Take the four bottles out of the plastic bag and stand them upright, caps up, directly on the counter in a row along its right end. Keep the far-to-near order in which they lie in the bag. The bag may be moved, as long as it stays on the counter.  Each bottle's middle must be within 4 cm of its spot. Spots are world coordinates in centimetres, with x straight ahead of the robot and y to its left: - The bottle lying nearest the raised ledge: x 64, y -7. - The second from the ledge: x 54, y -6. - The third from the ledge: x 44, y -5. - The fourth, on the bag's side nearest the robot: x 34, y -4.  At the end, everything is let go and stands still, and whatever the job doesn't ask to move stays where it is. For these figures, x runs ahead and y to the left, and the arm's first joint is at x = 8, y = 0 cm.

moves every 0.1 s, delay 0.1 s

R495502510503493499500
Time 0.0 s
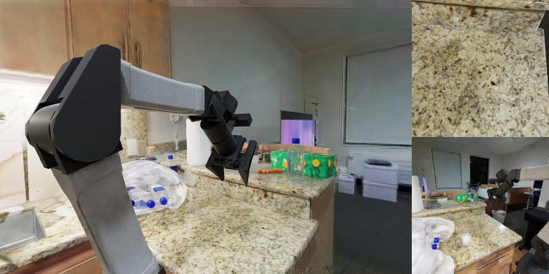C505 R524544380541570559582500442073

R489503519507486499500
R481512524508479499500
R473523525508475501500
R466533525506472502500
R464534525506471502500
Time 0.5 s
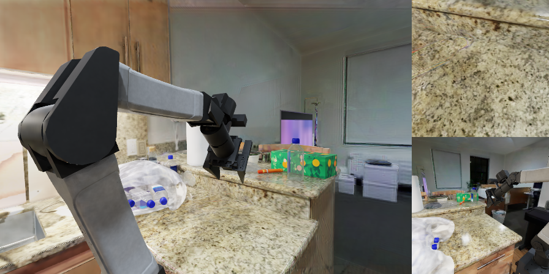C505 R520545386533564570590503456073

R464531525508470501500
R464528525509470500500
R464528524509470500500
R463530523509470500500
R463533522509470501500
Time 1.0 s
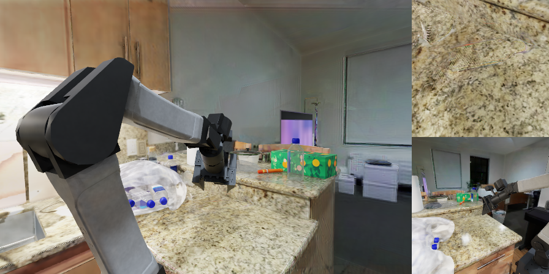C505 R509555394507556582599506488073

R462537520507470501500
R461538517507471501490
R459537516508471501490
R459536514509471501488
R458536512509471501500
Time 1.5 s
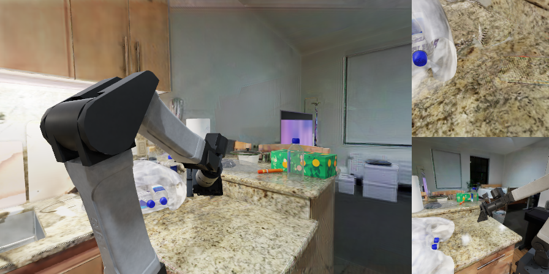C505 R497565401479547586598505521059

R458535510509471501486
R457534508509471501500
R459534507508473501488
R461534505508475501500
R460533505506479502500
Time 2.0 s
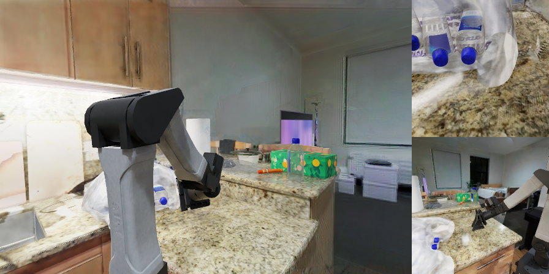C505 R484575407452538579586501551041

R462531505504482502500
R464527504502486502500
R471523502501489502500
R477519502500492502500
R481516502499495502500
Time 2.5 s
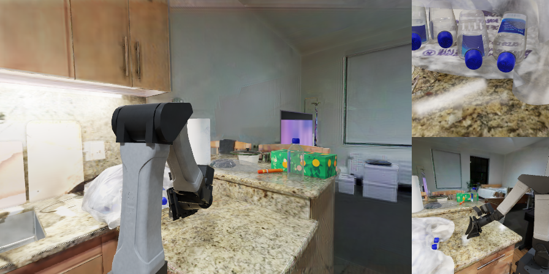C505 R473582412438533571575498566039

R483514502498496502500
R485513502497497502500
R487513502497499503500
R489512503496499503500
R490512504496500502500
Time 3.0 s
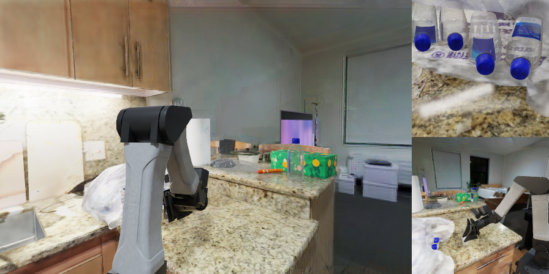C505 R468584413435531569572497570039

R491512504496500502500
R494512503496501501500
R496512501496501501500
R498512500496502501500
R498512499496502501500
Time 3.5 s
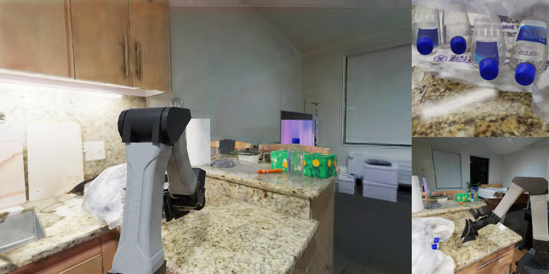C505 R466584415434531568571497571039

R498512499495502501500
R497513498495501502500
R498512497495501502500
R499508498497501501500
R500502499
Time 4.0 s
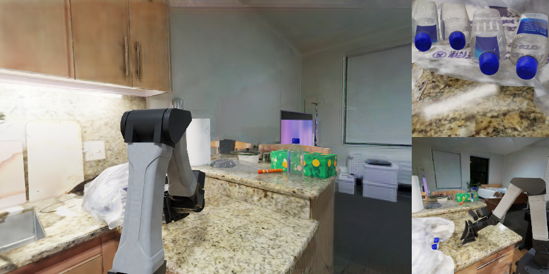C505 R465587414434532568572500570039

hold
hold
hold
R493501507500500500517
R487502515500501500517
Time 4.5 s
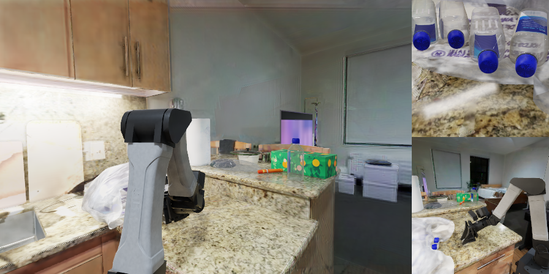C505 R465587415434533568572500569043

R481502526500501499509
R480500534501503499500
R481497540502504498500
R482497540502505498500
R481499539501505499500
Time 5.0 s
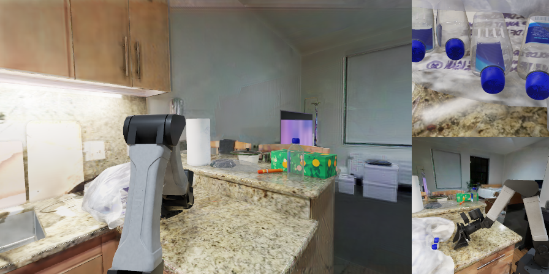C505 R456588424434533568572500570056

R480501537501504499500
R478503535500504500500
R477504534500503500500
R480503529
R484501525
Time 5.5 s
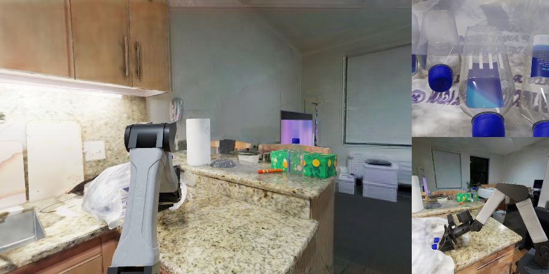C505 R445589438436533569573498568056

R491501517
R495503512
R499501507499500500500
R502500505499499501500
R502500503499498501495
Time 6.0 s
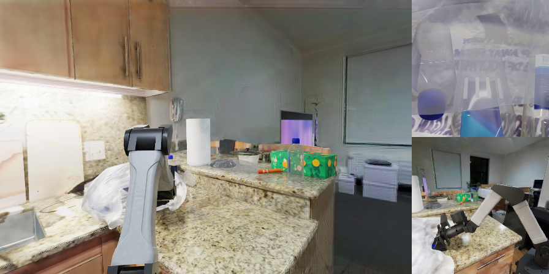C505 R440587444436531571573496568056

R503502502499499501495
R502504500498499501490
R502505499498499501490
R502505499498499501495
R502505499
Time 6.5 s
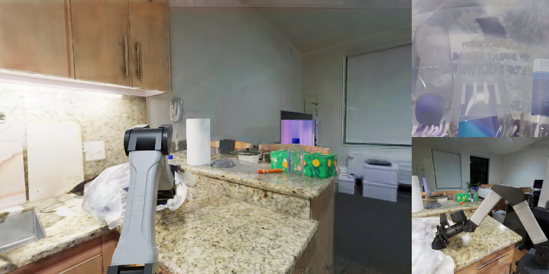C505 R440586445436530571573496568037

R500504499498498500496
R500502499499498500492
hold
R501501499
R502502499
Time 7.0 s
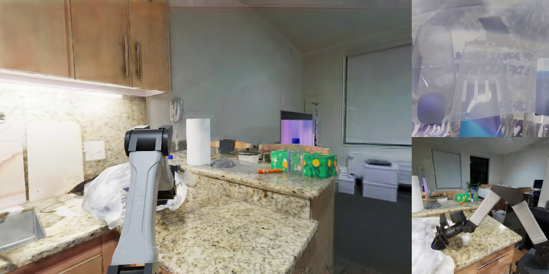C505 R439587445435530570572497569035

R502502499
R503502499
R502501499499501500495
R501501500500500500495
R500500500500500500490
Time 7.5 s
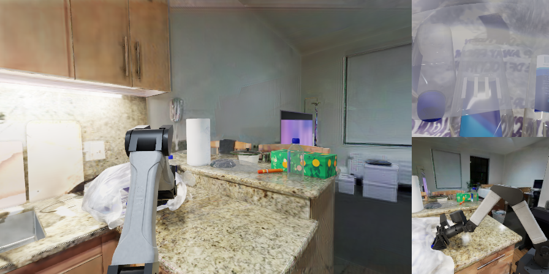C505 R440587444435531569572498569032

R500500500500500500490
R500500500500500500495
R500500500500500500490
R500500500500500500495
R500500500500500500495
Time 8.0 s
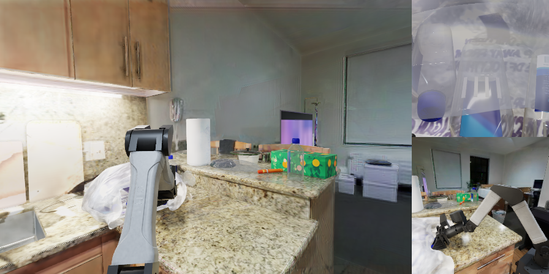C505 R440587444435531569572498569028

R500489500501500500495
R500478501502500500505
R501477500
R502476498
R505474495504500500500
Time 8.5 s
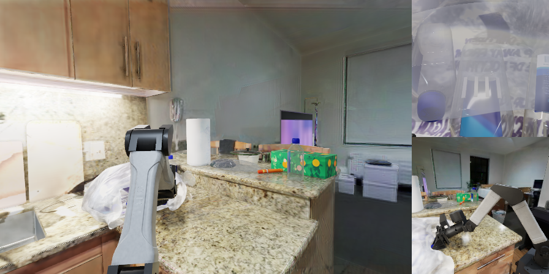C505 R440587444435531569572499569028

R508471493504500500500
R512469487505500500500
R515470481505500500500
R516477476504499500500
R516483476504499500500
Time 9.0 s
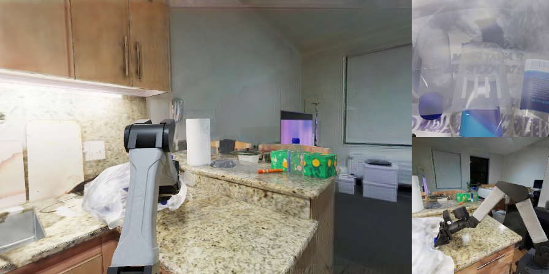C505 R445582442436531570573498568028

R513487478503498499500
R508487482504498499500
R505486486504498499500
R504486486504498500500
R505486487504498500500
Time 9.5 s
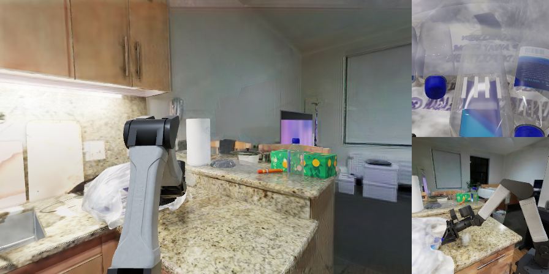C505 R450582436436532570573498568028

R505488488504499500500
R505487489504499500500
R503487489504499500500
R503486490505499500500
R501484492505499499500
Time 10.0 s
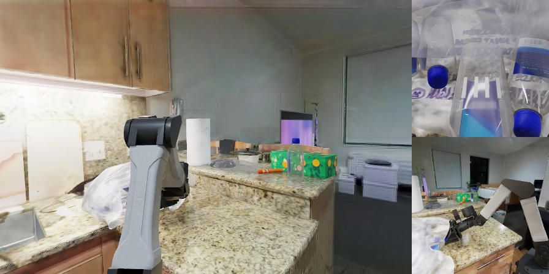C505 R453583433436533569573500568028

R500484494506499499500
R499483496506499499500
R498483496505499500500
R498484496505499500500
R498484496505499500500
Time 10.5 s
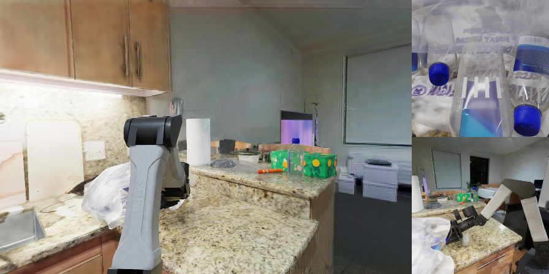C505 R453583432436533569573500568028

R499485498505499500500
R499489500504499500500
R500495501503499500500
hold
hold
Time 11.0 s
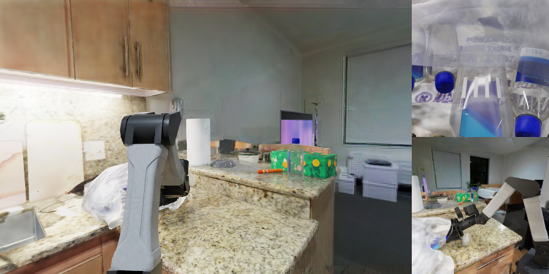C505 R453579431435530570572497569028

hold
hold
hold
hold
hold
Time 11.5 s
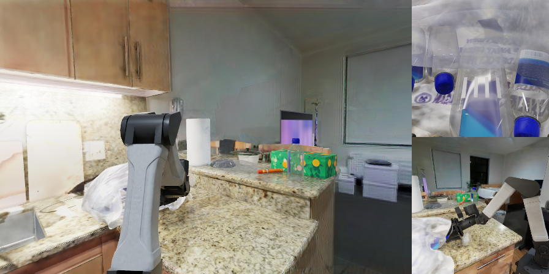C505 R453579431435529570572496569028

hold
R506506487495499497500
R513511474491498494500
R516514466488497493500
R520507462487497489500
R522501460487497487500
R516502466488497489500
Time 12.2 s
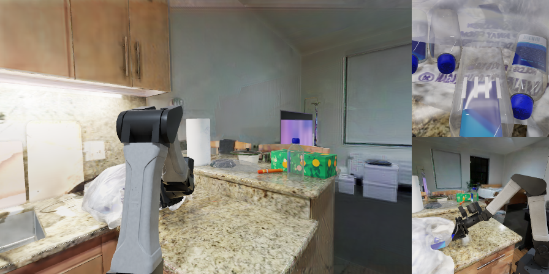C505 R460579425437538568571493570028

R516497467487496486500
R517495468486496483500
R520485466485495478500
R524474467488494475500
R526470464488492474500
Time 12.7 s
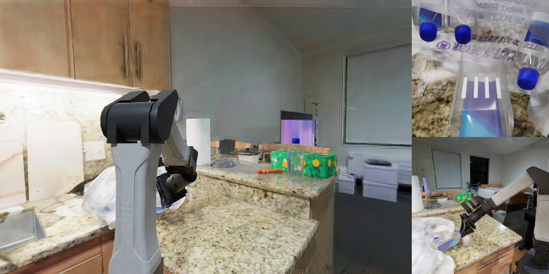C505 R466574415441555560564487575028

R528473458485492473500
R533477455483493473500
R537477454482493472500
R543480461482495474500
R546482468483496475500
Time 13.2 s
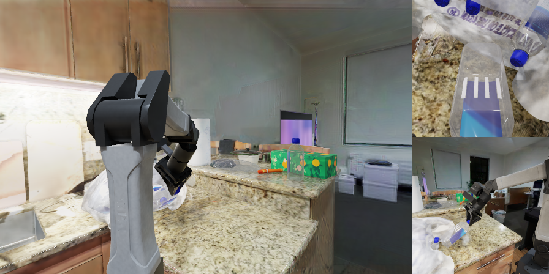C505 R476560407456574550551474582028

R543488474484498479500
R544495478483499480500
R545501481482499481500
R548501484482499481500
R550497485483499481500
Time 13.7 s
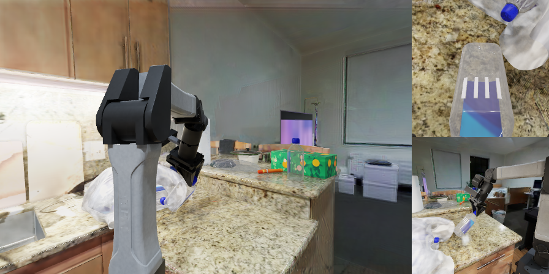C505 R492552403475587543542470585028

R550494486484499481500
R549493486484499482500
R549495486483498482500
R549496486483498482500
R550497486482498482500
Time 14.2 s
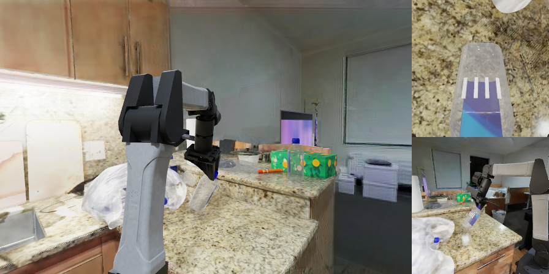C505 R511547404493593535536469588028

R536500486484499487500
R536500486485499487500
R538500485484499487500
R546498487483499485500
R537500489485500488500
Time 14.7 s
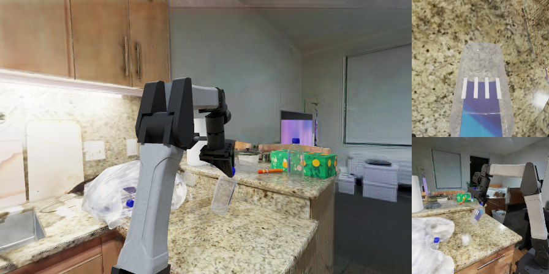C505 R526544403509596526530472591028

R537501488484500487500
R538501487483499487500
R542500489483499486500
R547505487482500486500
R543509485481500487500
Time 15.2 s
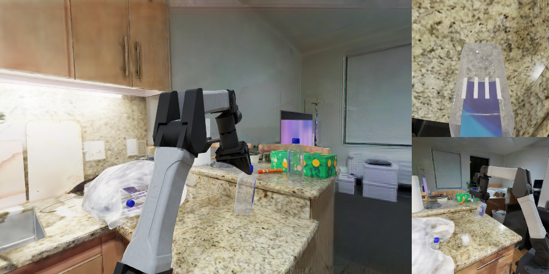C505 R541543404524595518526476594028

R534510486482500490500
R523512482483500494500
R514512479485500497500
R509513477486501499500
R506516476486501500500
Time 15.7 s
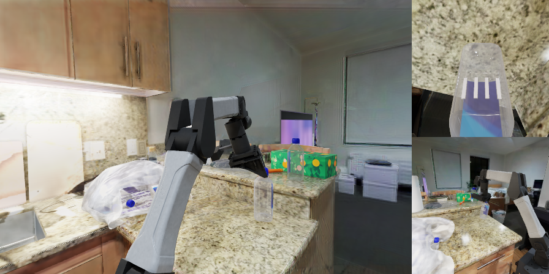C505 R552546401533594507524485596028

R504514479487501501500
R503511482489500501500
R502508484490500500500
R500511483490500500500
R500511483490500500500
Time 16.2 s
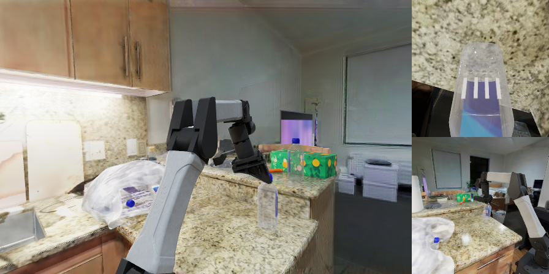C505 R554550397531595500525492597028

R500507485492500500500
R503498489495501498500
R503495491497501497500
R502495492497501497500
R502495493497501497500
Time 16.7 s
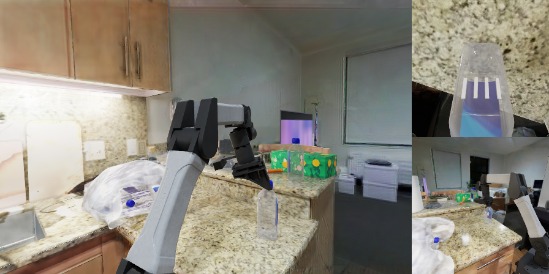C505 R553554395529596495525497597028

R502495493497501497500
R502495493497501497500
R501495493497500498500
R501495495
R500496496
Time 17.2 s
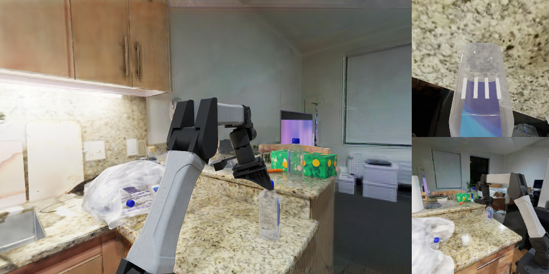C505 R554553394531595494525498597028

R499497496
R498497497
R498498497
R498500498
R499501499
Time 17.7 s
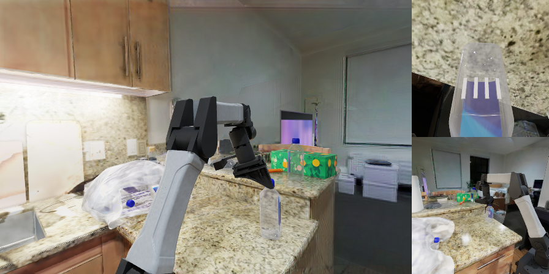C505 R554552393531595493525499597028

hold
hold
hold
hold
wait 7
R500501502500500500526
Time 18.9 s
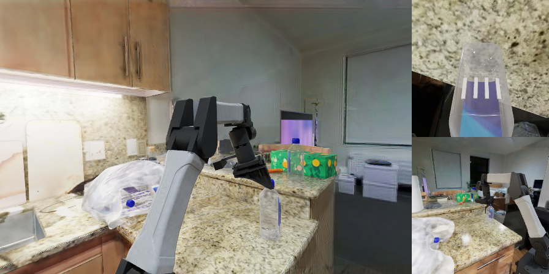C505 R554552393531595493525500597028

R500501502500500500526
R500501501500500500518
R500502501
R500502501
R500502501
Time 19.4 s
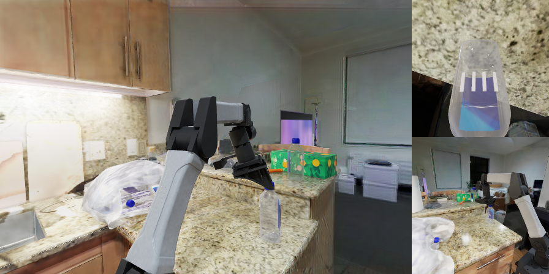C505 R554552393531595493525499597053

R500503500
R499504500
R486498505504502501500
R474491509510504502500
R474491508510504502500
R463490512514503505500
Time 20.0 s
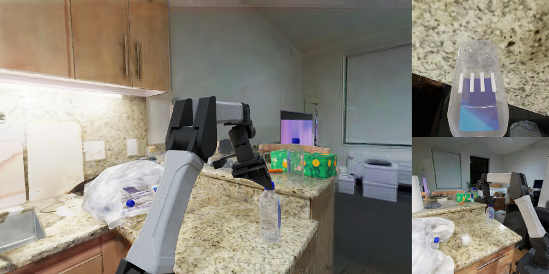C505 R552551393531595494527497596053

R457490516517503507500
R453492518519503509500
R451497522521503512500
R450502524522504515500
R460504522520504514500
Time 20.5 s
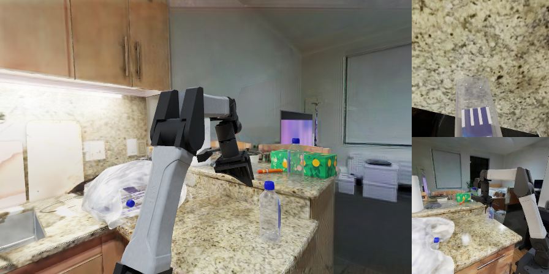C505 R537550396522597506529487595053

R460506524520504515500
R457507526521504517500
R462505524519503514500
R459504526520503516500
R458504528521503517500
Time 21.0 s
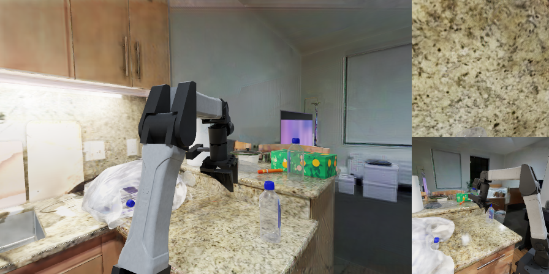C505 R524555401504598521537479591053

R463503525519503515500
R460505527519502516500
R458506529520503518500
R463504525518502516500
R461503527518502517500
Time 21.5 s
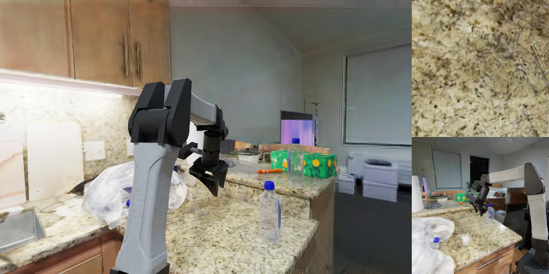C505 R512561406487593535545474586053

R459503529520502518500
R463500525518502516500
R460501525518501518500
R458499528520501520500
R464497523517501516500
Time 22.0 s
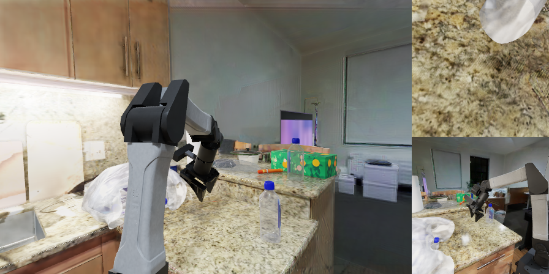C505 R500567411471583547553473580053

R461497524518500518505
R458496527520500520505
R466494522517500517500
R462493522517499519500
R460491525520499521500
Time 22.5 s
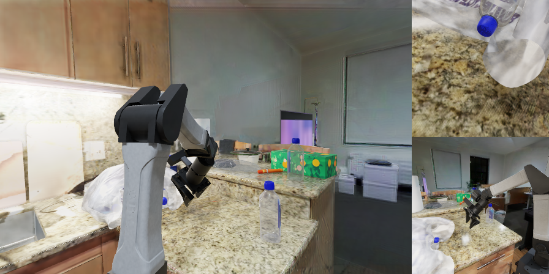C505 R488572416456569557560476576057

R453496522520498524500
R450497520519496525500
R452492520519496525500
R455490520519495524500
R457494516516495524505
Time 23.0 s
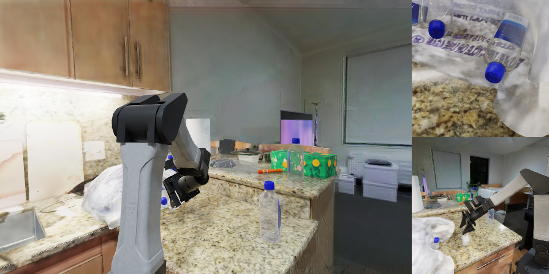C505 R474575421441545567567481572057

R458498512514494523505
R459496509513493522500
R460493508513493521500
R461494507512493519500
R461497505510493518500
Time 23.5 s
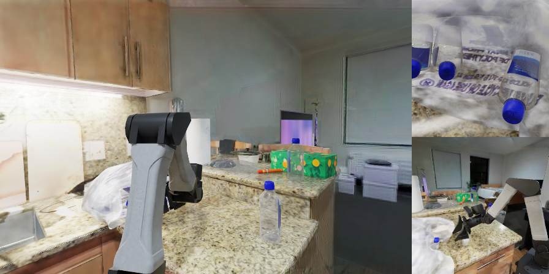C505 R461579426430521568568490573061

R459502504508493516500
R460504503506493514500
R463503502505494511500
R471498503505495509500
R478492508506497506500
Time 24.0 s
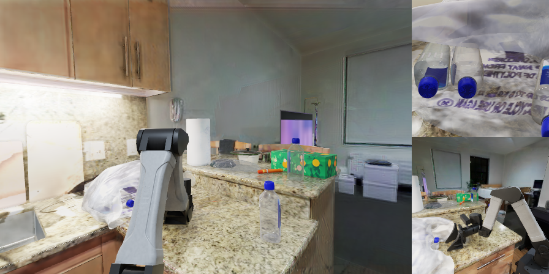C505 R448586428423507564564500577061

R482489511507498504500
R484490510506499503500
R485494508504499502500
R487497506
R488499506
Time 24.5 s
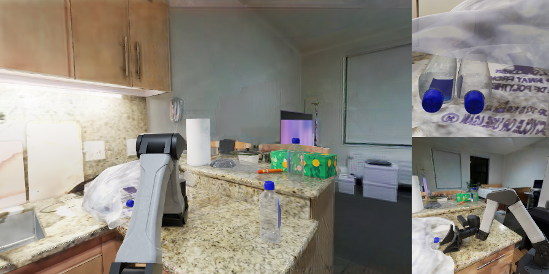C505 R443584431421502561561499579061

R488500506
R487501506
R490501504
R492500502
R495500501
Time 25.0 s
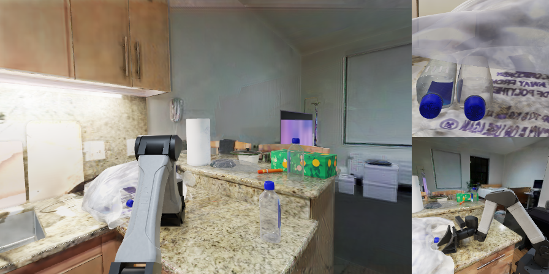C505 R440584433421501561561498579061

R495500500
R495500500
R495500500
R495499500
R496498500
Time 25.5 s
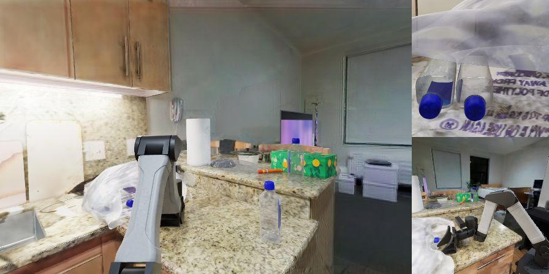C505 R439585433421501562562499579061

R498497501
R500498501
hold
hold
hold
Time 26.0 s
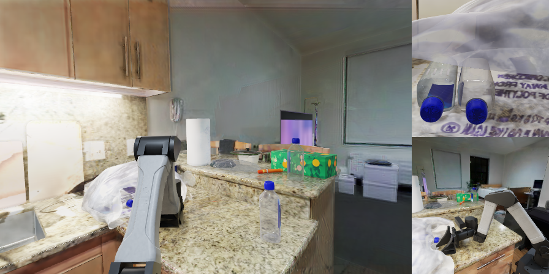C505 R438584433421500562562498579061

R492505506
R484509512498500500500
R474515518496501500500
R468518520495502500500
R478518514493503500500
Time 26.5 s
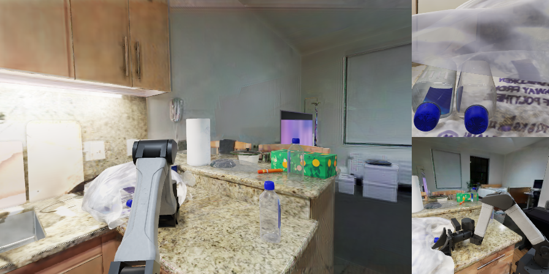C505 R432585437421498561561497579061

R479519516492503499500
R479519520493503499500
R484516518494502499500
R483516513493501499500
R485516510492501498500
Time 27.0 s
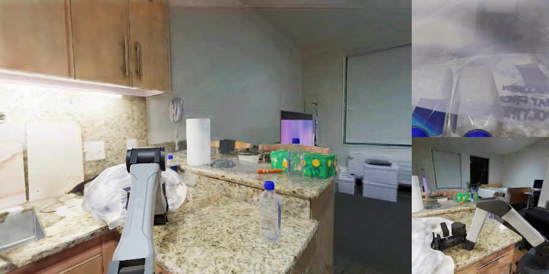C505 R422587445421498562562497579061

R488514511493501498500
R489514508493501498500
R494509503496500499500
R499504499498498499500
R501504498498498499495
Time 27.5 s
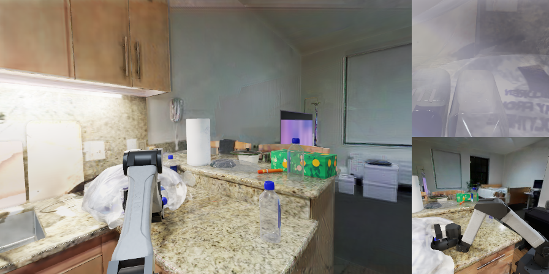C505 R417587448421498562562497579061

R501504498498498499495
R502504498498499499490
R502504499498499499490
R502504499498499499490
R502504499498499499496
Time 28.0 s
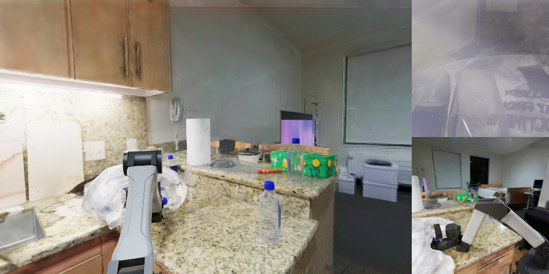C505 R417587448421498562562497579041

R501504498498499499494
R500503498498498499495
R499503498499499499505
hold
hold
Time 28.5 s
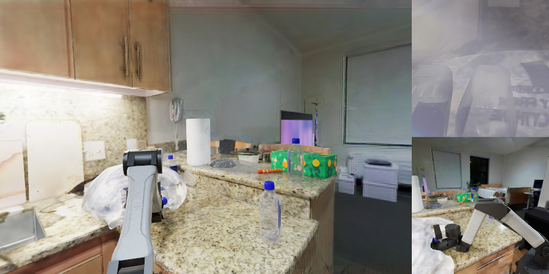C505 R417589448421500561561499579036

hold
R501499500501500500495
R501499500500500500495
R500499500500500500490
R500499500500500500490
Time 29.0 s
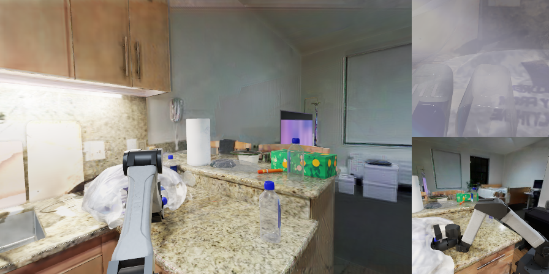C505 R417589448421500561561499579031

R500499500500500500495
R500499500500500500490
R500499500500500500495
R500499500500500500495
R500495501502500500495
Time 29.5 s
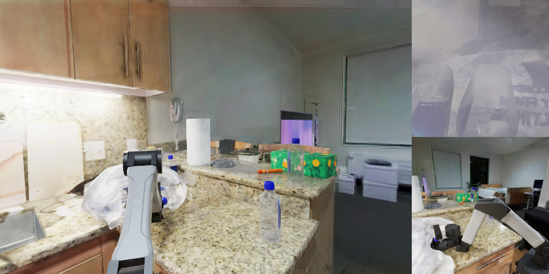C505 R416589448420500561561499580029

R500491501503500501505
R502491501503500501500
R503491499503500501500
R508489497504500501500
R513487495504500501500
R520486491504500501500
R526484488504501501500
R531475485505501501500
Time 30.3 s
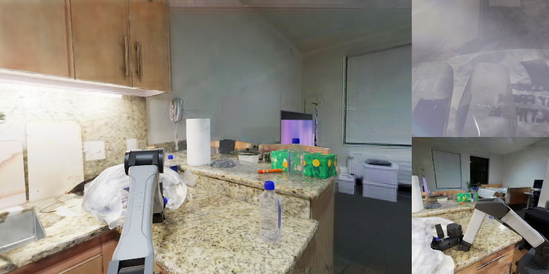C505 R419589446420500560560499580029

R533465484506501501500
R526465486506500501500
R518467490507500501500
R510474492507499501500
R507482491505499501500
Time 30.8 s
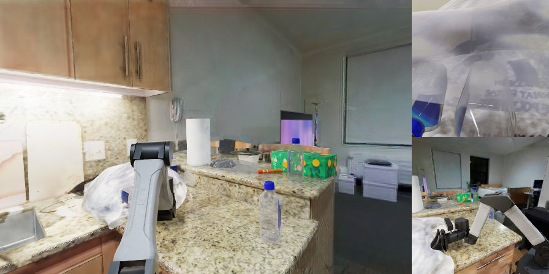C505 R430584443421500562562499579029

R509484491505500501500
R511482493505500501500
R510479495506501500500
R507476497507500501500
R504476497507500501500
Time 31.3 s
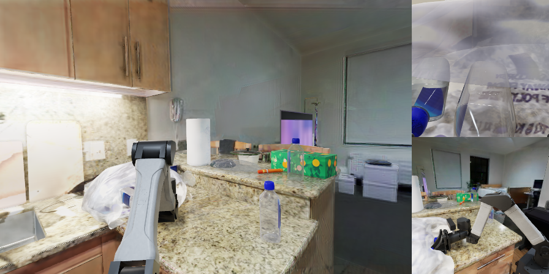C505 R433586440421502562562501579029

R502479498507500501500
R503480498507501501500
R503480498507501500500
R503481499506501500500
R502485501505501500500
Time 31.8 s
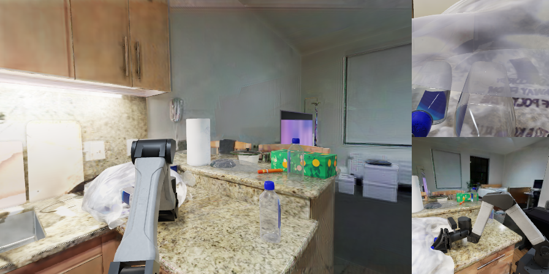C505 R433583440421500561561499579029

R502492501503500500500
hold
R501505499
R500505499
R499505499
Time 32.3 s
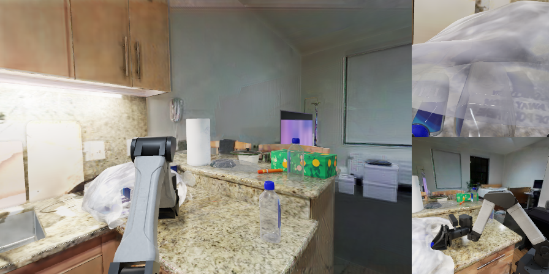C505 R433579440421497562562495579029

R499505499
R499505499
R499505499
R499505499
R499504500
R499504500
R500504500
R500504500
R500504500
R500504500
R500504500
R500504500
R500504500
R500503500
R500503500
R500502500
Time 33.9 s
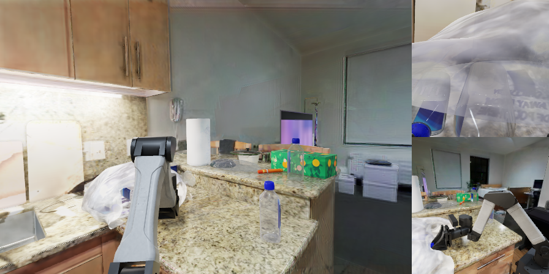C505 R433579440421498561561496579029

R500502500
R500502500
R508508489496499497500
R516514477492497494500
R517514475492497493500
R523499473494497493500
R526483475498497493500
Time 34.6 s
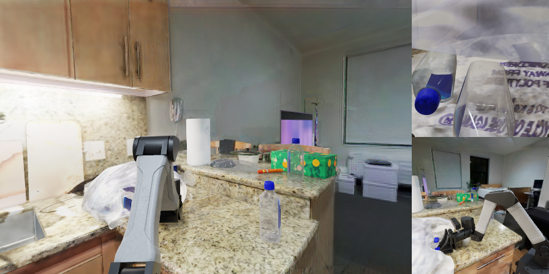C505 R438588434420508560560501580029

R530479470497497492500
R524483477499498494500
R523485475498498494500
R523488471496497494500
R523487470496497494500
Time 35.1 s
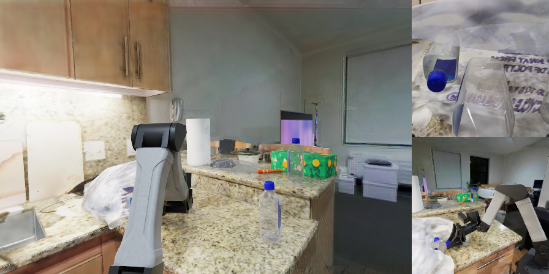C505 R449584426421517558559500581029

R527481470497497493500
R526481468497497493500
R517486472497497495500
R516486470496497494500
R517485468495497493500
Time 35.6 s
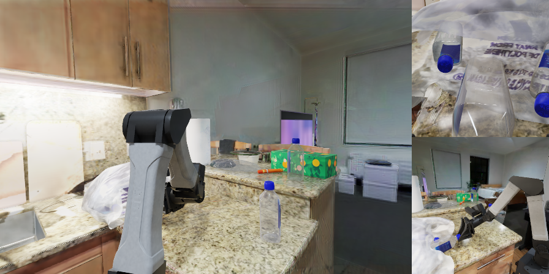C505 R460579417422526557559499581029

R521479467495498491500
R525472471497499488500
R525469476498499484500
R525470477498499480500
R528472476496499476500
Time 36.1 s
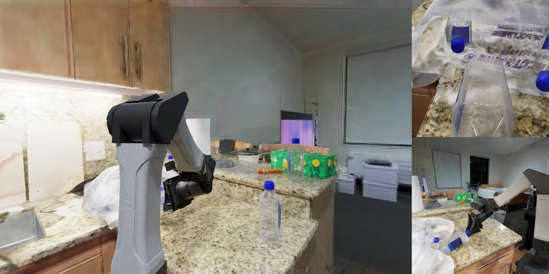C505 R469574407425539554557498582029

R531473475494499473500
R535472473493497471500
R537471470493496470500
R540471466492495470500
R542470463492495470500
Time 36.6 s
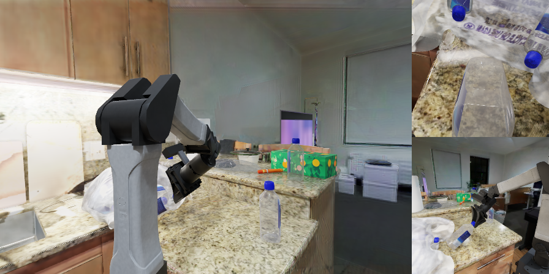C505 R480564401438561548552486585029

R543471463491494471500
R543471464492494472500
R534476470493495477500
R534478471492495478500
R537478471492494478500
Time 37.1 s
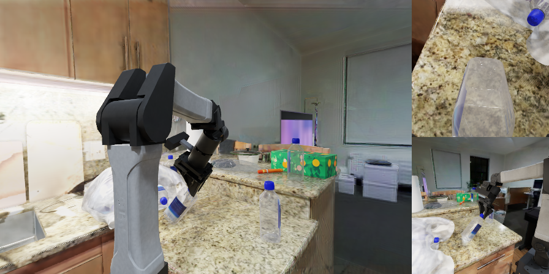C505 R494556392455581539541480589029

R534480476494495480500
R538483477492495479500
R540486476489494478500
R534487481491496482500
R539488482490496480500
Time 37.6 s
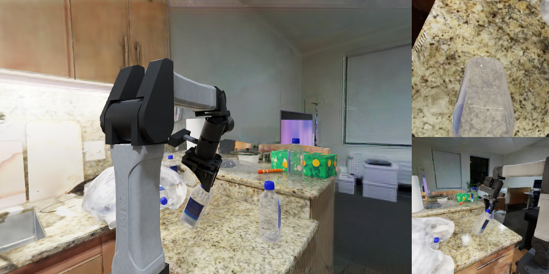C505 R506550385472591530531479593029

R542489480488495478500
R535490485491496482500
R539490485490496480500
R543489484488495479500
R549490486486495478500
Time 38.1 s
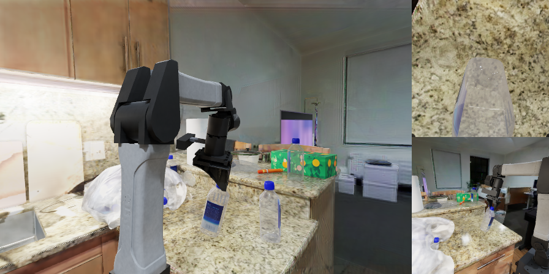C505 R517549381488598518522485596029

R550491486487496480500
R539492487489497484500
R531495486491497488500
R525496486493498491500
R523497487494499492500
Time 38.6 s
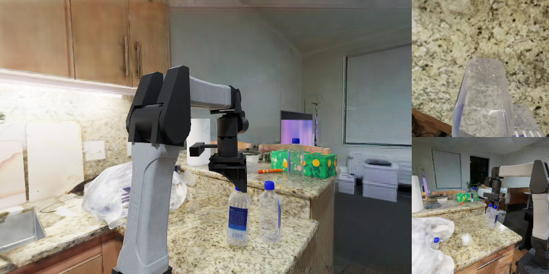C505 R531549378503600505516495599029

R520499488494500493500
R516499491495499494500
R512500493496499495500
R510502493497500496500
R509504492497500497500
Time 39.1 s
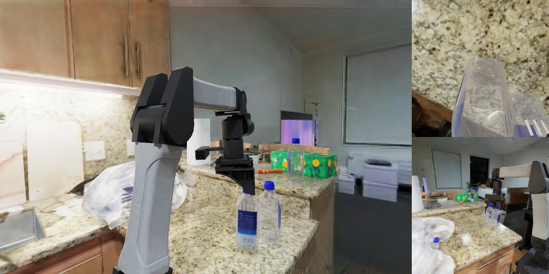C505 R535550375506600501514499599029

R509507492497501497500
R509507493497501497500
R509504496498500496500
R509501498499500496500
R509500499500500495500
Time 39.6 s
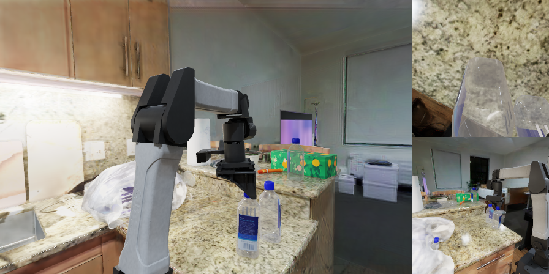C505 R535552373504600497514502599029

R509499499500501495500
R509499499500501495500
R510498500500501495500
R508498500500501496500
R506498500501501497500
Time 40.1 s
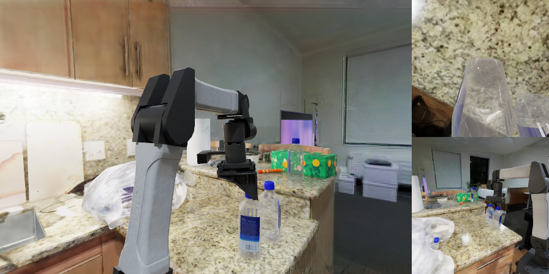C505 R536553373506600497514502599029

R503499500
hold
hold
R499498500
R499498500
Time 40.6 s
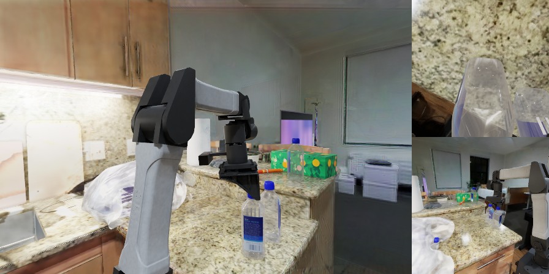C505 R538553373508600497515502599029

R499498500
R499498500
R499498500
R499498500
R499498500
R499498500
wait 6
R499499500500500500525
R499499500500500500525
R499500500500500500518
hold
hold
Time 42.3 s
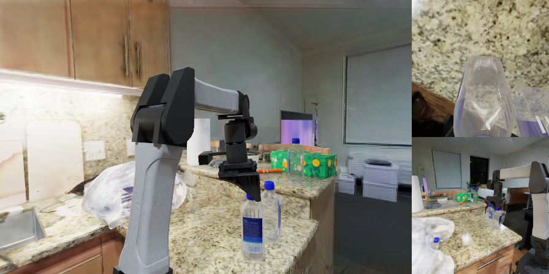C505 R538552373508600498515501599054

hold
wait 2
R487494504504502501500
R474487507509505501500
R475487506509505501500
R467493513511504505500
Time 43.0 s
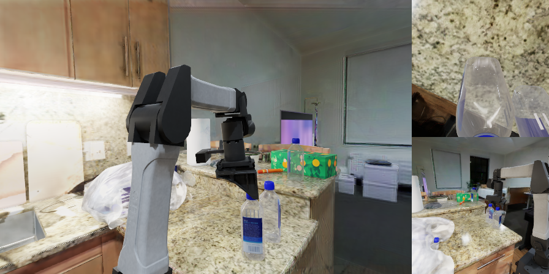C505 R535550373510600501517497598053

R463501518511503509500
R457508523511503512500
R466507520509502510500
R468508523510503512500
R467510525511504514500
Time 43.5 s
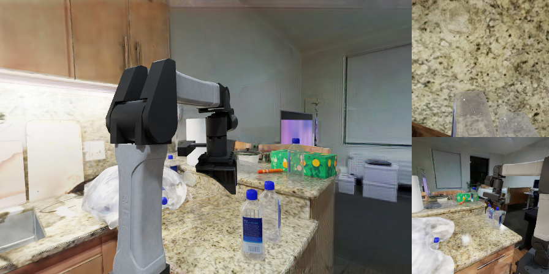C505 R522548377502599512520488597053

R465513526511504515500
R460514529512504517500
R460514531513504518500
R464511530512504517500
R463512532512504518500
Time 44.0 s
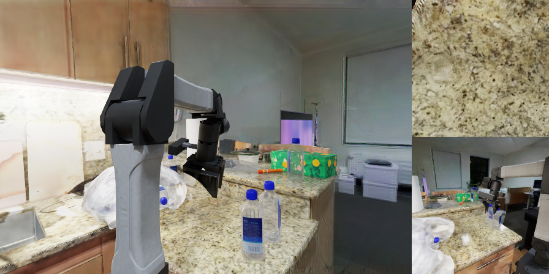C505 R509553384485596522528482594053

R462513533512504519500
R466513530511503518500
R464513531511503519500
R463513533512504520500
R466512529511503518500
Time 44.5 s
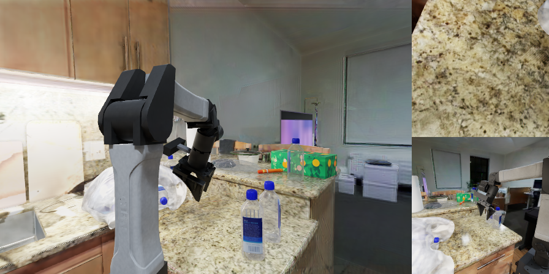C505 R497559392468589533536479591053

R465512530511502519500
R464511532512502520500
R469508529511502518500
R466509530511501520500
R464509532511501522500
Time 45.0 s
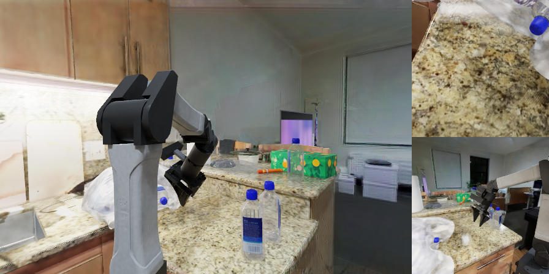C505 R485565400451576542544480587053

R469509527509500518500
R466510528509500520500
R464512530509500523500
R471513524507499519500
R470514524506498520500
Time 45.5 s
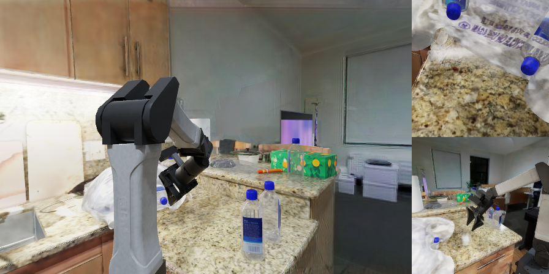C505 R474568407437559551551481584053

R468513525507497522500
R464516524506496525500
R463518522505495526500
R466513520505494524505
R469508519506494523505
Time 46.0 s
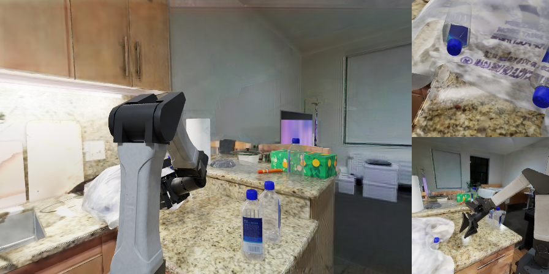C505 R462575414423536552554493584054

R470504517506493521500
R471503514506493520500
R471503512505492518500
R472502511504492517500
R472504510503492515500
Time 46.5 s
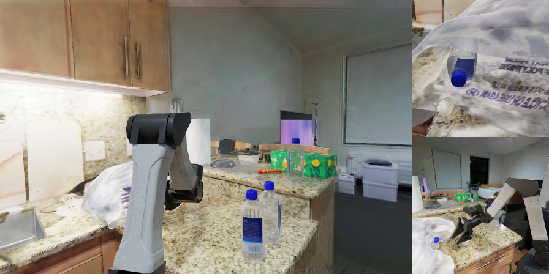C505 R454578419415516550551501586058

R472507508502492513500
R468511507501492511500
R466511508501492509500
R468508509502493507500
R476503509502495505500
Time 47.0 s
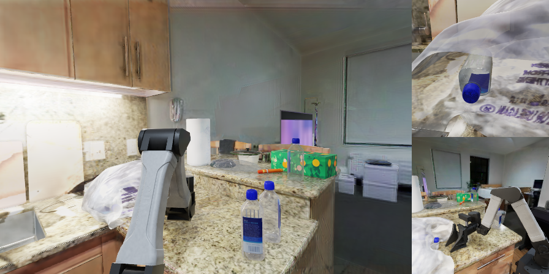C505 R443583421410504543543509590058

R481502509503497504500
R485503510502499502500
R485506509
R486508509
R488509509500500501500
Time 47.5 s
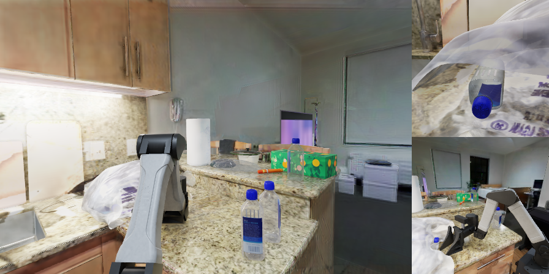C505 R436581422408500538538509592058

R489511510
R490511509
R489511509
R492509508
R495509508
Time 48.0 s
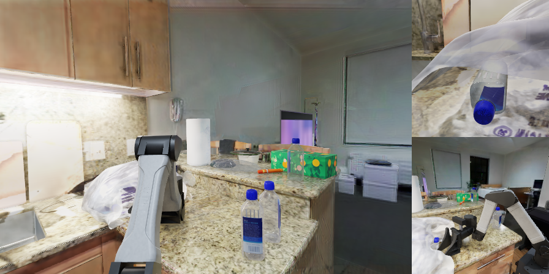C505 R432582423407499537537509592058

R497510507
R498510507
R497510506
R497510506
R498508504
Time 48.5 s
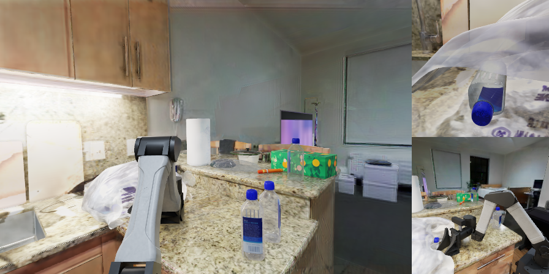C505 R432583424407499538538509592058

R498504503
R499500502
R500499502
R500500500
hold
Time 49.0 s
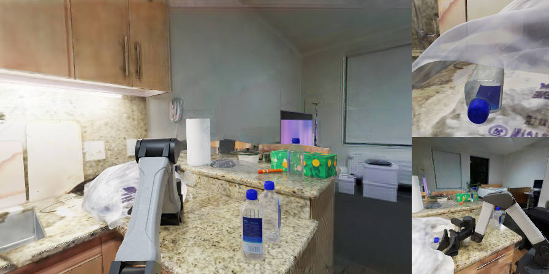C505 R431584425408499539538509592058

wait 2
R490504503
R481507508498500500500
R469511513497501500500
R463513516495502499500
R475512512494503499500
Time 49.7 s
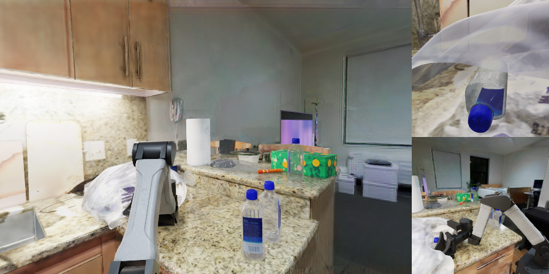C505 R424585428407498537537508593058

R476513513494503499500
R475514516495503498500
R481513514495503498500
R480512510495502498500
R483510508495502498500
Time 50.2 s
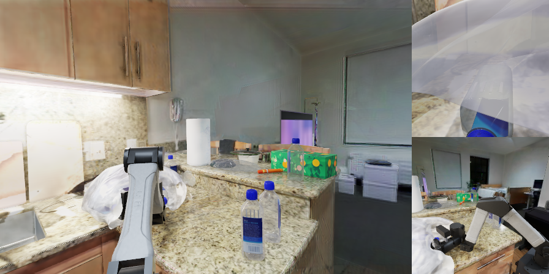C505 R412587432407498538537509592058

R487510510496502498500
R489510508496502498500
R495505503498500498500
R500500501500498499500
R503500500500498499495
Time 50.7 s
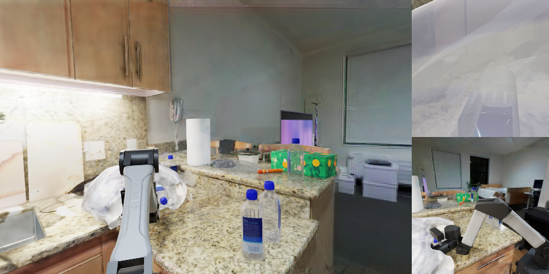C505 R406587435408498538538509592058

R503501500500499499495
R504502500500499499490
R504502500499499499490
R504502499500499499490
R504502500
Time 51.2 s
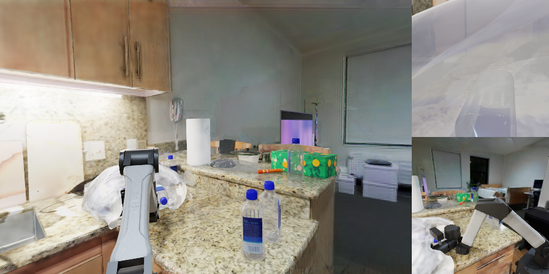C505 R406587435408498538538509592037

R502502499
R501502498
R501502498
R501502499
R501502499499500499495
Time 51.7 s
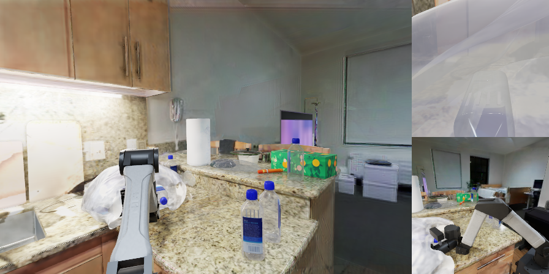C505 R406587434407498537537508593040

R501502500499500499495
R501501500499500499490
R501500500499500500490
R501499501500500500495
R501499501500501500490
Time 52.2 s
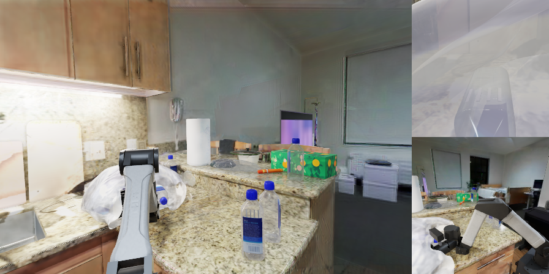C505 R406588434407499536536508593030

R501499501500501500495
R501499501500501500495
R501494502501501501495
R501489502503500501505
R502489502503500501500
R504488501503500501500
R508488499503500501500
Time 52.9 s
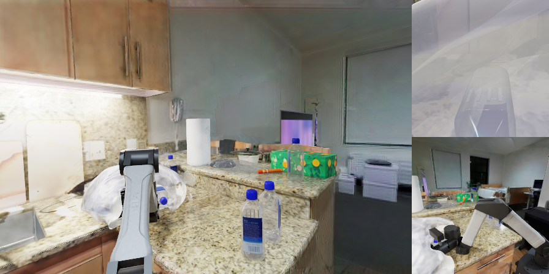C505 R406588434407499536536508593030

R512488497504500501500
R518486493504500501500
R522485488504500501500
R524482485504500501500
R522479486505499501500
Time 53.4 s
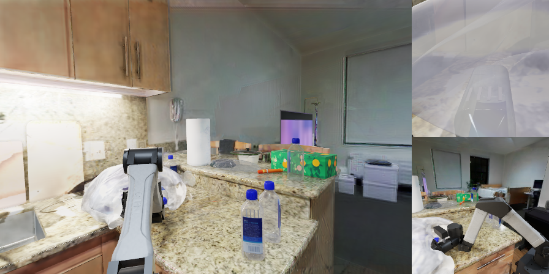C505 R412588434407500538538509592030

R518477487506499501500
R512476489507498501500
R508476490507498501500
R507477491508498501500
R507478492507498501500
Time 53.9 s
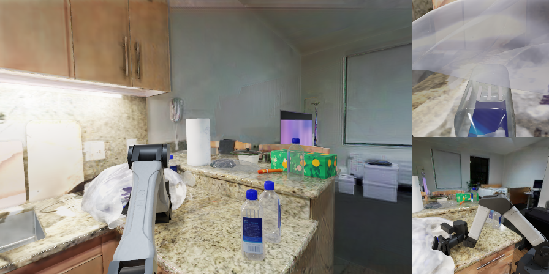C505 R420587431408501538538511592030

R508479492507499501500
R507479493508499501500
R507479492508499501500
R505478494508499501500
R502478495508499501500
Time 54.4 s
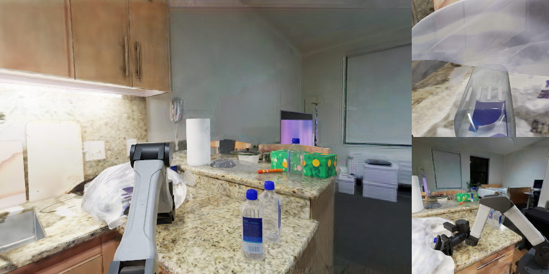C505 R423588429408501538538512592030

R500477496508499501500
R499478496508499501500
R499479496508499501500
R499479496508499501500
R499481498508499501500
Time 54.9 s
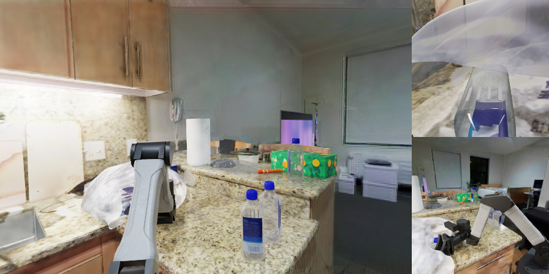C505 R424586428408501538538511592030

R499486500506499501500
R499494500
hold
R500503499
R500503499
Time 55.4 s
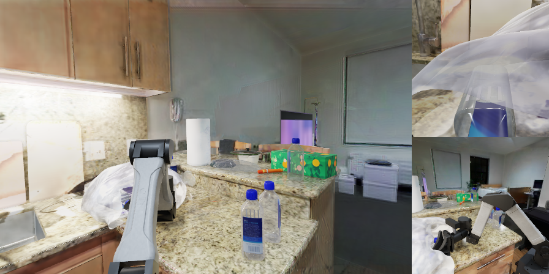C505 R423581428407497537537504593030

R500503499
R500503499
R500503500
R500503500
R500503500
R500503500
R500503500
R500502500
R500502500
R500502500
R500502500
R500502500
R500502500
R500502500
R511506491495499497500
R522510482491498494500
R523509482491498494500
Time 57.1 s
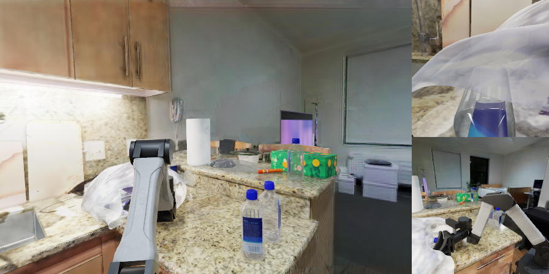C505 R425583427407499537537508593030

R529497483493500495500
R531489483494501496500
R535486478492502496500
R526489485494501497500
R526490483491503498500
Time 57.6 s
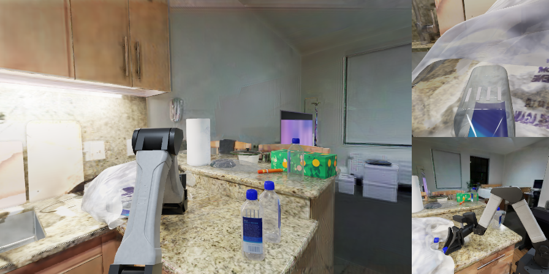C505 R438582421409508540540516590030

R527493479487504499500
R527492476486505500500
R532488476484508501500
R532488473482510502500
R521493477484507502500
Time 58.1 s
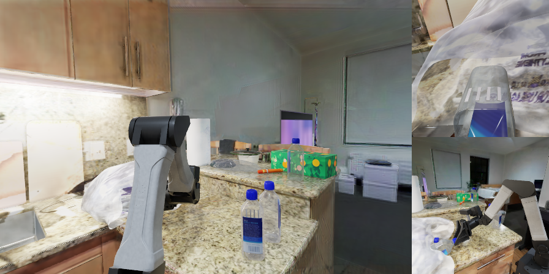C505 R450577415413515546549529582030

R520494476483508502500
R520495475480510502500
R524492471477513503500
R527489470477516502500
R525489470476517501500
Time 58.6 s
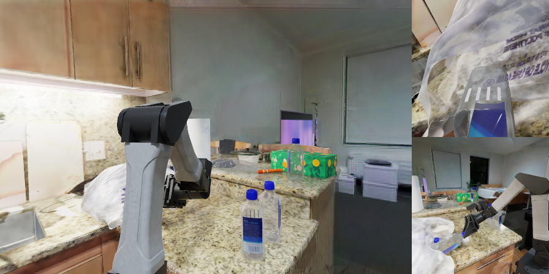C505 R462571407420524554558548566030

R523490469474518501500
R521489470473519501500
R521486472473519500500
R522482474475520499500
R523478477477520498500
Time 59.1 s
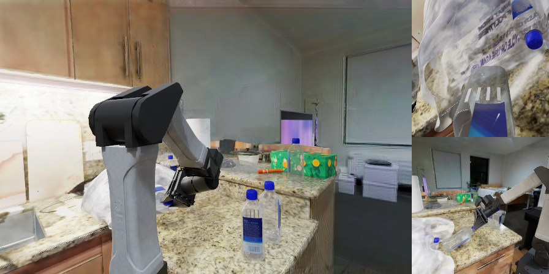C505 R469566397431538561568562539030

R522478476477520498500
R521480475477519498500
R520483473476519499500
R520485470476519499500
R520486468475519499500
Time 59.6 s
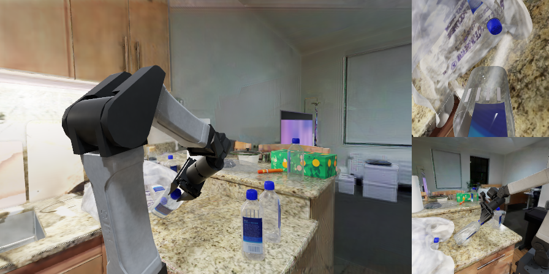C505 R478558389446554564575566507030

R519485467476519499500
R519485466476519499500
R519485465476519499500
R519485464476519498500
R519485464476518498500
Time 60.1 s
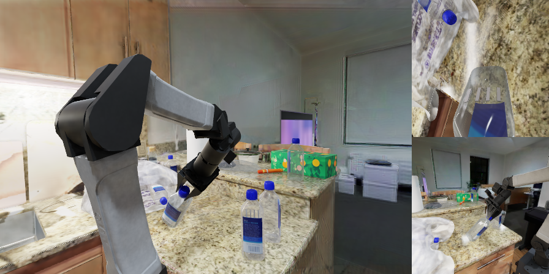C505 R486553379460571558572563472030

R519485463476518498500
R520486463476518498500
R521489465476519498500
R522492467475519498500
R524495471475519497500
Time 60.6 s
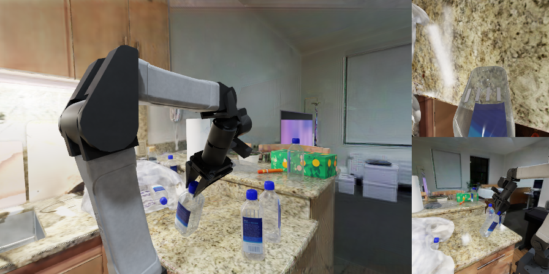C505 R494547368474584547564551443030

R526497474475520496500
R528499477476520495500
R530501479477520494500
R533503482479519494500
R534505485481517493500
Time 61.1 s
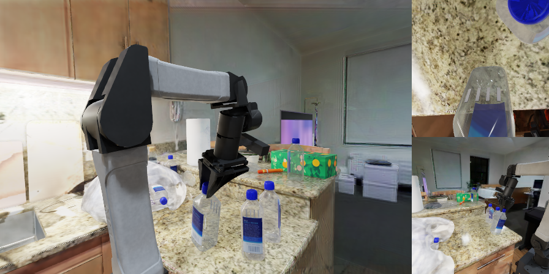C505 R503546361487595529550531419030

R526503488485512495500
R522505488488509496500
R519505488490507497500
R518506488491506498500
R517506490492505498500
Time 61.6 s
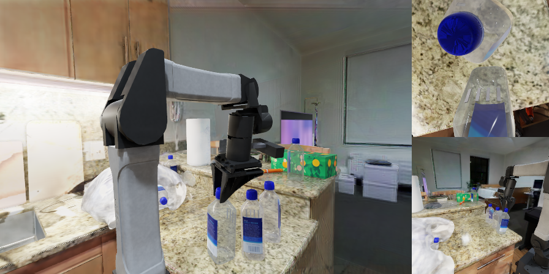C505 R511548358494598517539518410030

R513504493494504498500
R510504494495502499500
R509505495496502499500
R508507495496501500500
R508509494496501500500
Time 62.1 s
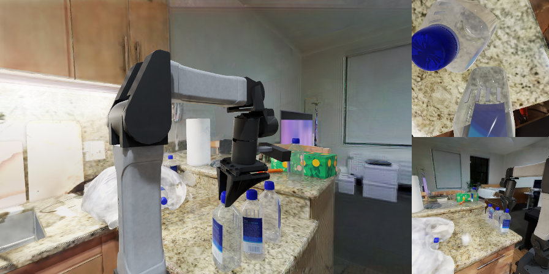C505 R514550356494599513536515408030

R508511494496500500500
R507510495496500500500
R507509497496499499500
R507508498497499499500
R507507498497499499500
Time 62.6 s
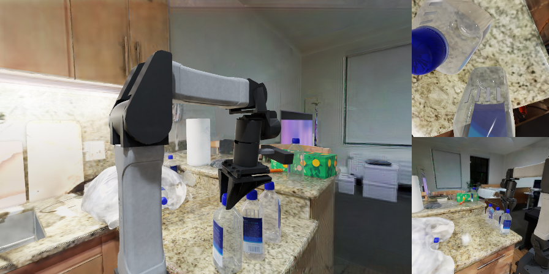C505 R514551355494599512534514407030

R507507498497499499500
R506507498497499499500
R506506498
R505504499
R503502500
hold
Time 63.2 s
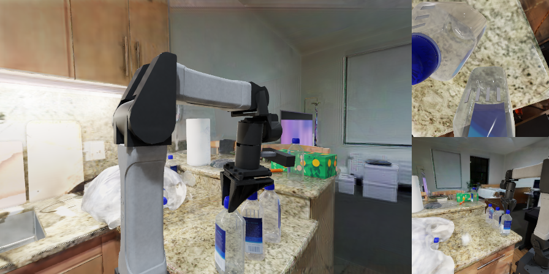C505 R516552355494599510535511407030

hold
hold
hold
R499500500500500500524
R499499500500500500524
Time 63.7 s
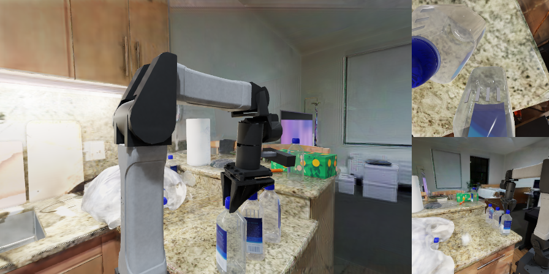C505 R516552355495599510535511407033

R500499500500500500517
hold
hold
hold
hold
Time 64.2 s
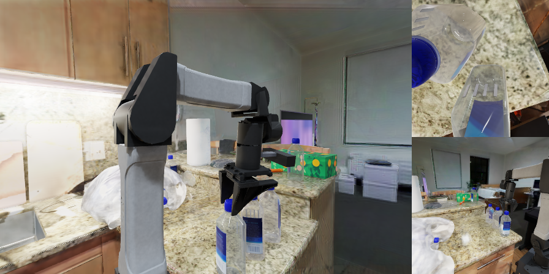C505 R516552355495599510535511407054

hold
R497490500504500496500
R495481500507499491500
R489471504512496486500
R484463508517492482500
R481465514518488481500
R482472519517485483500
R485480523516483485500
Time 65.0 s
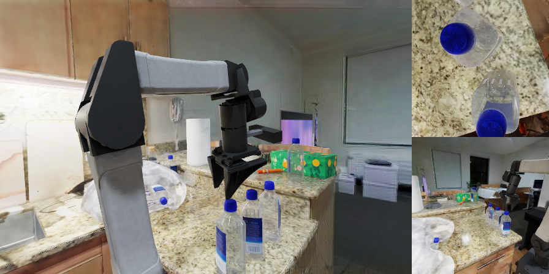C505 R512542356510596525544518412054

R488484526516482485500
R489487530517481485500
R489488533518480485500
R490492537519480485500
R490496540519480485500
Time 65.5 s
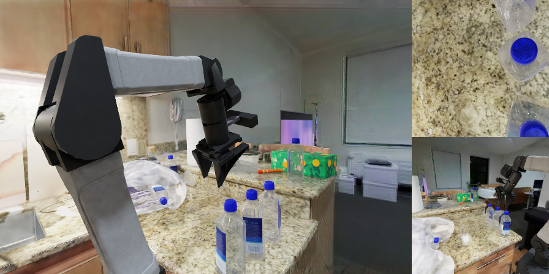C505 R507539365519588543566521428054

R488500544520479486500
R488502546521478486500
R487504547521478486500
R486504548522477485500
R483504548522477485500
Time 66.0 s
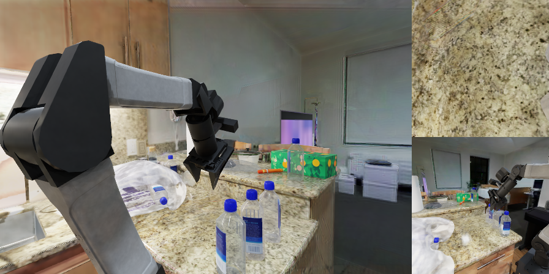C505 R502546378518577561585520451054

R482503547523476485500
R481502547523477485500
R481501546524477485500
R479500546524476484500
R477500545524476484500
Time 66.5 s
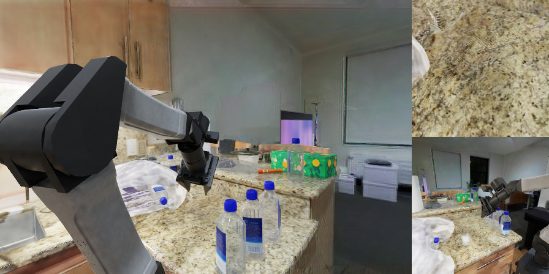C505 R496556392510563577597512478054

R475501544524476484500
R474505543523476485500
R473508541522477485500
R471506539522477485500
R469503538523477484500
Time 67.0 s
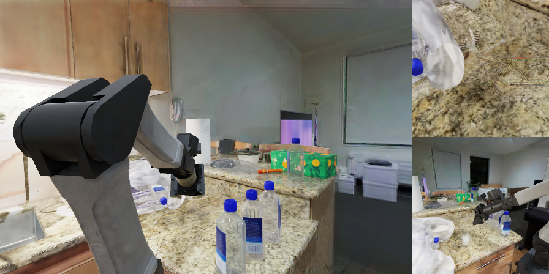C505 R487565404497546589600497505054

R469500537524477484500
R469503534523479486500
R469508530520480487500
R475500522517485491500
R475500522514486493500
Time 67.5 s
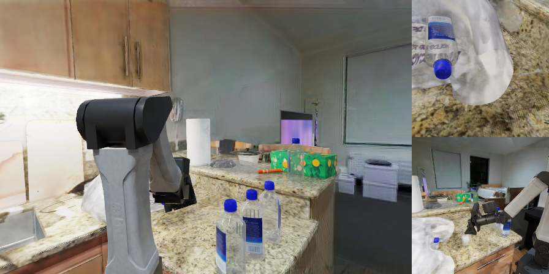C505 R478576415482534592594480526054

R476498523513488494500
R474504523510488495500
R476504521508489496500
R482492519509492497500
R484483522510494498500
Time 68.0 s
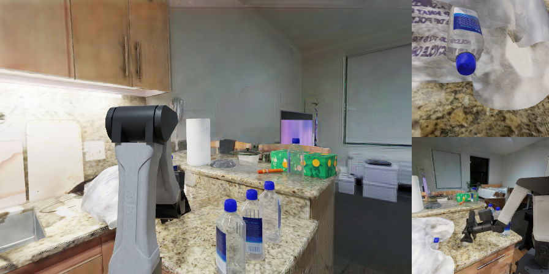C505 R472585419475531591590473534054

R485480523510495499500
R485484523508495500500
R488488520506496500500
R489490517505497500500
R488490516504497500500
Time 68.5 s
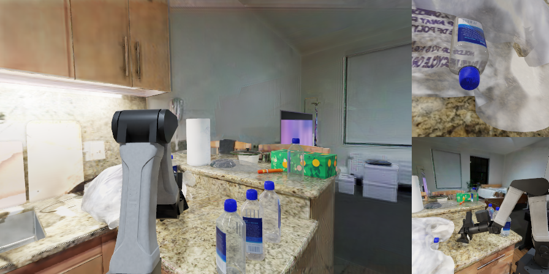C505 R469584424472527592588470536054

R488490516504497500500
R489491516504497500500
R491492513504498500500
R492492510503498500500
R493490509504498500500
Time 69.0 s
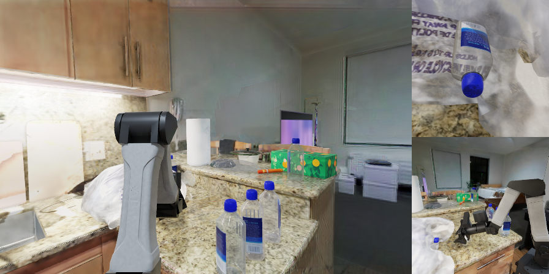C505 R467584427470527592588470537054

R494489509504498500500
R494489509504498500500
R494489509504498500500
R494490507503499500500
R496494504
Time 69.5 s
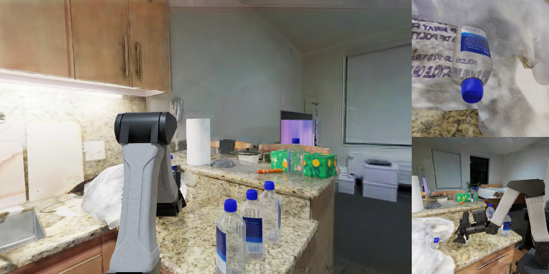C505 R466583429470525592587469537054

R498498501
hold
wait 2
R497504510
R492508519499502500500
R486513529
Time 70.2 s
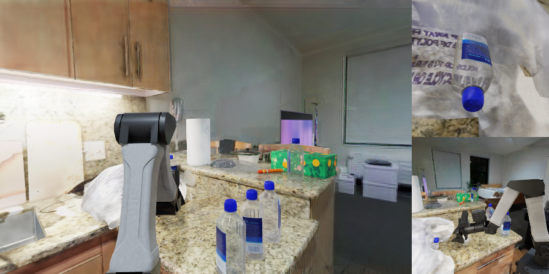C505 R465582431469524592587468537054

R483516533497503499500
R489514523497503500500
R491514523496503500500
R491517525495503501500
R493519520494503501500
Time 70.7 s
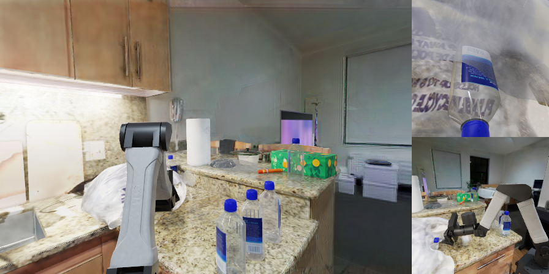C505 R458583444470520593587465536054

R492519515493502501500
R493519511492502501500
R494517511492502501500
R495517508492501501500
R496515502493500502500
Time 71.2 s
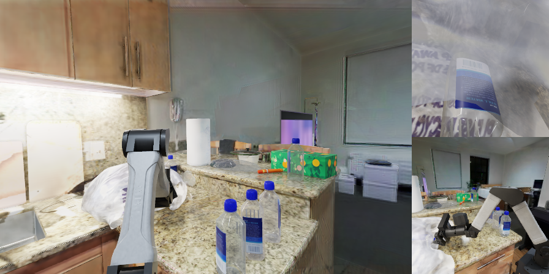C505 R454583454471519594587465534054

R498512499494498502500
R499513496494499502495
R499514495494499502495
R500514495494499502490
R500514495494499502491
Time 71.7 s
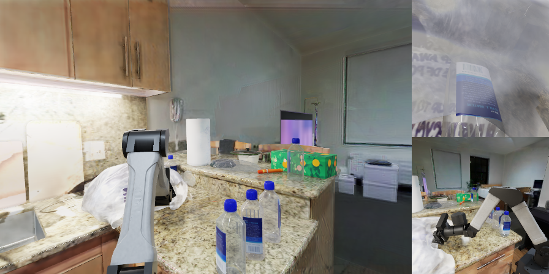C505 R454583455471519594587465534046

R500514495494499502495
R500514495494499502500
R500513496495499502496
R499511496496499501500
R499508497497499501500
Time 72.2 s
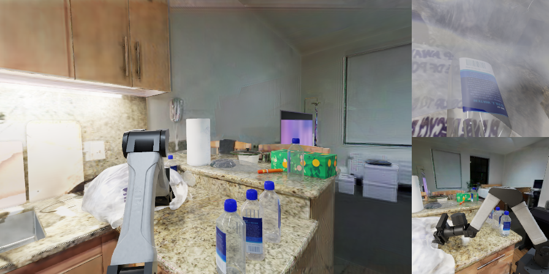C505 R453584454470521593587467536034

R499506498498499501506
R500503499
hold
hold
R501498500
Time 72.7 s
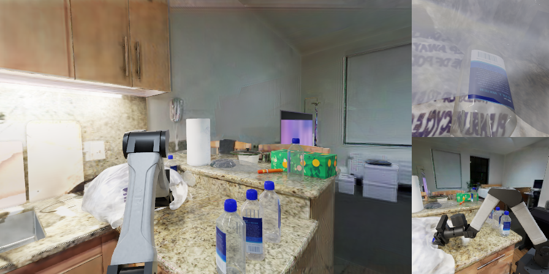C505 R453587454469524592587469538035

R501498500
R501498500501500499495
R501498500501500499495
R501498500501501500495
R501498500501501499490
R501498500501500499495
R501498500501500500490
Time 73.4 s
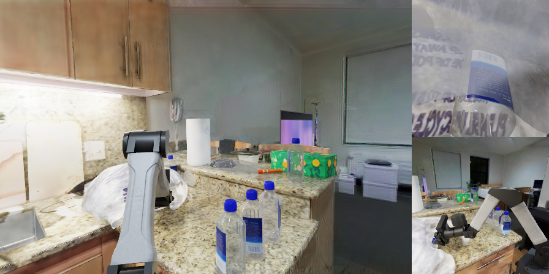C505 R453587454469524592587469538029

R501498500501500500495
R501498500501500500495
R500486501502500500495
R500475503504500500505
R501474501504501500500
R502473499504500500500
R503470495504501500500
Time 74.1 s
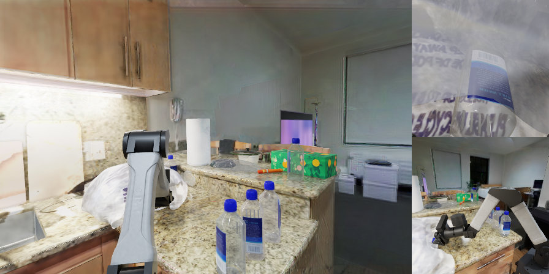C505 R453586454469524592587469538028

R505471491504501500500
R508475483503500500500
R511480479
R513482476
R512480478504500500500
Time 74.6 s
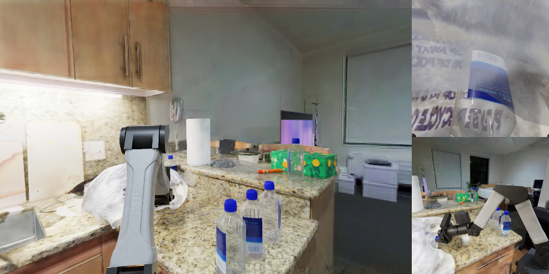C505 R455584448469525592587469537028

R509476482506499500500
R506472490508499500500
R504472494509499500500
R504475495508499499500
R504478494507499499500
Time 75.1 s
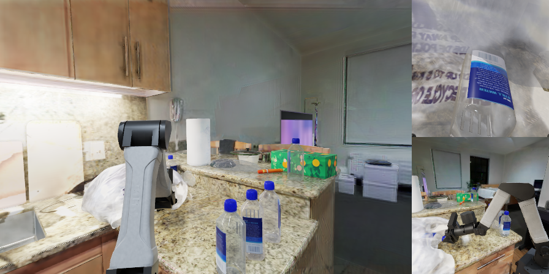C505 R458584441470526592588470537028

R504478494507499499500
R504478495507499500500
R504477495507499500500
R503477497507498500500
R502477499507498500500
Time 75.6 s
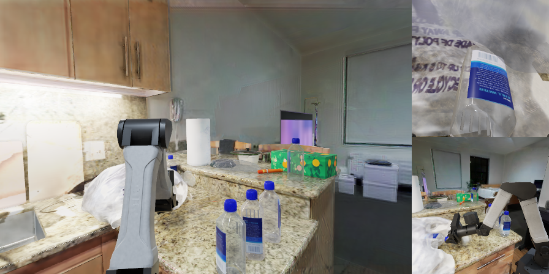C505 R460585437470527592588470537028

R501477501507499499500
R500477502507499499500
R500477502507499499500
R500477502507499500500
R500477502507499500500
R500479503507499500500
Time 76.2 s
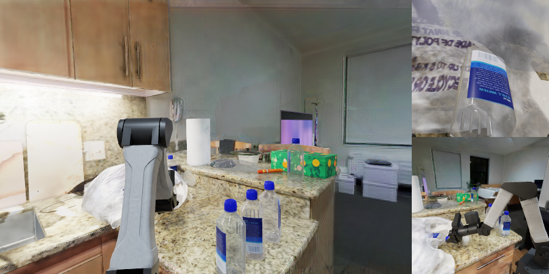C505 R460584436470526592588469537028

R500485502505499500500
R501495501
R501502499
R501504499
R500504499
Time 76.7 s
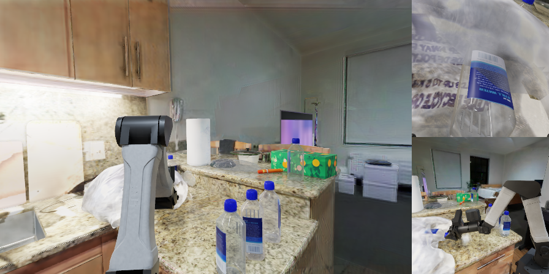C505 R460579437469520593587467536028

R500503499
R500503499
R500503499
R500503500
R500502500
R500503500
R500502500
R500502500
R500502500
R500502500
R500502500
R500502500
R500502500
R499508486495497498500
R498513472492494496500
R497516464489493495500
R500508459489493493500
R503499458490492492500
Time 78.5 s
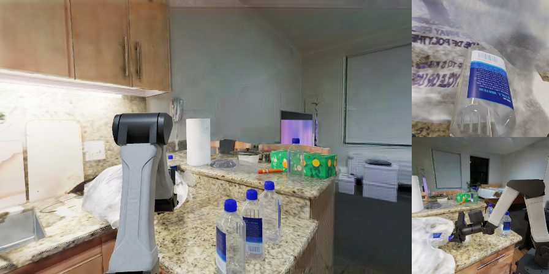C505 R461583430466528590584467543028

R506496454490492491500
R505499464492494493500
R506498465490493490500
R508496464487492486500
R513488460486491483500
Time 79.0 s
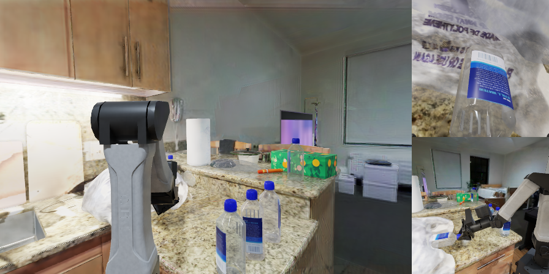C505 R463578417463538585577462551028

R515482460486491482500
R517479462485490481500
R518477462485490481500
R523476461484490480500
R526476459483490479500
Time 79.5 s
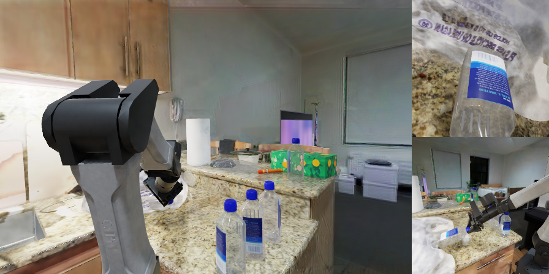C505 R471567405466554577563452562028

R535477465481492479500
R542478471480493478500
R546483479481495479500
R546491486480496481500
R545499488480497483500
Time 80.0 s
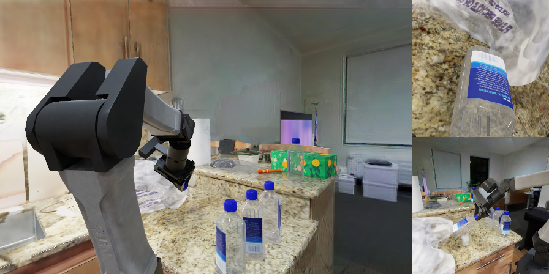C505 R485553400476571567546448572028

R544499491481498483500
R545493493483498483500
R545489497485498483500
R535491497488498487500
R535493497488499487500
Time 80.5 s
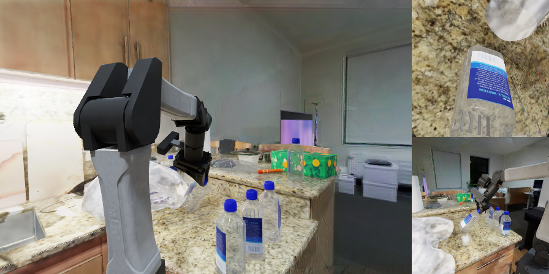C505 R502550401489583554536452580028

R537493498487499487500
R544490503486499486500
R537492501489499488500
R536494500489499488500
R537495499487498488500
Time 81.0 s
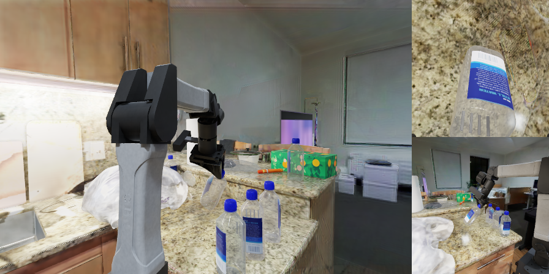C505 R516545405500588547529455585028

R544492504487498486500
R536495502489499488500
R536496499488499488500
R537496498486499488500
R546494502486499486500
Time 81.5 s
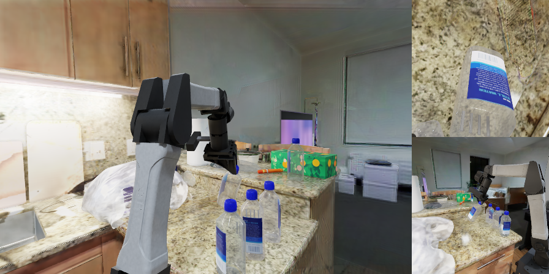C505 R529542409511591539521460589028

R536498498488499488500
R536501493486499488500
R538501491483498488500
R542499494483499487500
R546505492483500488500
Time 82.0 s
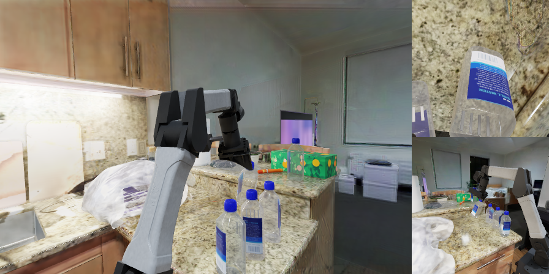C505 R544540412523592531515466593028

R542510487483500490500
R537511486484500491500
R530513485486500494500
R523513486488500496500
R518513488490500497500
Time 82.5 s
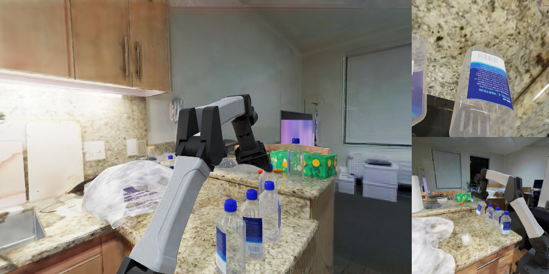C505 R558543411533592519512476596028

R515512490491500498500
R513511492492500498500
R510509494493500498500
R508510493494501498500
R507510494494501499500
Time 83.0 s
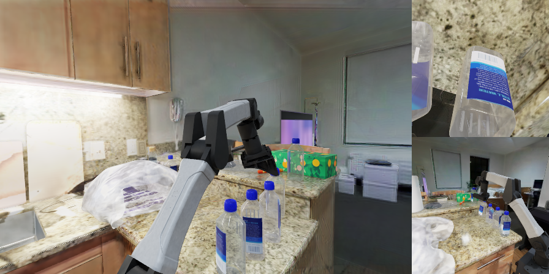C505 R563546409533593515511480597028

R507512494494501499500
R508514494495501499500
R508514494495501499500
R507512496495501498500
R507502499498500497500
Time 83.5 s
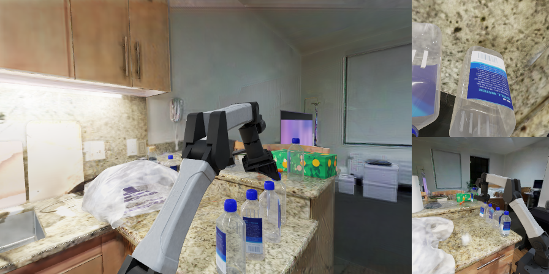C505 R563550407532594511512484598028

R506499501499500496500
R506500500499500496500
R506500500499501497500
R505498500499501497500
R504495500
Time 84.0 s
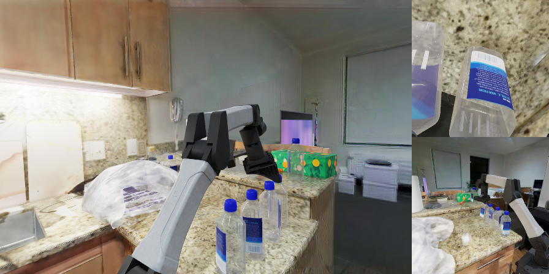C505 R564551407532594510512486598028

R503495501
R502496502
R501497502
hold
R499507500
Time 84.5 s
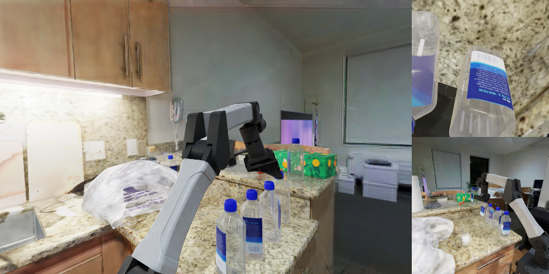C505 R565548407536593511512484598028

R498507500
R498507500
R498505499
R498502499
R498502499
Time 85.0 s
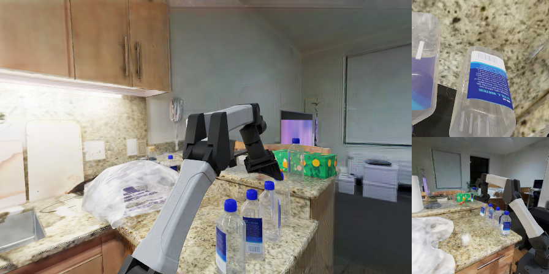C505 R566549407535593510512485598028

R498501499
R498501499
R498501499
R498501499
R498501499
R498501499
R499501499
R499501498
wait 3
R499501500500500500523
R499501500500499500523
R499500500500500500516
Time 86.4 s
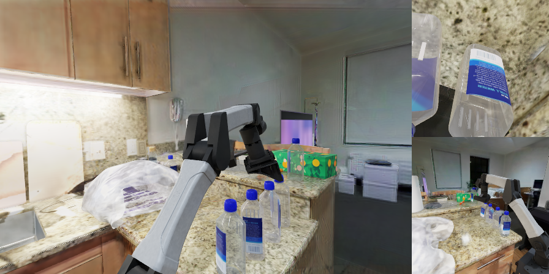C505 R565550407535593509512486598044

R501496501
R501493502
R501493502
R501494502
R501493502
R493485505504501498500
R484476508506502497500
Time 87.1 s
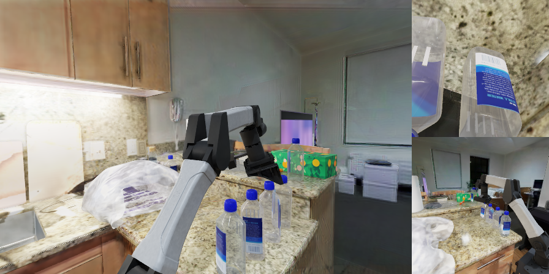C505 R565551407534594508512487598051

R469465515508501495500
R455456523510500494500
R452452522511499494500
R458455517510500494500
R476470502506502496500
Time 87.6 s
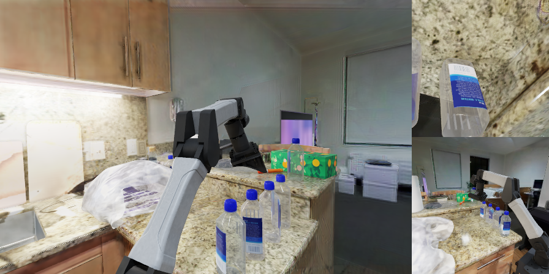C505 R552541416537591519508476597051

R490483494502504498500
R499492490500504499500
R501495490499504499500
R501496491498503499500
R501496491498503499500
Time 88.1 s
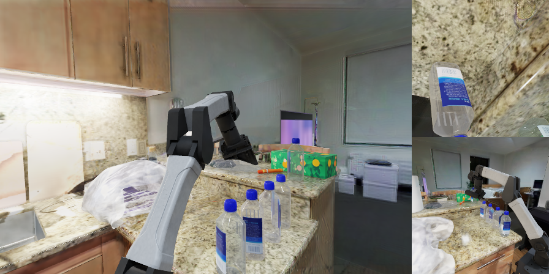C505 R547536418539589523508471596051

R500497493
R501499495
R500500498
hold
hold
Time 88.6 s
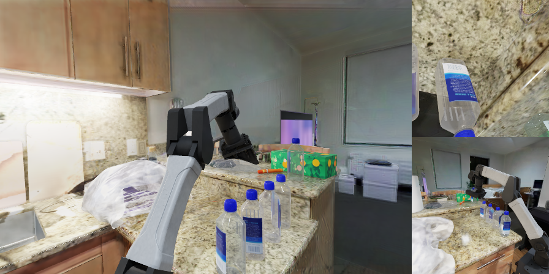C505 R548535416540589521510473596051

hold
hold
hold
hold
hold
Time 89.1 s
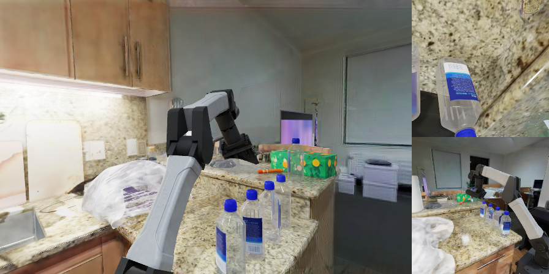C505 R547535416541589521510473596051

hold
hold
hold
hold
hold
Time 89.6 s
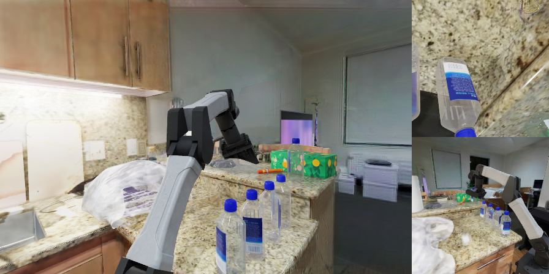C505 R547535416541589521510473596051

hold
hold
hold
hold
hold
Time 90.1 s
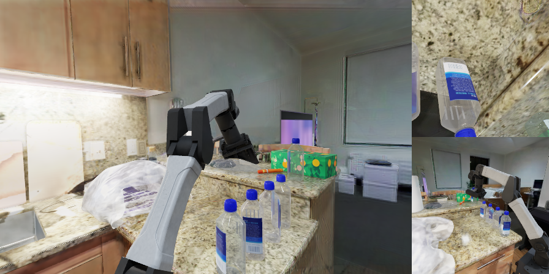C505 R547535416541589521510473596051

hold
hold
hold
hold
hold
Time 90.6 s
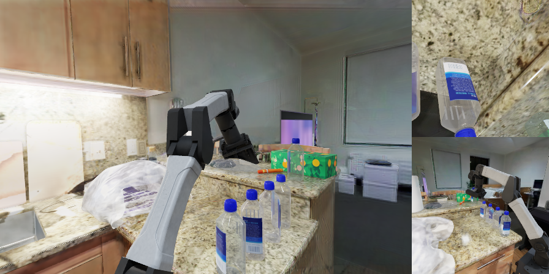C505 R547535416541589521510473596051

done
